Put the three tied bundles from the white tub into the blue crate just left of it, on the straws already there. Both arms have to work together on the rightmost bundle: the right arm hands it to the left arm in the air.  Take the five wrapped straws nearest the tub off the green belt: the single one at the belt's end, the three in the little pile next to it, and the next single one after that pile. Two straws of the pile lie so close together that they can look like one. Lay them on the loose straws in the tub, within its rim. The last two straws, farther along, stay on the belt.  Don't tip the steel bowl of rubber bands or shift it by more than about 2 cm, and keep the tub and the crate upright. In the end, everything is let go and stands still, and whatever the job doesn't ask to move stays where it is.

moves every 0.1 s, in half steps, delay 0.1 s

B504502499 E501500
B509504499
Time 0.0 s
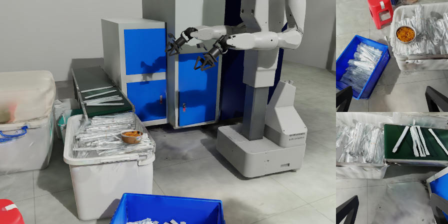C520 R497582790425564484469487594089e643548827 L540582652430564468470515594089e680548707 E500560

B514506499
B517507499
B518508499
B519508499
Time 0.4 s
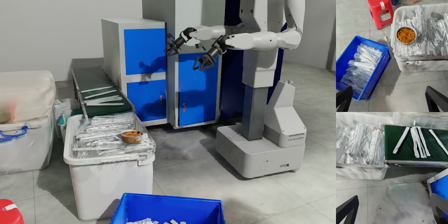C520 R494582789425564484469487594089e640548825 L538582651430564468470515594089e678548706 E500560

B519508499
B519508499
B519508499
B519508499
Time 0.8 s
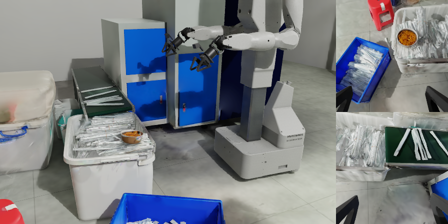C520 R490582786425564484469487594089e636548822 L534582648430564468471515594089e674548702 E500560

B518508499
B518508499
B518508499
B519508499
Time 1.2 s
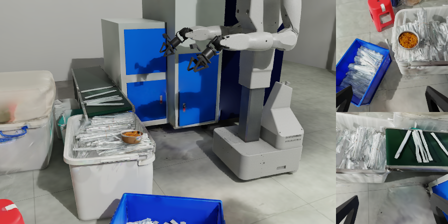C520 R487582783425564484469487594089e633548819 L530582645430564468471515595089e670548699 E500560

B519508499
B519509499
B519509498
B519509499
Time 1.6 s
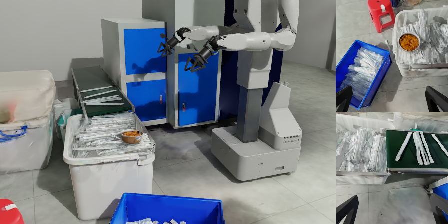C520 R483582780425564484469487594089e629548816 L526582642430564469471515595089e666548696 E500560

B519508499
B519508499
B518508499
B518508499
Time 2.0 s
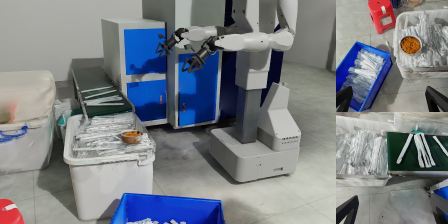C520 R479582777425564484469487594089e625548813 L522582639430564469471515595089e662548693 E500560

B518508499
B518508498
B519508498
B519508499
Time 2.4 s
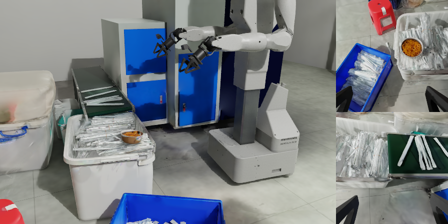C520 R475582775425564485470487594089e622548810 L518582636430564469471515595089e658548690 E500560

B519508499
B519508499
B519508499
B519508499
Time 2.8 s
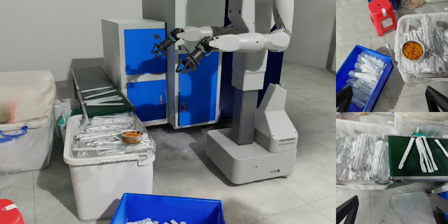C520 R472582772425564485470487594089e618548807 L513582633430564469472515595089e654548686 E500560

B519509499
B518509499
B518509499
B518508499
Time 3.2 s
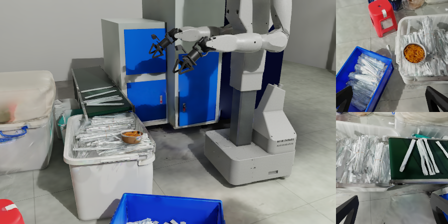C520 R468582769425564485470487594089e615548804 L510582631430564469472515595089e651548684 E500560

B519508498
B519508498
B519508499
B519508499
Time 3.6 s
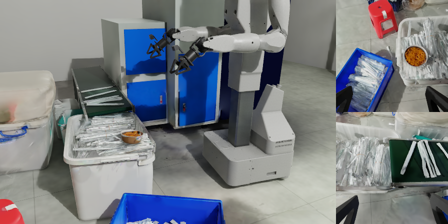C520 R464582766425564485470487595089e611548800 L505582627429564469472515595089e646548680 E500560

B518508499
B518508499
B518508499
B519508499
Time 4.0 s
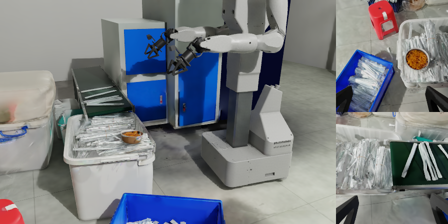C520 R461582764425564485470487595089e607548798 L502582625429564470472515595089e643548677 E500560

B519508499
B519508499
B519509498
B519509498
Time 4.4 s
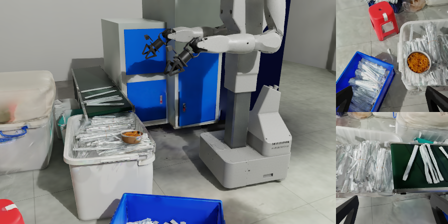C520 R456582761425564485471487595089e603548794 L497582622429564470472515595089e638548674 E500560

B519509499
B519508499
B518508499
B518508499
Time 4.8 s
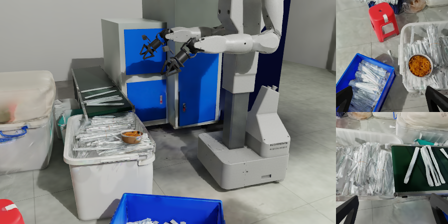C520 R452582758425564485471487595089e599548791 L493582619429564470473515595089e634548670 E500560

B518508499
B519508499
B519508499
B519508499
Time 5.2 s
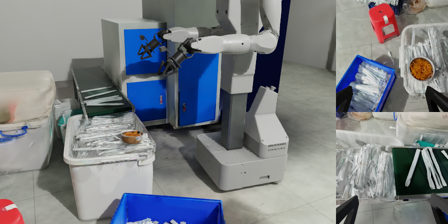C520 R449582755425564486471487595089e596548788 L489582616429564470473515595089e630548667 E500560

B519508499
B518508499
B518508499
B518508499
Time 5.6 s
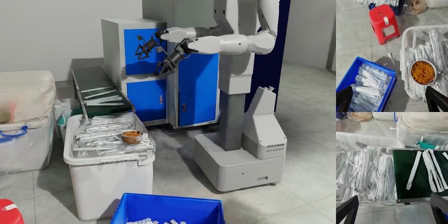C520 R445582753425564486471487595089e592548786 L485582614429564470473515595089e627548665 E500560

B519508498
B519509498
B519509499
B519509499
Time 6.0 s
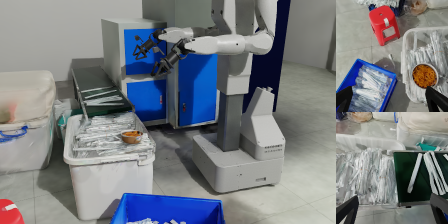C520 R441582750425564486471487595089e588548782 L480582611429564470473515595089e622548661 E500560

B519508499
B519508499
B518508499
B518508499
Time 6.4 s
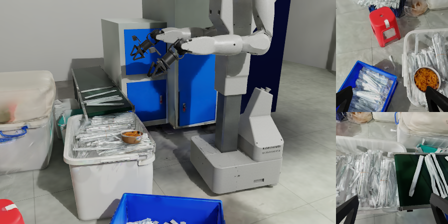C520 R437582747424564486472487595089e584548779 L476582608429564470473515595089e618548658 E500560

B518508499
B519508499
B519508499
B519508499
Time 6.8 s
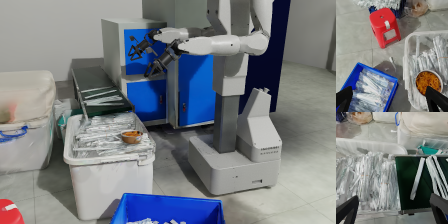C520 R433582744424564486472487595089e581548776 L472582605429564471474515595089e614548655 E500560

B519508498
B518509499
B518509499
B518509499
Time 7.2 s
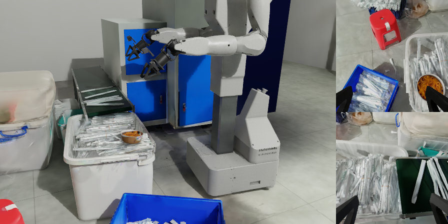C520 R429582742424564486472487595089e577548773 L468582602429564471474515595089e610548652 E500560

B519508499
B519508498
B519508498
B519508499
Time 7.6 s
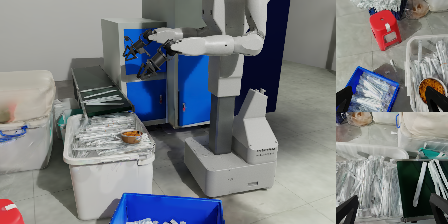C520 R426582739424564487472487595089e573548770 L464582599429564471474515595089e606548649 E500560

B519508499
B519508499
B518508499
B518508499
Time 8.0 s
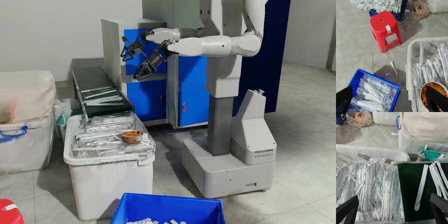C520 R422582736424564487472487595089e569548767 L460582597429564471474515596089e602548646 E500560

B518508499
B518508499
B519509499
B519509499
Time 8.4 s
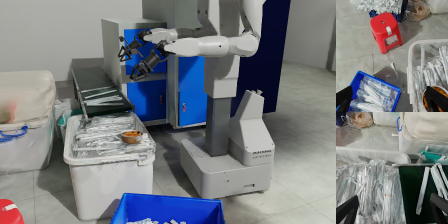C520 R418582734424564487473487595089e565548764 L456582594429564471474515596089e598548643 E500560

B519509499
B519508499
B519508499
B519508498
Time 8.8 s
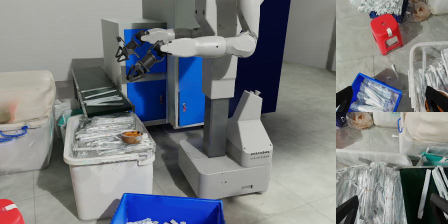C520 R414582731424564487473487595089e561548761 L451582591429564471475515596089e594548640 E500560

B518508498
B518508499
B518508499
B519508499
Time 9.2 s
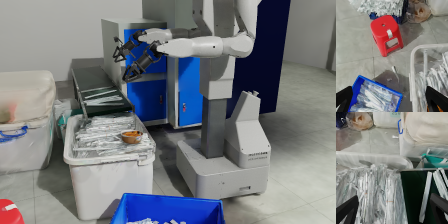C520 R410582728424564487473487595089e558548758 L447582588429564472475515596089e590548637 E500560

B519508499
B519509499
B519509499
B518509499
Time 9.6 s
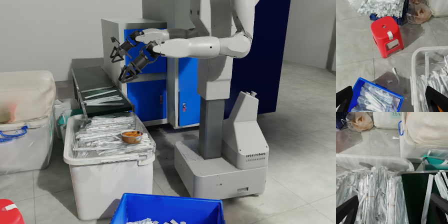C520 R406582726424564487473487595089e554548755 L443582586428564472475515596089e586548634 E500560

B518508498
B518508499
B519508499
B519508499
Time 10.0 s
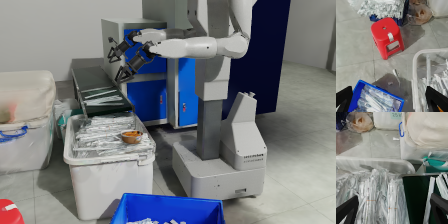C520 R403582723424564488473487596089e551548753 L439582583428564472475515596089e582548631 E500560

B519508499
B519508499
B519508499
B518508498
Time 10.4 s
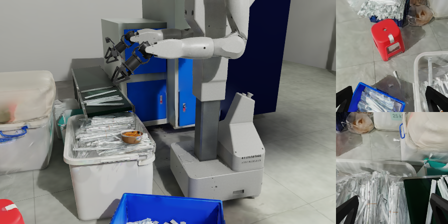C520 R398582720424564488474487596089e546548749 L435582580428564472475515596089e577548628 E500560

B518508498
B518509499
B519509499
B519509499
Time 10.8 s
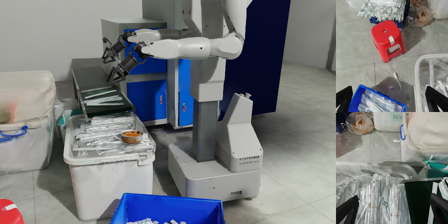C520 R395582718424564488474487596089e543548747 L431582578428564472476515596089e574548625 E500560

B519508499
B519508499
B519508499
B518508499
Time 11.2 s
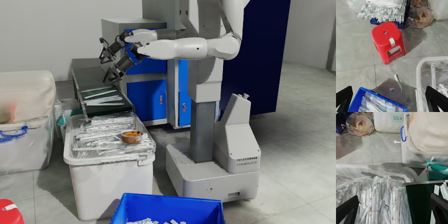C520 R391582715424564488474487596089e538548743 L426582575428564472476515596089e569548622 E500560

B518508499
B518508499
B519508499
B519508498
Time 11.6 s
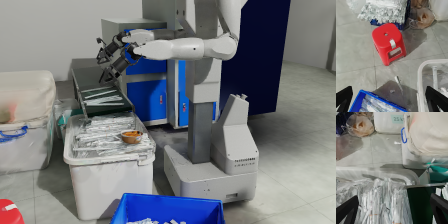C520 R387582713424564488474487596089e535548740 L422582572428564472476515596089e565548619 E500560

B519509498
B519509499
B518509499
B518508499
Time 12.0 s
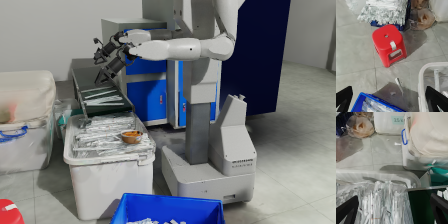C520 R383582710424564488475487596089e531548738 L418582569428564473476515596089e561548616 E500560

B518508499
B519508499
B519508499
B519508499
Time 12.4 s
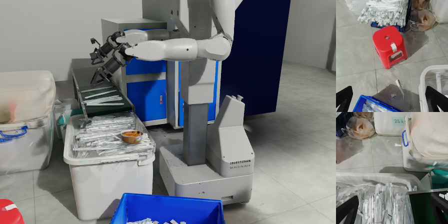C520 R379582707424564489475487596089e527548735 L414582567428564473477515596089e557548613 E500560

B519508498
B514506499
B509505499
B505503500
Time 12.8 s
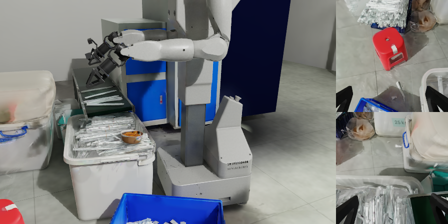C520 R375582705424564489475487596089e524548732 L410582565428564473477515596089e553548610 E500560

hold
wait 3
R500514500e500514500 L500514500e500514500
R500528500e500528500 L500528500e500528500
R500540500e500540500 L500540500e500540500
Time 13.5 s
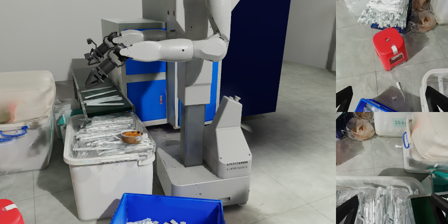C520 R375583705424564489475487596089e523549732 L409583564428564473477515596089e552549609 E500560

R500544500e500544500 L500544500e500544500
R500546500e500546500 L500544500e500546500
R500546500e500546500 L500546500e500546500
R500546500e500546500 L500546500e500546500
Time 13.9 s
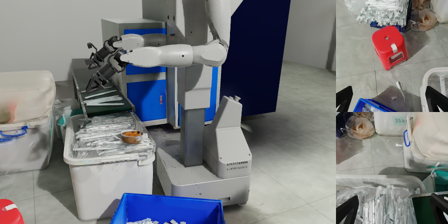C520 R375589705424564489475487596089e523555732 L409590564428564473477515596089e552556609 E500560

R500546500e500546500 L500546500e500546500
R500546500e500546500 L500546500e500546500
R500546500e500546500 L500546500e500546500
R500546500e500546500 L500546500e500546500
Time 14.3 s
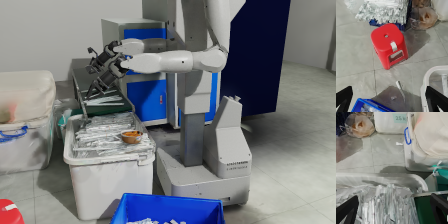C520 R375597705424564489475487596089e523563732 L409597564428564473477515596089e552563609 E500560

R500546500e500546500 L500546500e500546500
R500546500e500546500 L500546500e500546500
R500546500e500546500 L500546500e500546500
R500546500e500546500 L500546500e500546500
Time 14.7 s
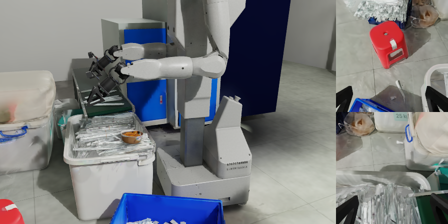C520 R375604705424564489475487596089e523570732 L409604564428564473477515596089e552570609 E500560

R500546500e500546500 L500546500e500546500
R500546500e500546500 L500546500e500546500
R500546500e500546500 L500546500e500546500
R500544500e500546500 L500546500e500546500
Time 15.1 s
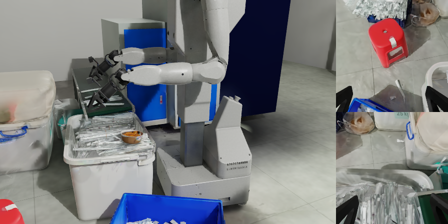C520 R375610705424564489475487596089e523576732 L409610564428564473477515596089e552576609 E500560

R500546500e500546500 L500546500e500546500
R500546500e500544500 L500546500e500544500
R500546500e500544500 L500546500e500544500
R500544500e500546500 L500546500e500546500
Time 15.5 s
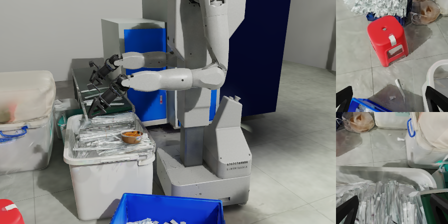C520 R375617705424564489475487596089e523584732 L409618564428564473477515596089e552584609 E500560

R500544500e500546500 L500544500e500546500
R500546500e500546500 L500546500e500546500
R500546500e500546500 L500546500e500546500
R500546500e500546500 L500546500e500546500
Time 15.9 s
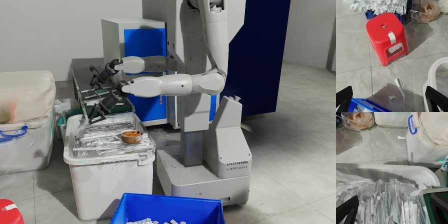C520 R375624705424564489475487596089e523590732 L409625564428564473477515596089e552591609 E500560

R500546500e500546500 L500546500e500546500
R500546500e500546500 L500546498e500546500
R500546500e500546500 L500546500e500546500
R500546500e500546500 L500546500e500546500
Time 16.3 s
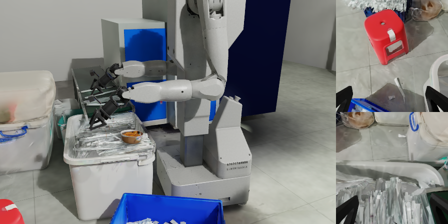C520 R375632705424564489475487596089e523598732 L409632564428564473477515596089e552598609 E500560

R500546500e500546500 L500546500e500546500
R500546500e500546500 L500546500e500546500
R500546500e500546500 L500546500e500546500
R500546500e500546500 L500546500e500546500
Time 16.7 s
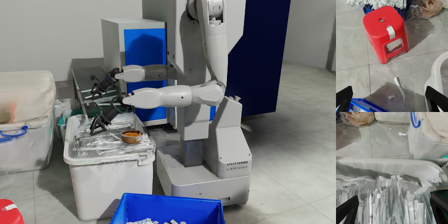C520 R375638705424564489475487596089e523604732 L409638564428564473477515596089e552604609 E500560

R500546500e500546500 L500546500e500546500
R500546500e500546500 L500546500e500546500
R500544500e500546500 L500546500e500546500
R500546500e500546500 L500546500e500546500
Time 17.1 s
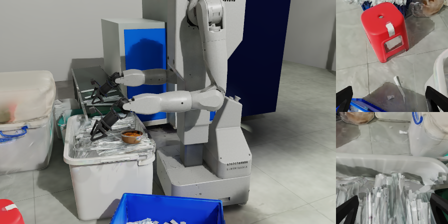C520 R375645705424564489475487596089e523611732 L409645564428564473477515596089e552611609 E500560

R500546500e500546500 L500546500e500546500
R500544500e500544500 L500546500e500544500
R500546500e500544500 L500544500e500544500
R500546500e500546500 L500544500e500546500
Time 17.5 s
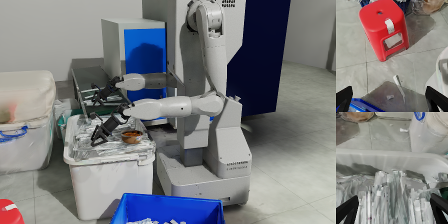C520 R375652705424564489475487596089e523619732 L409653564428564473477515596089e552619609 E500560

R500546500e500546500 L500546500e500546500
R500546500e500546500 L500548500e500546500
R500546500e500546500 L500546500e500546500
R500544500e500546500 L500544500e500546500
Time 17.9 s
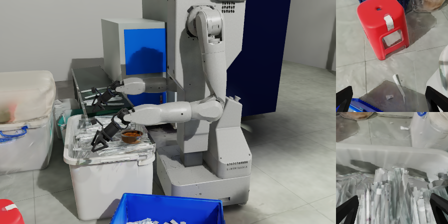C520 R375659705424564489475487596089e523625732 L409660564428564473477515596089e552626609 E500560

R500546500e500546500 L500546500e500546500
R500546500e500546500 L500546500e500546500
R500546500e500546500 L500546500e500546500
R500546500e500546500 L500546500e500546500
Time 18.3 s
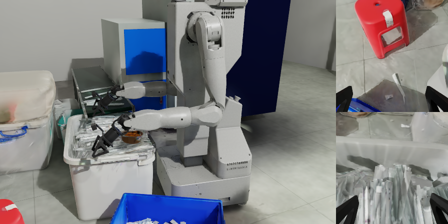C520 R375667705424564489475487596089e523632732 L409667564428564473477515596089e552632609 E500560

R500546500e500546500 L500546500e500546500
R500534500e500534500 L500534500e500534500
R500520500e500522500 L500522500e500522500
R500512500e500512500 L500512500e500512500
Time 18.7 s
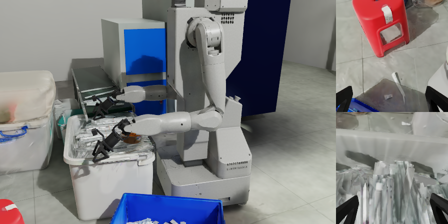C520 R375672705424564489475487596089e523638732 L409673564428564473477515596089e552638609 E500560

R500508500e500512500 L500510500e500512500
R500510500e500512500 L500510500e500512500
R500512500e500512500 L500510500e500512500
R500510500e500510500 L500510500e500510500
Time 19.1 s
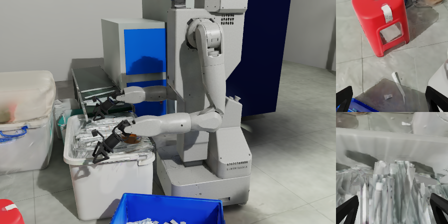C520 R374673705424564489475487596089e523640732 L409674564428564473477515596089e552640609 E500560

R500508500e500510500 L500510500e500510500
R500510500e500512500 L500508500e500512500
R500510500e500514500 L500510500e500514500
R500512500e500514500 L500512500e500514500
R500510500e500512502 L500510500e500512500
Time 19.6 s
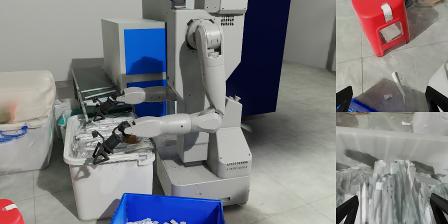C520 R374674705424564489475487596089e523641732 L409675564428564473477515596089e552641609 E500560

R500510500e500512500 L500508500e500512500
R500510502e500514500 L500508500e500514500
R500512500e500514500 L500510500e500514500
R502510500e500510500 L500510500e500510500
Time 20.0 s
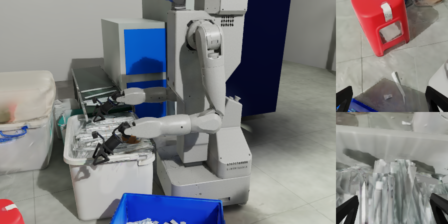C520 R374676705424564489475487596089e523642732 L409677564428564473477515596089e552642609 E500560

R502510500e500512500 L500510500e500512500
R500510500e500512502 L500508500e500512500
R500508500e500510500 L500508502e500510500
R500506502e500506500 L500506500e500506500
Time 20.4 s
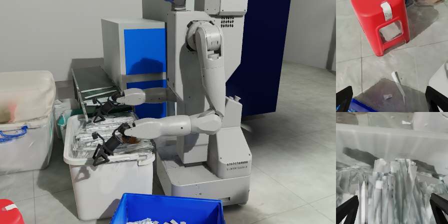C520 R374677705424564489475487596089e523643732 L409678564428564473477515596089e552643609 E500560

R500504500e500504500 Le500504500
Re500504500 Le500504500
R500504500e500504500 Le500504500
R502504500
R500504500
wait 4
R501500504 L500498506500504498500
R500496506500498500500 L500494510501508496500
R503488513499496498500 L498486518500518494500
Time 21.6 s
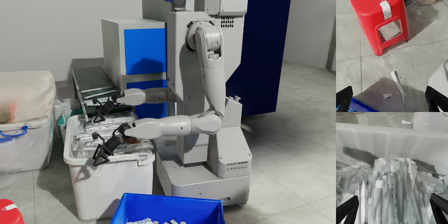C520 R375677705424564488475487596089e523643732 L409678565428565474478514597089e553643608 E500560

R502480523499494496500 L498478524498526491500
R503470536501492496500 L499468529497536487500
R504462542501488494500 L495458530498542485500
R506452549500486494500 L492452531496544484500
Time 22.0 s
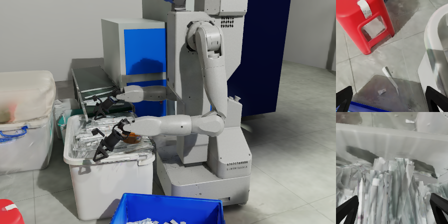C520 R376672708427566484469489594089e522642738 L409675573430571491500513599089e554641597 E500560

R506446559500486492500 L493450529496544484500
R507442564500484492500 L493450535496546483500
R507440562500482492500 L493452537498546483500
R506442565500484492500 L490452539498546483500
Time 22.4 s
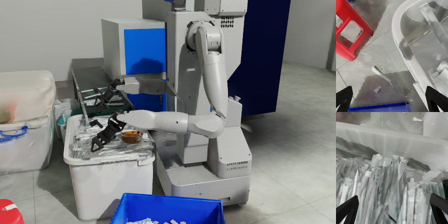C520 R377662717434571474458494591089e518638754 L409667583439579511531511594089e550635576 E500560

R508444568502484492500 L488452538496546484500
R510448568500482492500 L486454538495544486500
R512452569500482490500 L486458540498544485500
R510456577502486490500e481428619 L486464548498544485500
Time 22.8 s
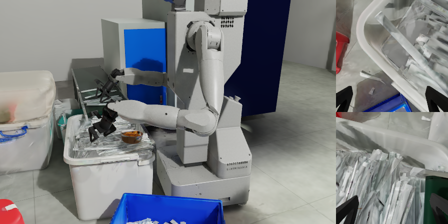C520 R379652727441573466448498585089e515632770 L409660594453584527558506581089e540625559 E500560

R513454580504484491500e484422615 L486466556498546485500e411446453
R515456588507486489500e489418609 L485468560492548492500e412448464
R511456596511490490500e490410607 L483472560486552499500e414452472
R515464590511492490500e494410598 L483476562483554502500e416456481
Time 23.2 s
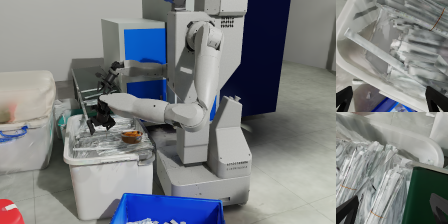C520 R381642742450577462440501580089e512617791 L408656607473588538580499559089e525616551 E500560

R517472591511494490500e499412586 L482480564483554504500e417462494
R516480593511496490500 L480484571483552504500e418472508
R515486588511496490500 L479488577484550506500
R515488580509494490500 L479490592488548505500
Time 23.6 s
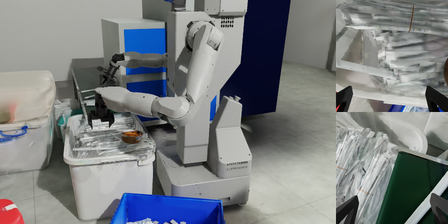C520 R384635759456582465437499578089e512601807 L408655619485593535596505528089e512609550 E500560

R517492579507494489500e506418557 L483496593489546503500
R517488582508496492500e505414553 L482500588487546503500
R516488586511496490500 L480498588486546505500
R517492579509496490500 L482496590486546505500
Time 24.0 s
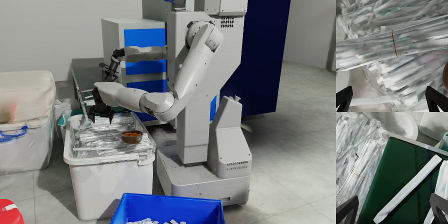C520 R386631774461586467435500576089e513587816 L407656636495595529600507494089e497607557 E500560

R516498570508496492500 L483498593486546505500
R514498559506496493500e505454522 L485498593489546503500
R514502553506498493500e504460517 L485498595489546503500
R511502540506498493500 L485500591487546503500
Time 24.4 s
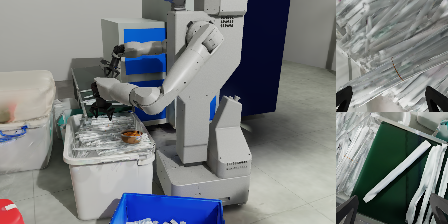C520 R389628787466589469433500574089e514578820 L405657653502598521592506462089e484604568 E500560

R507502529503498495500 L485502591487546503500
R503500521 L487502583487546503500
R502502517 L488504573487546503500e438466565
R502504509 L489506559489538503500e448466551
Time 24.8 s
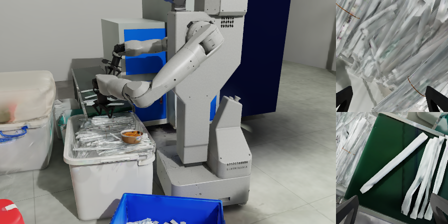C520 R390627792469590471433501574089e515574822 L404658669506599510575502434089e472600582 E500560

R501504504 L486502546491532504500
R501504504 L483512568497528505500
R499502504 L486530591497528505500
L490552613497532505500
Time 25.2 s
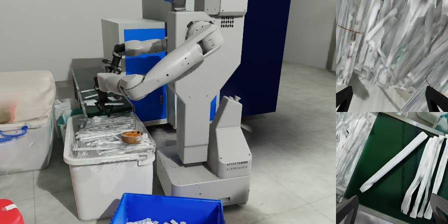C520 R390627792469590471432501574089e515574822 L401660679505600503559500419089e465595593 E500560

R500504502 L499562628499540506500
R500504502 L499558611499536504500
L499552586497530503500
L498534557497520503500
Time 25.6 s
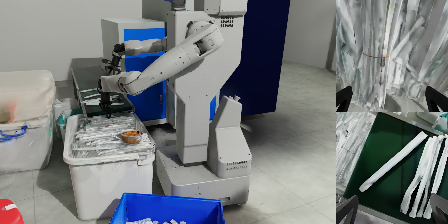C520 R390627793469590471432501574089e515574822 L400671701501600501538501408089e462596612 E500560

Re501514496 L498522533498512501500
Re501514496 L497512512e510516519
L498508500e509516506
L504508499
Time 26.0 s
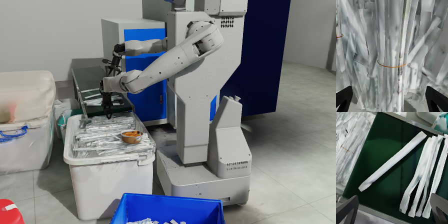C520 R390627793469590471432500573089e515574822 L399674707499600500531500405089e462597621 E500560

R502504499 L505510497
R502504499 L503508497
L502506499
L500506498
L500506498
L500504498
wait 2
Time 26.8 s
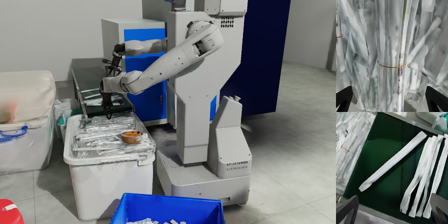C520 R390627793469590471432500574089e515575822 L399674707500600500531500405089e462598621 E500560

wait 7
R497510497500504498500 L500514500
R495518497500508498500 L500526498
R490536489500520498500 L504556499
R485550486501530496500 L506578500
R483570477500540494493 L508586502e532542537
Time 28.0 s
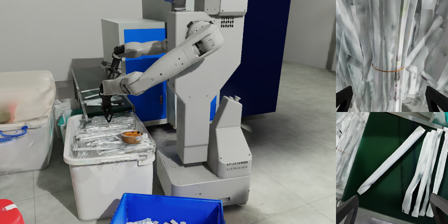C520 R389631793468591475438500578089e514577821 L399679705500600500531500405089e463599622 E500560

R478574474499548496493 L510582509e535542544
R476584482504554491492e442442517 L511568515
R478600480507562487500e439486497 L509556513
R481610479505566487494e441528479 L502534509
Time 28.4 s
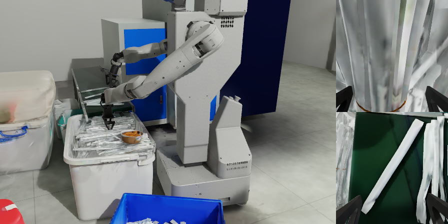C520 R386644788465592482460502591080e510577820 L400696705501600500531499405089e469605629 E500560

R479612478505570487500e448564462 L500520506
R475604477505568487495e450584451 L499510506501500502460e512514509
R476602473503568486500e453600441 L498504501500500502460e511514507
R480598472503562486500e455592441 L505506505502498499460
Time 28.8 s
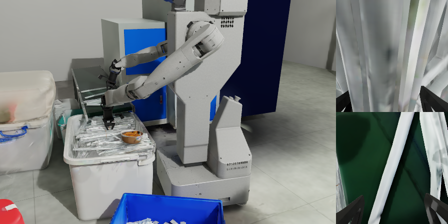C520 R384656787466594493484501599074e505581818 L399699706499600500531500405065e470606632 E500560

R482590471501556488500e456582446 L505506503500500498460
R484584471500542490500e459560457 L503506503500500500460
R485576476500526494500e461538468 L503506503500500500460
R485552486499514498500e467512485 L501504502500500500460
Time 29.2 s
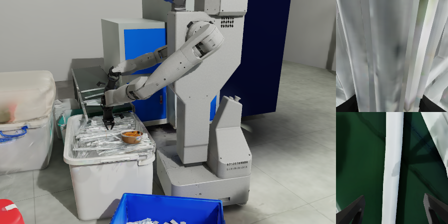C520 R383670784471596502507500600073e500590812 L399699706499600500531500405053e471607633 E500560

R486524499500506502500 L501504502
R484504508 L500504500
R491512512e482480508 L500504500
R495518505e479476509 L500504498
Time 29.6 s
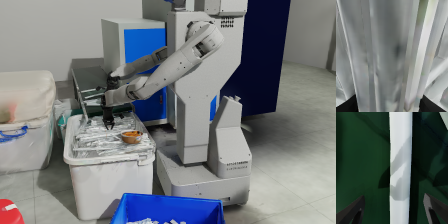C520 R382677781471596502511501599073e496591810 L399699706499600500531500405053e471607633 E500560

R496514507 L500504500
R488506514 L500504500
R494512507
R501518502e486488505 L500504498
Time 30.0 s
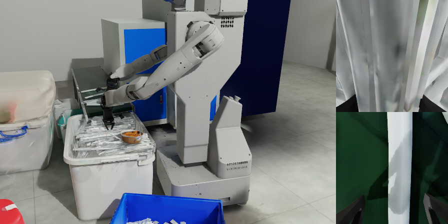C520 R381679782471596503511500599073e494589811 L399699706499600500532500405053e471607633 E500560

R500518500e484484504 L500504498
R500512502
R501510504 L501504502
R505510503 L501502502
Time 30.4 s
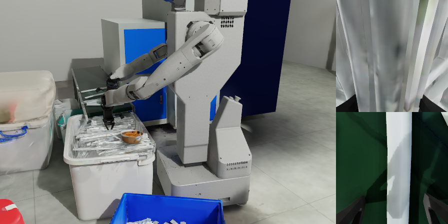C520 R380680782470595503511501599073e492586811 L400699706499600499531500405053e471607633 E500560

R505510503
R505512503
R505512503 L501502502
R505510503 L501502502
R505510503
R505510503
R505510503
R505510503
R505510503
R505510503
R505508503500502498460 L500492498
R505504503500502498460 L502478499
R506506501499500498460 L500444498
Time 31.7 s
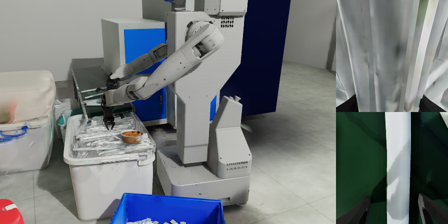C520 R380680782470595502512501599049e492586812 L401698707500600500531500405053e471607632 E500560

R505506503500500498461e492486506 L493416488
R504506509504500499477e490482508 L490384481
R505504512504500499482 L484360473
R504494507504500499482 L496360456
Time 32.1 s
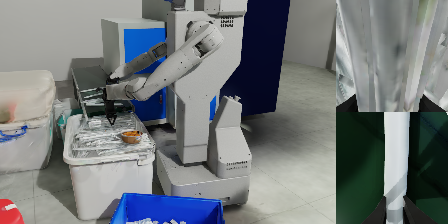C520 R380680781470595501512503599018e491584812 L405683706502600499530499405053e469606622 E500560

R506484501502500500482 L509370438
R508462477501498504490 L529402408499504504490
R509442457499498506490 L536426385499506504490
R506448434496490507490 L549458366500508502490e512466342
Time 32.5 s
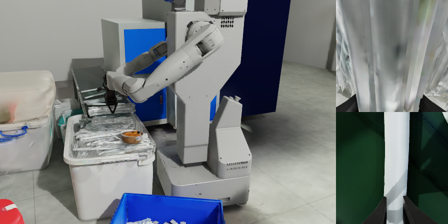C520 R383678782471596504512499599018e492582813 L409662698501600501529500404053e467603607 E500560

R507468428497484505490e492478508 L556474355500508502490e522458334
R513486404499478506490e488500497 L559480342499508504490e534452329
R519490379497476503490 L566482333499508504490e551454325
R521488357495474505490 L574484325499510504490e569452321
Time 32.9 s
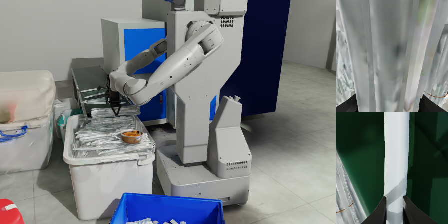C520 R386672767468595501501499600018e492580815 L420658676501600500523500403053e471599581 E500560

R522492351495472505490 L583488314499510504490e586450319
R528496350495472503490 L592490308500512502490e602448317
R526496350495474503490 L597490299500512502490e621444318
R524492351495474505490 L603488290500512502490e639440318
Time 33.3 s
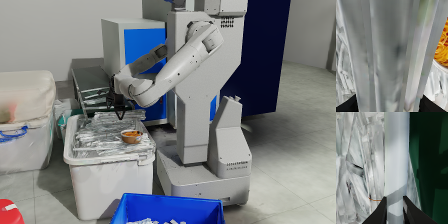C520 R392672741467594495483499599018e490588809 L429658656501600500519500402053e480594561 E500560

R524490351493474504490e466542461 L609488282500514502490e662436319
R522500369493472502490e463528466 L613488272497514503490e682432322
R511502389495470505490 L622488264497514503490e701424327
R498524415496482507490 L630490256498514501490e720416332
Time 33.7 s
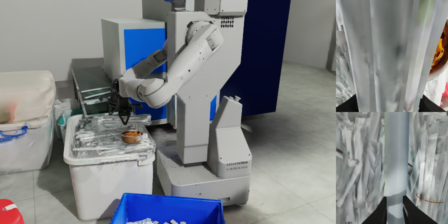C520 R399674718468594488467501594018e487597803 L438657639501600501515500401053e491590546 E500560

R503552429497494503490 L638490248498516501490e739404340
R509584447e483538459 L647490237498516501490e757392349
R514602458496500499490e486532464 L653488229498518501490e771376361
R500582482 L662488218498518501490e783362372
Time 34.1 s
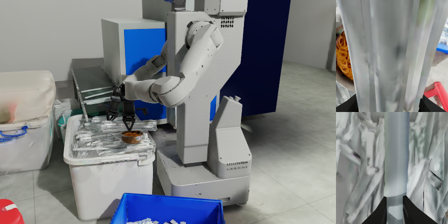C520 R401687704467593485459501591018e484605794 L448658617500600501510501400053e510583530 E500560

R481556493497502505490 L670488208496520499490e793348387
R485534492 L677496197496522499490e797340404
R495518495e489502495 L685506189496524499490e797332421
R500494490498498500525e485502509 L691536184494524499490e783342436
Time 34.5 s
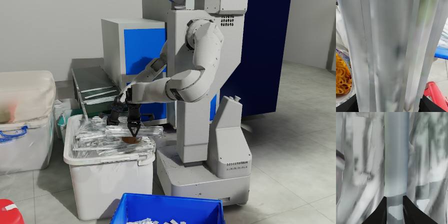C520 R399700704464592485461500592018e484608789 L456658601498600502506502400053e527575522 E500560

R500500500500500500525 L500500500500500500490 B500500500
R500500500500500500522 L500500500500500500490
R495490497 L486490534507504504490
R495492495 L482486506500504506490
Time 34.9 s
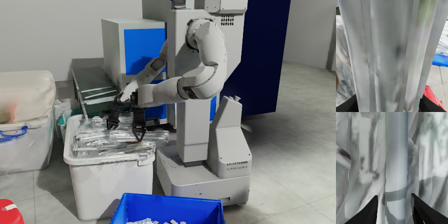C520 R400699703465593486461499592041e483608788 L463659592499600504505504400053e539571518 E500560

R496494499 L485492486
R496494499e502494499 L484492488e496488499
R494494499e503494497 L486492490e496488499
R497494497 L482490489
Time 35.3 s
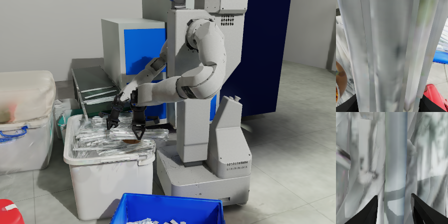C520 R400698703465593486461499592041e483608788 L463658593498600504503504400053e538571518 E500560

R501498496 L485494494
L497500497
hold
hold
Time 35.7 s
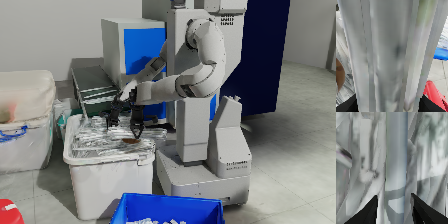C520 R400698703465592485460500592041e483607789 L461656591497600503503503400053e537570518 E500560

L500504500
L500504500
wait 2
R500490500 L507504489
R500478500 L514504479
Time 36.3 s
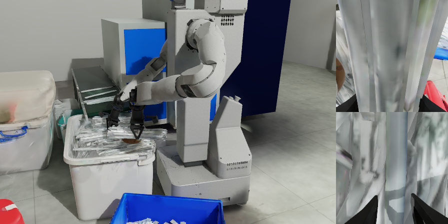C520 R400698703465592485460500592041e483607789 L461656591496600503503503400053e537569518 E500560

R500444502 L532504446498504500490
R498418508 L546506423497508497490
R510408527 L564512392493508496490
R521416548502502500500 L573520378493510496490
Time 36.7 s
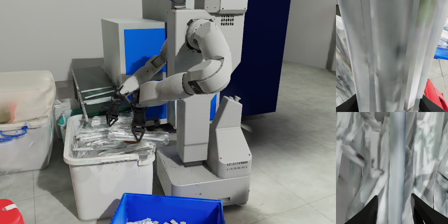C520 R400685702465592484461501592041e483602794 L464656580495600503499503400053e546563515 E500560

R540448586502508499520e522418580 L579540373493510494490
R558482613503514497520e536406587 L578554375493508494490
R568500632503516497526e546396590 L569576381492504498490
R575508644503516497516e551386587 L565590397494504500490
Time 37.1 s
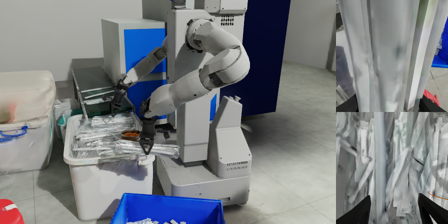C520 R404673712463592484465502594059e486591804 L476662560495600500492499400053e561554514 E500560

R569508630503514497517e544390573 L554608415493502502490
R561506618502512499510e535398558 L547618427495500505490
R544506587502508499509e523424539 L537626441497500505490
R531508557503504497505 L535632451497502503490
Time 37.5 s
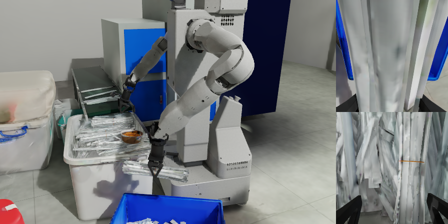C520 R416674736463592488474502597082e493572817 L486683539491599495490494401053e565555514 E500560

R514508518 L530632456497502503490
R506504500 L527628459497502503490e483578518
R503504497 L525610467e491572520
R502504499 L524606471499502504490e495572521
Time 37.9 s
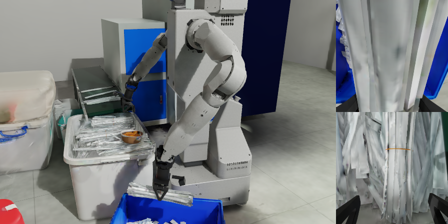C520 R418674741464593490475501597085e495567820 L491704530489599492490491401053e561563516 E500560

R502506500 L534598471e495562519
R502506500 L540580481e496550516
R500504500 L532546506
R500504498 L509516513
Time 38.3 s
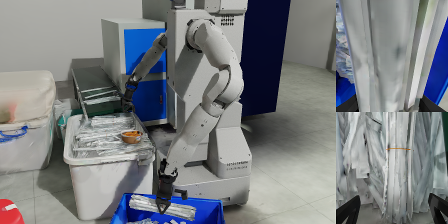C520 R418674741464593490475501597085e495567820 L493717524486599491489489401053e560572519 E500560

R500504500 L493502502
R500504500 L491500502
L496502501
L498504501
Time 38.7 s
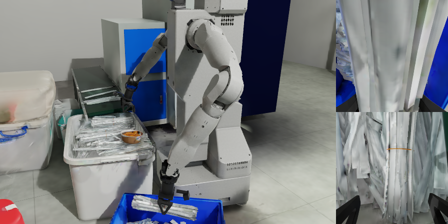C520 R419674740464593489475501597085e495567820 L495719526487599493489491401053e560574519 E500560

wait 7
R499514504 L502516500
R499526506502502500500 L504530501
R495554511502504500500 L508568508
R496576516502506500500 L511598515502502499490
R499590512 L520634526505504495490
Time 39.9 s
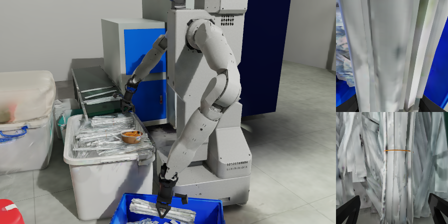C520 R417680742463592490477501597085e495571818 L493725524485598491490489401053e557579521 E500560

R503588505 L523650532506504493490
R500572500 L515646524e463622575
R500558500 L510640519e464620586
R500538500 L510624517e467606583
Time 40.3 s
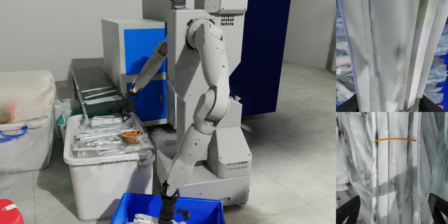C520 R418695742464593491478501598085e496581814 L496748526488599493488492401053e550596531 E500560

R498526501 L513608516e468594581
R498512501500500502460 L509578515e476568562
R497506505501500502460 L503550513
R499504504502498500460 L501524513502500500526
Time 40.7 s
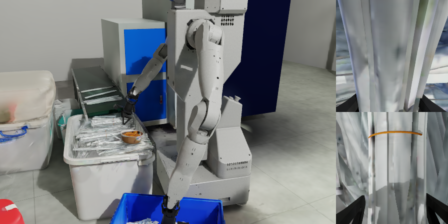C520 R417699743463593491479501598065e497584813 L497765528488599494487492401053e545610543 E500560

R500504502502498500460 L502508499500500500526
R500504502502498500460 L504502491500500500523
R501504502500500500460 L506502493500500500505
R501504502 L505502495
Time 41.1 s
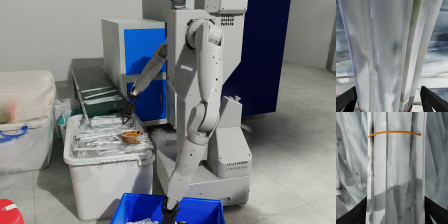C520 R417699743463593491478501598059e497584813 L497766530488599495487493401077e545612545 E500560

R500504502 L505502497
L503502497
L502490499
L504478501
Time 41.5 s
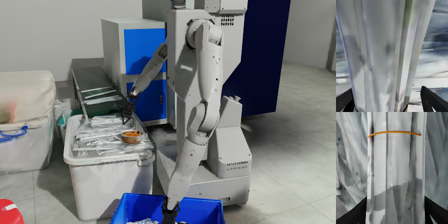C520 R417699743463593491478501598059e497584813 L497766529488599495487493401077e545611544 E500560

R500496502 L506448500
L507456496
R500492500 L510438494
R500474500500498500490 L514422493
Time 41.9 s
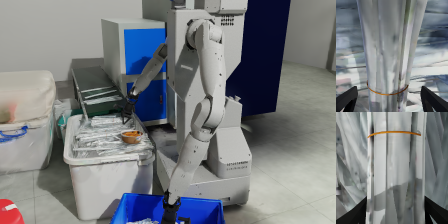C520 R417699743463593491478501598059e497584813 L499758529488599494486493401077e549604537 E500560

R500476498 L506424510
R498466500 L506414493
R496478499 L506434491
R497456497500496502490 L500414506
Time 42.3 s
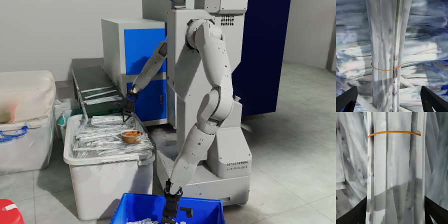C520 R418695743464593491477501597059e496581814 L500745530488599494487492401077e555594529 E500560

R499466498 L500438502
R496446499500496502490 L493416519
R496464501 L497440503
R499442498500496500490e502464517 L490414522503492497500
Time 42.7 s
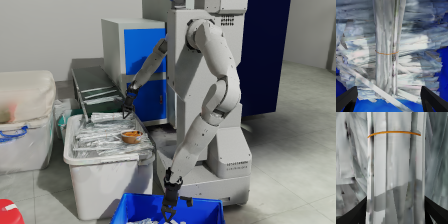C520 R418688743464593490476501597059e496576816 L500731531488599493487492401077e559583523 E500560

R499422496500494500490e499448520 L485390519501484494500
R510418486500492500490 L468366546507484496500
R512428484502494500490 L462364536503486497500
R505448479500488502490 L468368537503486497505
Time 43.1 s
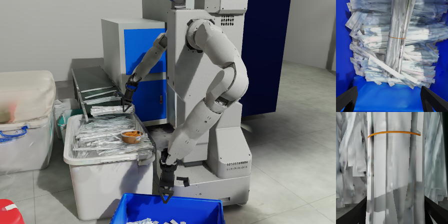C520 R419674742465593490472500596059e495566820 L496707538492600496496495400077e564568518 E500560

R505462472498480501490 L471370542505488495505
R506470477500474500490 L470370544505488495500
R504470474501470502490 L465370543503486497500
R506470467500466502490 L460376552503486497500
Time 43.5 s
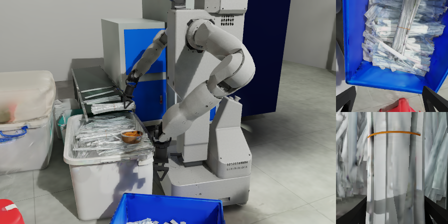C520 R421667738467593484459501591059e494561821 L490682546496600497507497400081e567557515 E500560

R510472461500466502490 L458382562505488497500
R512474460500466502490 L450394578505490497500
R513476456500466502490 L442404591505490497500
R514478454500466500490 L434422609510480494500
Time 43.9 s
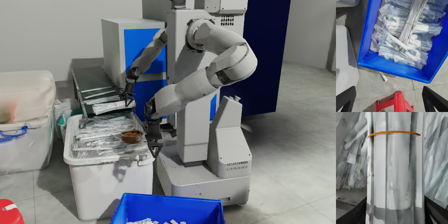C520 R423662731471593476438501579059e494560821 L482659556500600497518497402081e566553514 E500560

R512478453500466502490 L428436622512472493500
R513478450500466502490 L422456631512472493500
R514480450498468501490 L425470628512478495500e411606527
R506486467498482501490 L446484592509486496500e436582525
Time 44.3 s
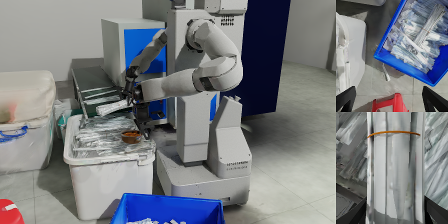C520 R426658723478593471421500562059e492561821 L470646576506600502535500406081e553564515 E500560

R502486474498484501490 L450492603510482494500e423588535
R507488473500480502490 L449502621509478488500
R508486469500480502490 L429492637511476490500e381594557
R506488468498484501490 L413482658513474491500e361592570
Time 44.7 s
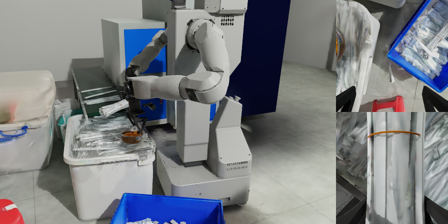C520 R428657719481593469415500552059e492563820 L462644590508599506546502411081e542576520 E500560

R503490478498490501490 L406476664513472491500e350582580
R499494485500494502490 L400474671511468490500e341572590
R500496492 L397474681511466488500e335562601
R502496492 L394472692512466486500e328552612
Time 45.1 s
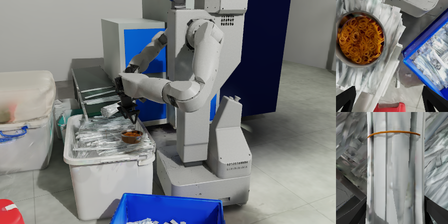C520 R428655716483593467411500545059e491564819 L449642612512598513560504420081e521589531 E500560

R501498494 L389470699512464486500e326540621
R501498494 L385468704512462486500e326530630
R501498494e492492500 L383466712512462486500e327520640
R499498496e490492500 L382464718512460486500e331512650
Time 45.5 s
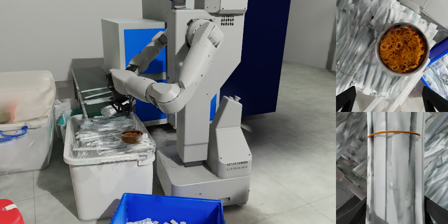C520 R429655715484593467411500545059e490564819 L436640633514597520572504431081e503594543 E500560

R493494496 L381464720514460487500e338504655
R485492501 L381464720512460484500e346498662
R501504502 L392466702512464486500e363492651
R508508502 L402468686509466488500e380486641
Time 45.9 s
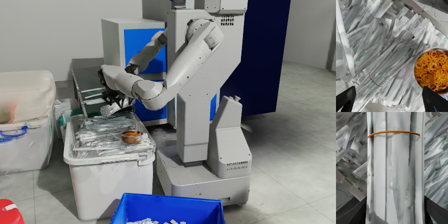C520 R428654714483593466410500544059e489564819 L423636655516595527583502444081e485595559 E500560

R506508501 L424474650508474492500e406482613
L445480612506482493500e430482584
L471486565503492497500e461488548
L492492523
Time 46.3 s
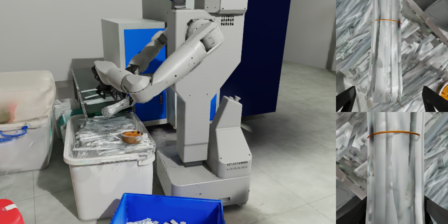C520 R429655714484593466410500544059e490563819 L412633678517593534590500455081e472593575 E500560

hold
L501506496
L500504498
hold
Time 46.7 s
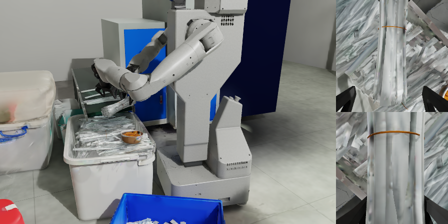C520 R429655715483593466411500545059e490563819 L411631679516593534590501455081e470592577 E500560

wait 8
L501514502
L503524505
L508554508
L513576514
L515588514e514528512
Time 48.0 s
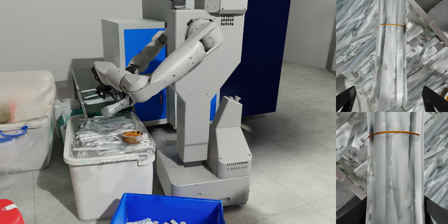C520 R429655715483593466411500545059e490563819 L411637679517593534590500457081e471594577 E500560

L514584518e511526515
L507564512
L500546510
L500532508
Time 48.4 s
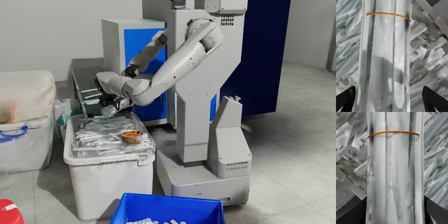C520 R429655715483593466411500545059e490563819 L413652681517593533590499456081e473598579 E500560

L501524506
L502514507
L501508506
L501502504501502502460
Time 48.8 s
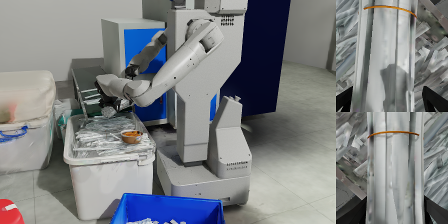C520 R429655715483593466411500545059e490563819 L413655681518592534590499457081e474600580 E500560

L499502504501502502460
L503502503500502500460
L503502503500502500460
L504502501500502500460
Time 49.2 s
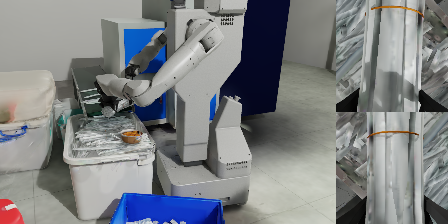C520 R430655714484593466411501545059e490563819 L412655682516593534590500457060e474600580 E500560

L502502500500502500460
R500502500500500500532 L502504500
R500502500500500500532
R500502500500498500528
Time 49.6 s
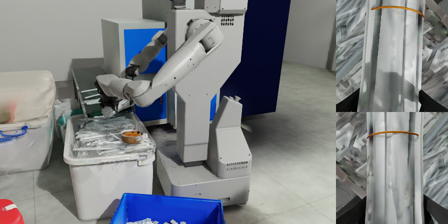C520 R430655714484593466411501545061e490563819 L412655682516593534590500457060e474600580 E500560

R502502499500498500509 L497502503
L496500501
hold
R502504500
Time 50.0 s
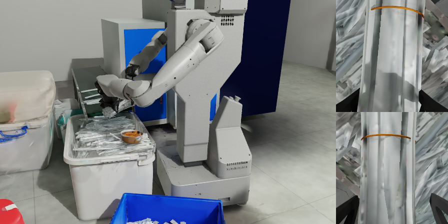C520 R429654715483593466410500544088e490563820 L413656682517593534590499456060e474600580 E500560

R503494505
R506484510
R511456521
R514434528
R505426548 L507502489500502500490
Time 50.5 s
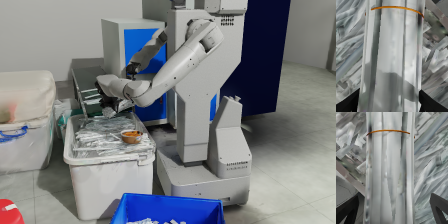C520 R431649717484593466410500545088e491556821 L413656682517593534590500456060e474600580 E500560

R495432563 L513500479500506500490
R479456569502508500500 L529498449500516500490
R466478570502518500500 L538500419498520500490
R454502579500522500500 L553500385496526499490
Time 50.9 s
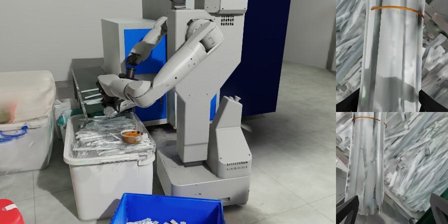C520 R430638726483593466411501546088e494539825 L416655680518592534587501451060e475600578 E500560

R438514594502522500500 L556494370498532500490
R430520611504524499500 L560490362500534500490
R425520612502526499500 L560490362500534502490
R428520610500526498500 L566492364498534501490
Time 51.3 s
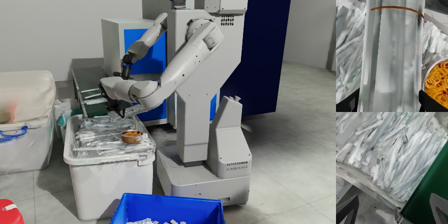C520 R417639745478593470420501560088e496532825 L429654656526593528572501430060e485594558 E500560

R425520612502524500500 L568492364498534500490
R425520612502524500500 L568492364498534500490
R426522610500526500500 L566490364498534500490e569442412
R427522606500526500500 L568490364498534500490e572436417
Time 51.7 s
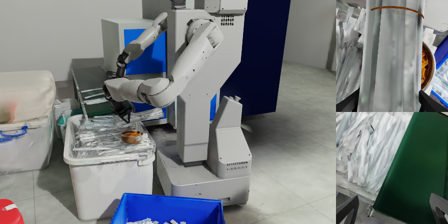C520 R403643768474593475432500573088e496532825 L442652631532593520552501414060e497587541 E500560

R428522602500526500500 L564486363498534500490
R428524602500526498500 L562490365500536502490
R423520603500524500500 L564500365498538501490
R424520599500524500500 L566520374498540500490
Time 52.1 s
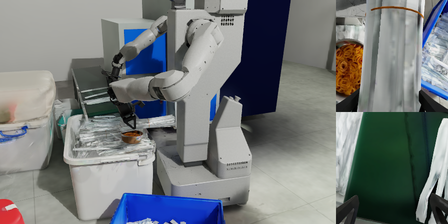C520 R391646787471594480444500583088e495537825 L453650610535593513531502405060e510577529 E500560

R431522596500524500500 L565534384498542500490
R445522575498520500500 L556554396498528501490e569478471
R455522557500518500500 L555570408500512500490e569490478
R469538536500510500500 L553592416498508500490
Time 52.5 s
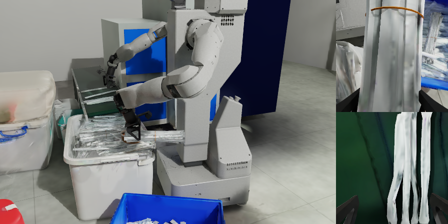C520 R377650808469594486459500591088e491549823 L465658586535594502503501400060e525571521 E500560

R477552519 L545608416498508501490
R489552503 L533620426497510503490
R497542497 L509626430500510508490e483506504
R499526496 L508638426496512507490
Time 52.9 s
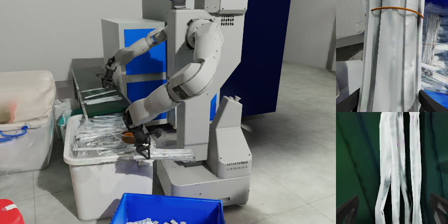C520 R373657812468594487462500592088e488557820 L475678574535594501498502400060e529569519 E500560

R499520498 L523636440495510503490
R500518502 L539634458498508500490
R502516500 L539630466500508498490e518578529
R503514497 L528608470500508500490e521576530
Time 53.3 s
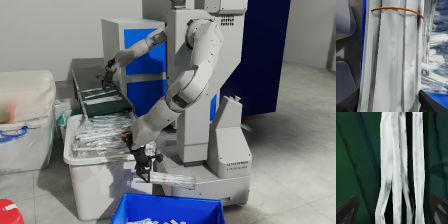C520 R373660812468594486462500592088e487559819 L477703562531595497491500400060e527576522 E500560

R502510499 L522600468500506500490e524570529
R500508500 L530586470499506498490e520558526
R500506500 L532566479e518544519
R500506498 L530534495
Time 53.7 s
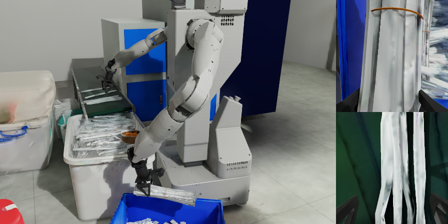C520 R373660811468594486462500592088e487560819 L478718556528596495487499401060e530586526 E500560

R500504498 L516512502
R500504498
R500504498 L492498498
hold
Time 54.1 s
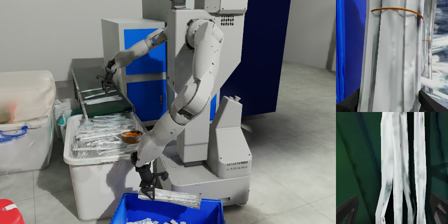C520 R373661811468594486462500592088e487560819 L483721556531595495487499401060e531588527 E500560

hold
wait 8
R495512497500500498500 L500516500
R492524492501500496500 L500530500
R482544479501502494500 L498564501
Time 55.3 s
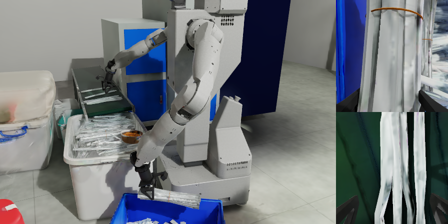C520 R372662812469594487461500592088e486562818 L482721556531595496487500401060e530589528 E500560

R479560470502500492500 L500590502500498502490e487562544
R482560473 L505620503e482584564
R489552479 L516640512
R496532493 L514636510
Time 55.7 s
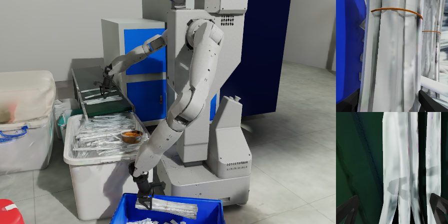C520 R370671808473595489461500592088e482571814 L479734555529596496489500401060e527597534 E500560

R496518507 L505622514e470588596
R494512507 L495598511e478578589
R495514505 L499582512
R498518500 L507556512
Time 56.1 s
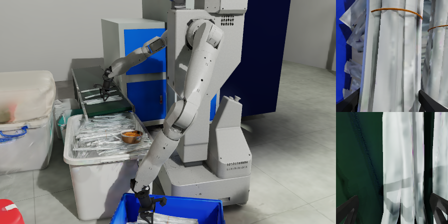C520 R369676808473596489461500592088e481574811 L480758554530595496489499401060e521613552 E500560

R499520496 L505536505
R499518498 L500518506502500500519
R498516500 L501510496500500502519e512514511
R498514500 L501504494498500501517e515512506
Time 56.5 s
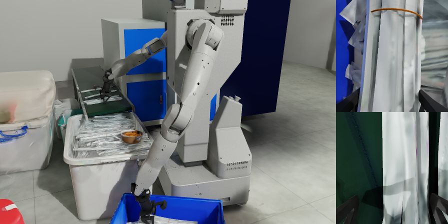C520 R369679807473596488461500592088e480576810 L480764557530595497489501401067e519618559 E500560

R498514500 L509506498
R498514500 L519508499
R498512500 L513506499
R499510498
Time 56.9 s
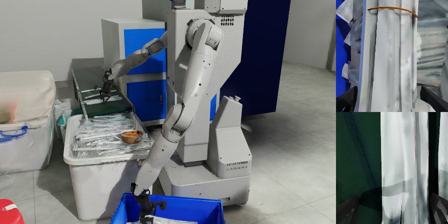C520 R369680807473595487462501592089e480577810 L481764557530595496488500401077e520619560 E500560

R500510498 L499502496
R500508498 L499502496
R500508498
R500508498
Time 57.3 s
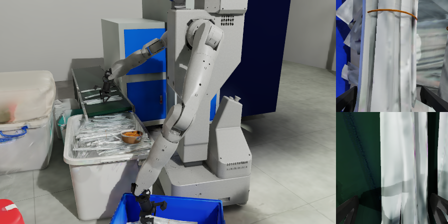C520 R369680808472595487462501592089e480577810 L481764557530595496488500401077e520619560 E500560

R502508500
R502508500
R502508500
R502508500
R502508500
R502508500
R502508500500500498460 L496490501
R502508500500500498460 L492478500
R501508506502502499460 L485444501
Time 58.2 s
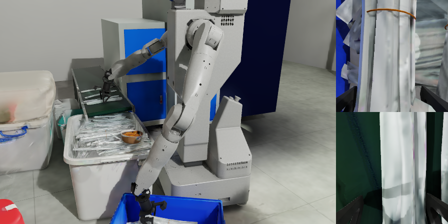C520 R369680807473595486461502592077e480577810 L480764556529595495488499401077e521619559 E500560

R504508507502502499460 L480418499
R503506511504502501460 L470386497
R504506509504500501460 L461368491
R506508510502500499460 L463358501e492398407
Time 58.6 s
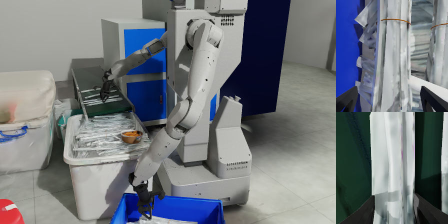C520 R368680806472595486462502592048e480578809 L479750558531595496488499401077e526611548 E500560

R504506509 L459354508
R506496508 L456348518500498510500e502398422
R507484504502500500490 L454330538504496517500e531402425
R513462489501500504490 L458324554507494522500e550410432
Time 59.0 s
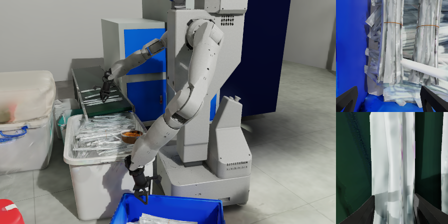C520 R368680806472595487462501592048e480577810 L473724561529596496489499401077e526593532 E500560

R519440472497500503490 L470334538501494521500e553420443
R529446441495500503490 L480348540502494519506
R534462422497500503490 L480362549504496519506
R546480388495496503490 L473374551502496519505
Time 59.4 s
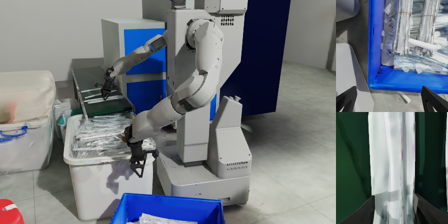C520 R372672800468594489463498593048e485570815 L467692569516599498494499400080e534579522 E500560

R560498371494496499490 L469376560504496517500
R561502367492496498490 L451386574504496519500
R557496370494496501490 L440396584501496521500
R550492372496496501490 L431422598501492513500
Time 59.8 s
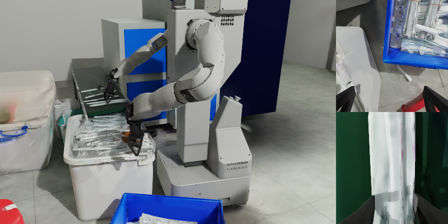C520 R382672779468594488462499593048e488568817 L462672579505600499497499400083e537572519 E500560

R548490370494496501490 L424440617505488505500
R549496368493496502490 L410462630505488503500
R552502363491496502490 L404478629503490503500
R548530380492498500490 L403496626501490502500e370550575
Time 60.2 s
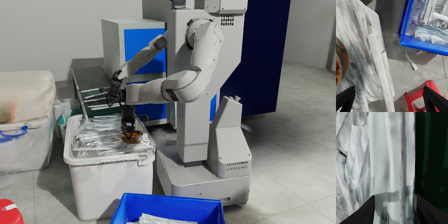C520 R390671756466593488461497592048e489570817 L449659598500600500506500400083e523576523 E500560

R539550398492498500490 L405500625502490500500e375548580
R523538442 L426500601502492500500e403538567
R515554465 L428500602502492500500e408538574
R500532492 L448502576
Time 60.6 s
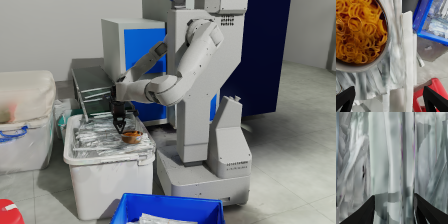C520 R400680736466593484460501592048e490582811 L434659617500600500513500401083e503584536 E500560

R497550489 L438500586500494502500
R503558478e493534478 L427502595500488500500
R502568482496500501490 L406504613500486502500e404528606
R498542485 L416498626503490503500e408524607
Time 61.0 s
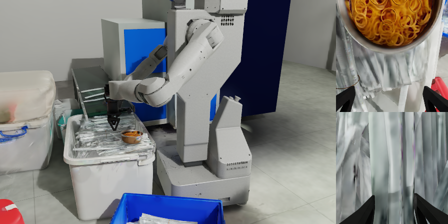C520 R400690736465592486461499592048e490588808 L424660627501600498518498402083e492588546 E500560

R485516494 L427498614502492500500e420516600
R490502500498500501515 L447498582e443508572
R489496501498500500515 L465498549
R492480500498498500514 L485498519
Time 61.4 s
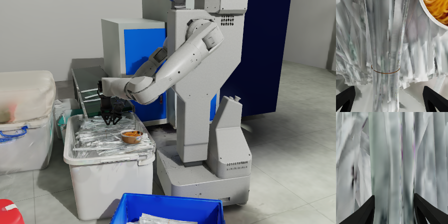C520 R401697734464592485461500592048e490592806 L411660647500600500524500403083e478592563 E500560

R492468500 L493502502
R491436504 L497502497
R490406508
R480384530 Le491486496
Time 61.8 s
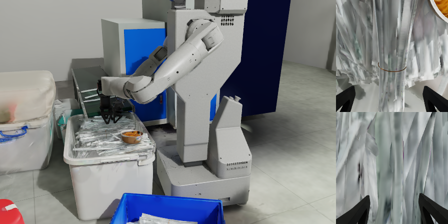C520 R401691734465592484460501592060e490588808 L410659650500600500523500403083e476591565 E500560

R477378550 Le491486496
R472402582 L496498499
R462426606
R454456629502500499500 L502506500
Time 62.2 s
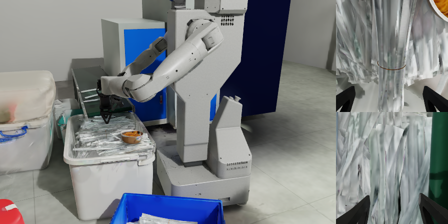C520 R397671744465592483459501591060e490572816 L409658650500600500523500403083e475590565 E500560

R449472640 L502506499
R446478643504502499500 L502506500
R450480638 L502504500
R448478638
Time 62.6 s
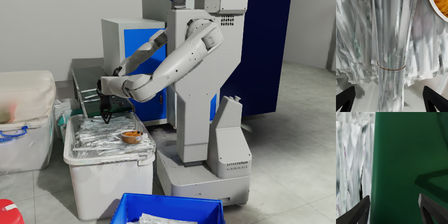C520 R389667769466593484459501591060e490561820 L409659650500600500524500403083e475590565 E500560

R450478638500500498500
R450476638 Le495492497
R448476638 Le495492497
R450478630500502500500
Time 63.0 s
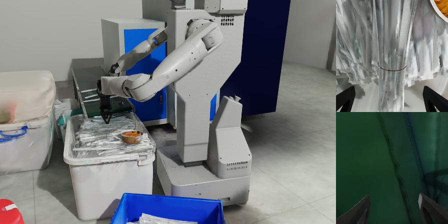C520 R380665796468593485458501591060e490559820 L410659650500600500523500403083e475589565 E500560

R451480624
R456484594498502500500
R463486577e480538483
R474488547
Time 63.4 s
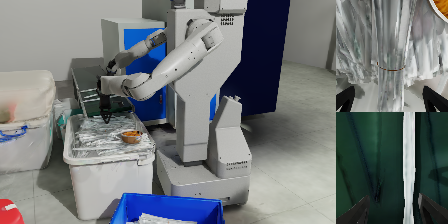C520 R372662820469594487459499591060e487562818 L410659650500600500523500403083e474588565 E500560

R483494527
R500502510
R496496499
R493488494
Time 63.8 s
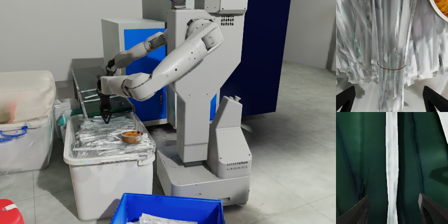C520 R371663826469594487459499591060e485566817 L409658650500600500524500403083e474588565 E500560

R493488494
R493488494
R495488497
R497492497
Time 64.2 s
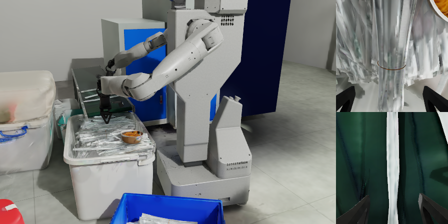C520 R370663825469594486459500591060e485566816 L409658650500600500524500403083e474588565 E500560

R498496500
hold
hold
hold
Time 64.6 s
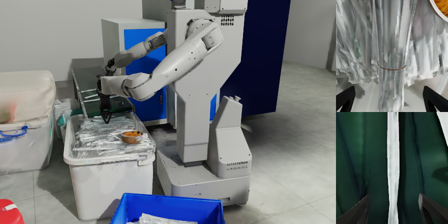C520 R370662825469594486459500591060e485566817 L409659650500600500524500403083e474588565 E500560

hold
R494514499501500496500 L499514498
R491526496 L499526498
R482552491503500495496 L497556495
R485576486502500490500 L497578495500502500500
R491580485502500492500 L503594497
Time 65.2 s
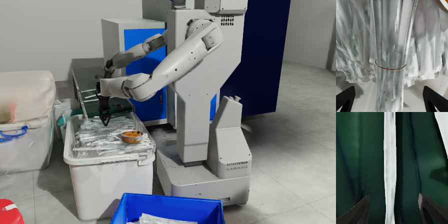C520 R367665826471595487459500591059e482571813 L407664648499600500525501403083e475589565 E500560

R490564481 L511592505
R496540493 L506574508e518548529
R500526508 L502558507e518544527
R502520509 L506542508
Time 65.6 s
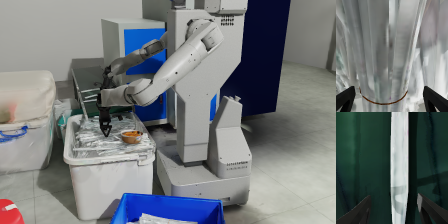C520 R366676822473595486459502591057e477579807 L407679647499600500524500403083e477596569 E500560

R503522505 L509530506
R502524499 L503514505500502500460
R503524495 L499506504500502502460
R502520499 L499504504500502500460
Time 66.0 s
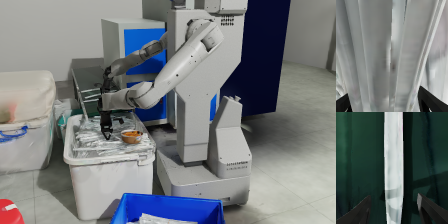C520 R366678823473595487459501591057e476580806 L409684648500600500524500403062e479599571 E500560

R501518502 L500504502498502500460
R501512502500500498460 L499502504500502500460
R502510500500500498460 L501502504500502500460e505512505
R502510500502500500460 Le507512504
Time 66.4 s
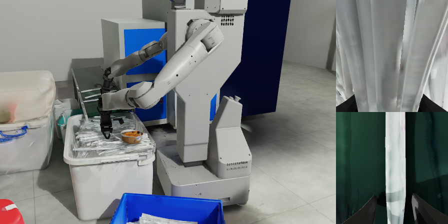C520 R366680823473595486459502591044e476581805 L409684648500600500524500403054e479599571 E500560

R503510503502500500477
R506510501500500498484 L503506503
R506508501500500498484 L501504502
R502506500500500500484
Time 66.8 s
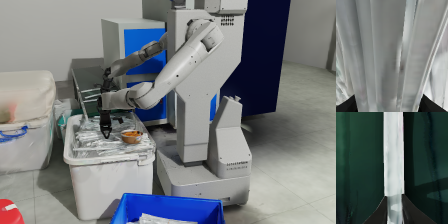C520 R365680823473595487459501591016e475581805 L408683648499600500524500403054e479600571 E500560

R502508500 L500490502
R502506499 L499478504
R503494497 L493446511
R504482493 L493416519
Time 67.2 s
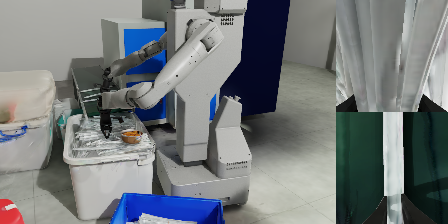C520 R366680823473595487459501591016e476581806 L409682649501600499523499403054e479599571 E500560

R510462476499500504490 L486382515
R512442466499500506490 L485362502
R527452439499500504490 L498380475
R536474420501500502490 L511408453
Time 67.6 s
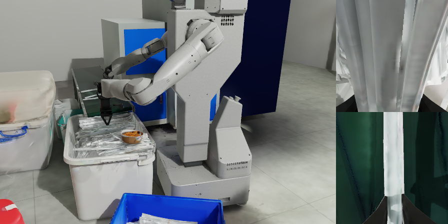C520 R367673816470594486460501591016e481576811 L409660652501600500522500402054e477594567 E500560

R551498385 L537452416500500502490
R555510367496496499490 L557480394498504500490
R554510363 L572502373498506500490e579462386
R550504370 L578510365498506500490e592458384
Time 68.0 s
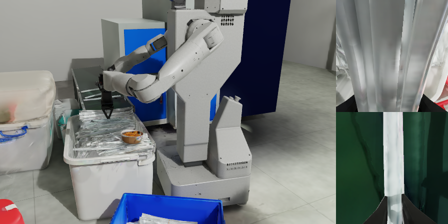C520 R375671795468594486460500592016e488570816 L415649639499600500520500402054e482587554 E500560

R545498373 L584510360500508500490e606460388
R544496371498498501490 L579502361500508502490e614462396
R526498418 L558498391e591470421
R529502414 L570504381500506500490e606468421
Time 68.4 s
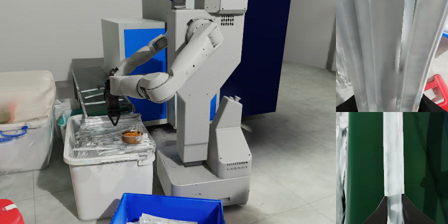C520 R383670771468594485459500591016e490571817 L428651620500600500515500401054e497581538 E500560

R532504403 L578508373498506500490
R546500363496500501490 L587512365498506500490e627456426
R548502345493498502490 L590510357498506500490e637448428
R550508356 L597508349498508500490e646440433
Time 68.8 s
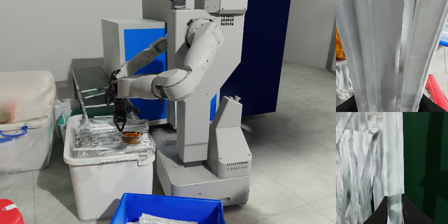C520 R388670756467593487461499592016e491575815 L438652603499600500511500401054e513576527 E500560

R544508361 L602510342498508500490e655432439
R536530377494498501490 L609510333499508498490e661424447
R532552393493498502490e490564456 L614510326499508498490e665418456
R521580431e489554460 L620510319499510498490e667412465
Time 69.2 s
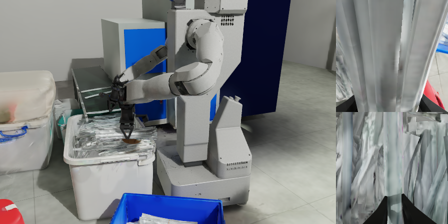C520 R398675728466593485460500592016e491590807 L451653581498600501505501400054e534566517 E500560

R504588458 L626510313497510497490e667408475
R485574486 L631520310497510497490e659410483
R490564491499502504490 L633528308497512497490e648412493
R498544493 L632552312495510497490e628426500
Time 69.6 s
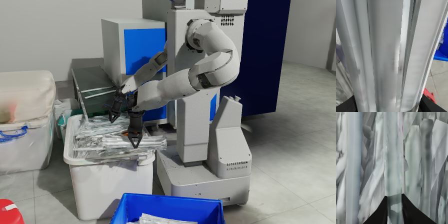C520 R400690721466593485460500592016e491599800 L462654562497600501500501400054e551557514 E500560

R497530497 L628570315490508498490e602442504
R494512499500500502526 L614594336486506499490e566466506
R492502500500500502526e487492503 L595608373485502501490
R496486501500500500523e485482511 L564618415489502503490
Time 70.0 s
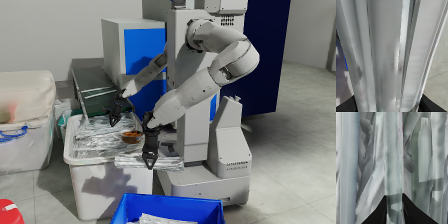C520 R401696719465592484460501592018e491602798 L481665533496600497492497400054e569547514 E500560

R490470506500500500505 L538620447492502506490
R483434510 L525626457490504508490
R488412505 L527630459490504506490
R493390502 L529628458490504506490
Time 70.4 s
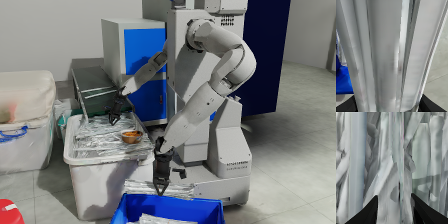C520 R401690718466592483460502591040e488598800 L493692517491599488492487401054e567554514 E500560

R495380505 L531626460490504506490e479582517
R497392505 L524606469493504504490e487578519
R497410505 L520602470492504506490e488578522
R499442504e484456521 L531594468493502504490e491568520
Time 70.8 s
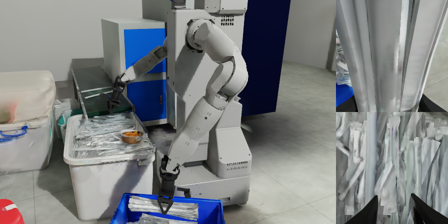C520 R400670718465592483460502591040e487590806 L496708512489598484490483402053e562564516 E500560

R498464501e482464516 L534578480494500500490e494554517
R494478500 L526542502
R487482503 L504512507
R496494501 L489498495
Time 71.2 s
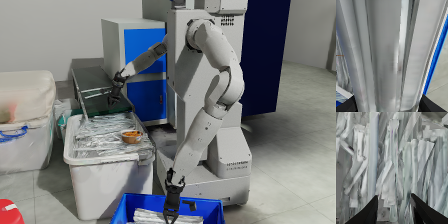C520 R400663719466593483459501591040e485583809 L502722508488597481490480403053e561574519 E500560

L488494491
L491496494
L495498495
L497500495
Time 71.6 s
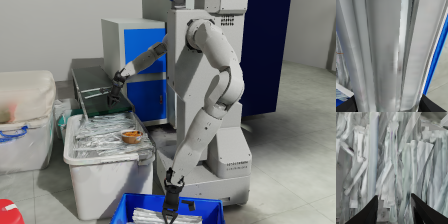C520 R400662719466592483459501591040e485583809 L501722508488597481490480403053e561574519 E500560

hold
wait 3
L498516500
L498528500
L500566500500502500490
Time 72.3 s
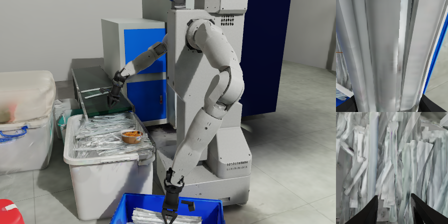C520 R400662719466592483459501591040e485583809 L500722506487597480490479403053e560575520 E500560

L500598510502504499490
L498632518502506499490
L504650526505506497490
L503648519e452634585
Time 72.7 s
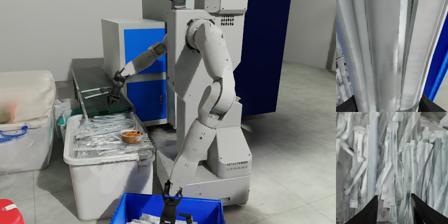C520 R400662719466592483459501591040e485583809 L497737504485597479489478403053e554587525 E500560

L502644515e448636600
L507630514e452626603
L508620518e450620609
L507594520e458596595
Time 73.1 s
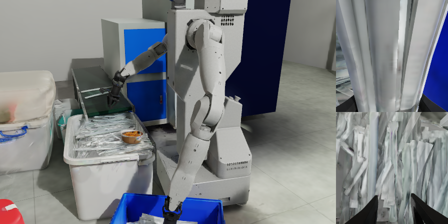C520 R400662719466592483459501591040e485583809 L497753503485597480488478403053e547603536 E500560

L505572522e466574578
L503544521500500498526e482544549
L504520516500500498526
L506508508500500498523
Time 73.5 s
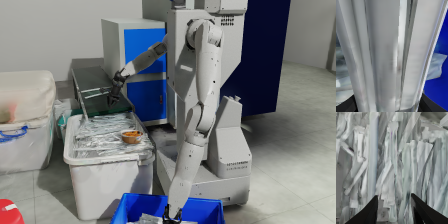C520 R400662719466592483459501591040e485583809 L497766506485597481487479403064e541616549 E500560

L511504497
L511504499
L508504502
L508506502
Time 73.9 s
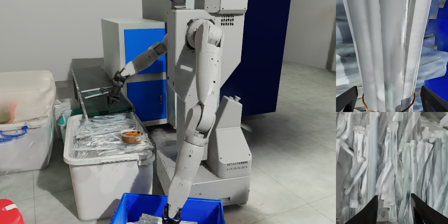C520 R400662719466592483459501591040e485583809 L497766507485597481487479403077e541616549 E500560

L507492504
L504478507
L507456506
L507452496
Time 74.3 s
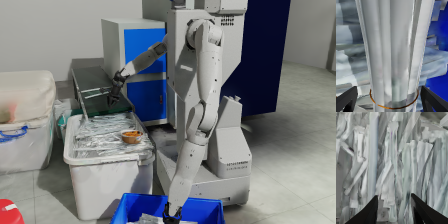C520 R400662719466592483459501591040e485583809 L498764509486597481487479403077e544612545 E500560

L507438496
L504452499
L505440505
L506440501
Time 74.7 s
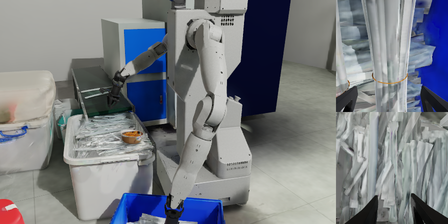C520 R400662719466592483459501591040e485583809 L501753508487597480486478403077e551601535 E500560

L502424517
L505432505
L506416501
L502436500
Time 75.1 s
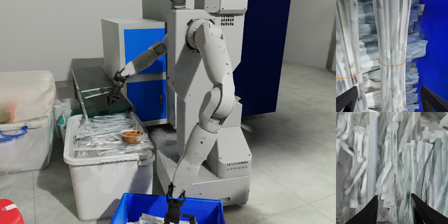C520 R400662719466592483459501591040e485583809 L503740511487597480486479403077e557589527 E500560

L501420511
L502440500
L499434514
L503428503
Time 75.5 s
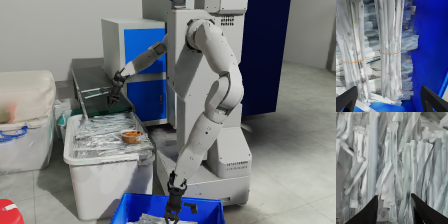C520 R400662719466592483459501591040e485583809 L504727512487597480486479403077e562578521 E500560

L501438511
L500456500
L500482494
L498494501
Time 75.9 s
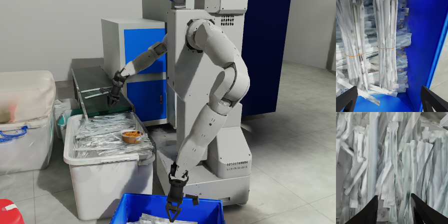C520 R400662719466592483459501591040e485583809 L505717512487597479487478403077e565570518 E500560

L492502508
L492502508
L492502506
L492502506
L494502507
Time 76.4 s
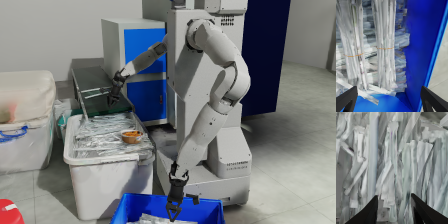C520 R400662719466592483459501591040e485583809 L505716512487597479487478403077e566569518 E500560

L495502505
L497502503
hold
hold
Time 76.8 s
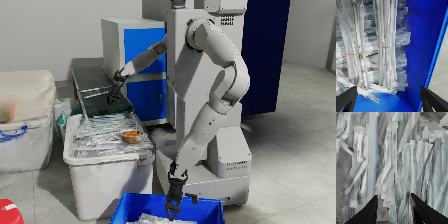C520 R400662719466592483459501591040e485583809 L504716513487597480487478403077e565569518 E500560

hold
hold
hold
hold
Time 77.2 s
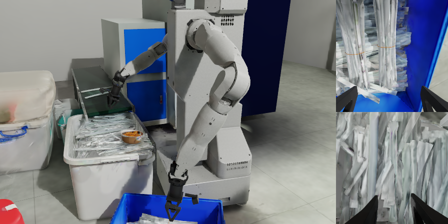C520 R400662719466592483459501591040e485583809 L504716513487597480487478403077e565569518 E500560

hold
hold
hold
hold
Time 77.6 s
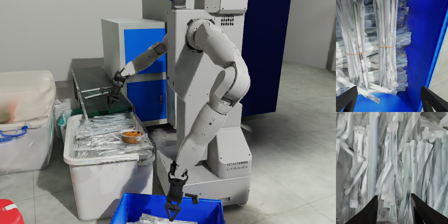C520 R400662719466592483459501591040e485583809 L504716513487597480487478403077e565569518 E500560

hold
hold
hold
hold
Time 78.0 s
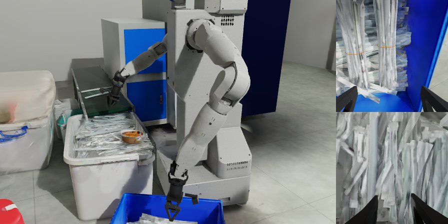C520 R400662719466592483459501591040e485583809 L504716513487597480487478403077e565569518 E500560

done
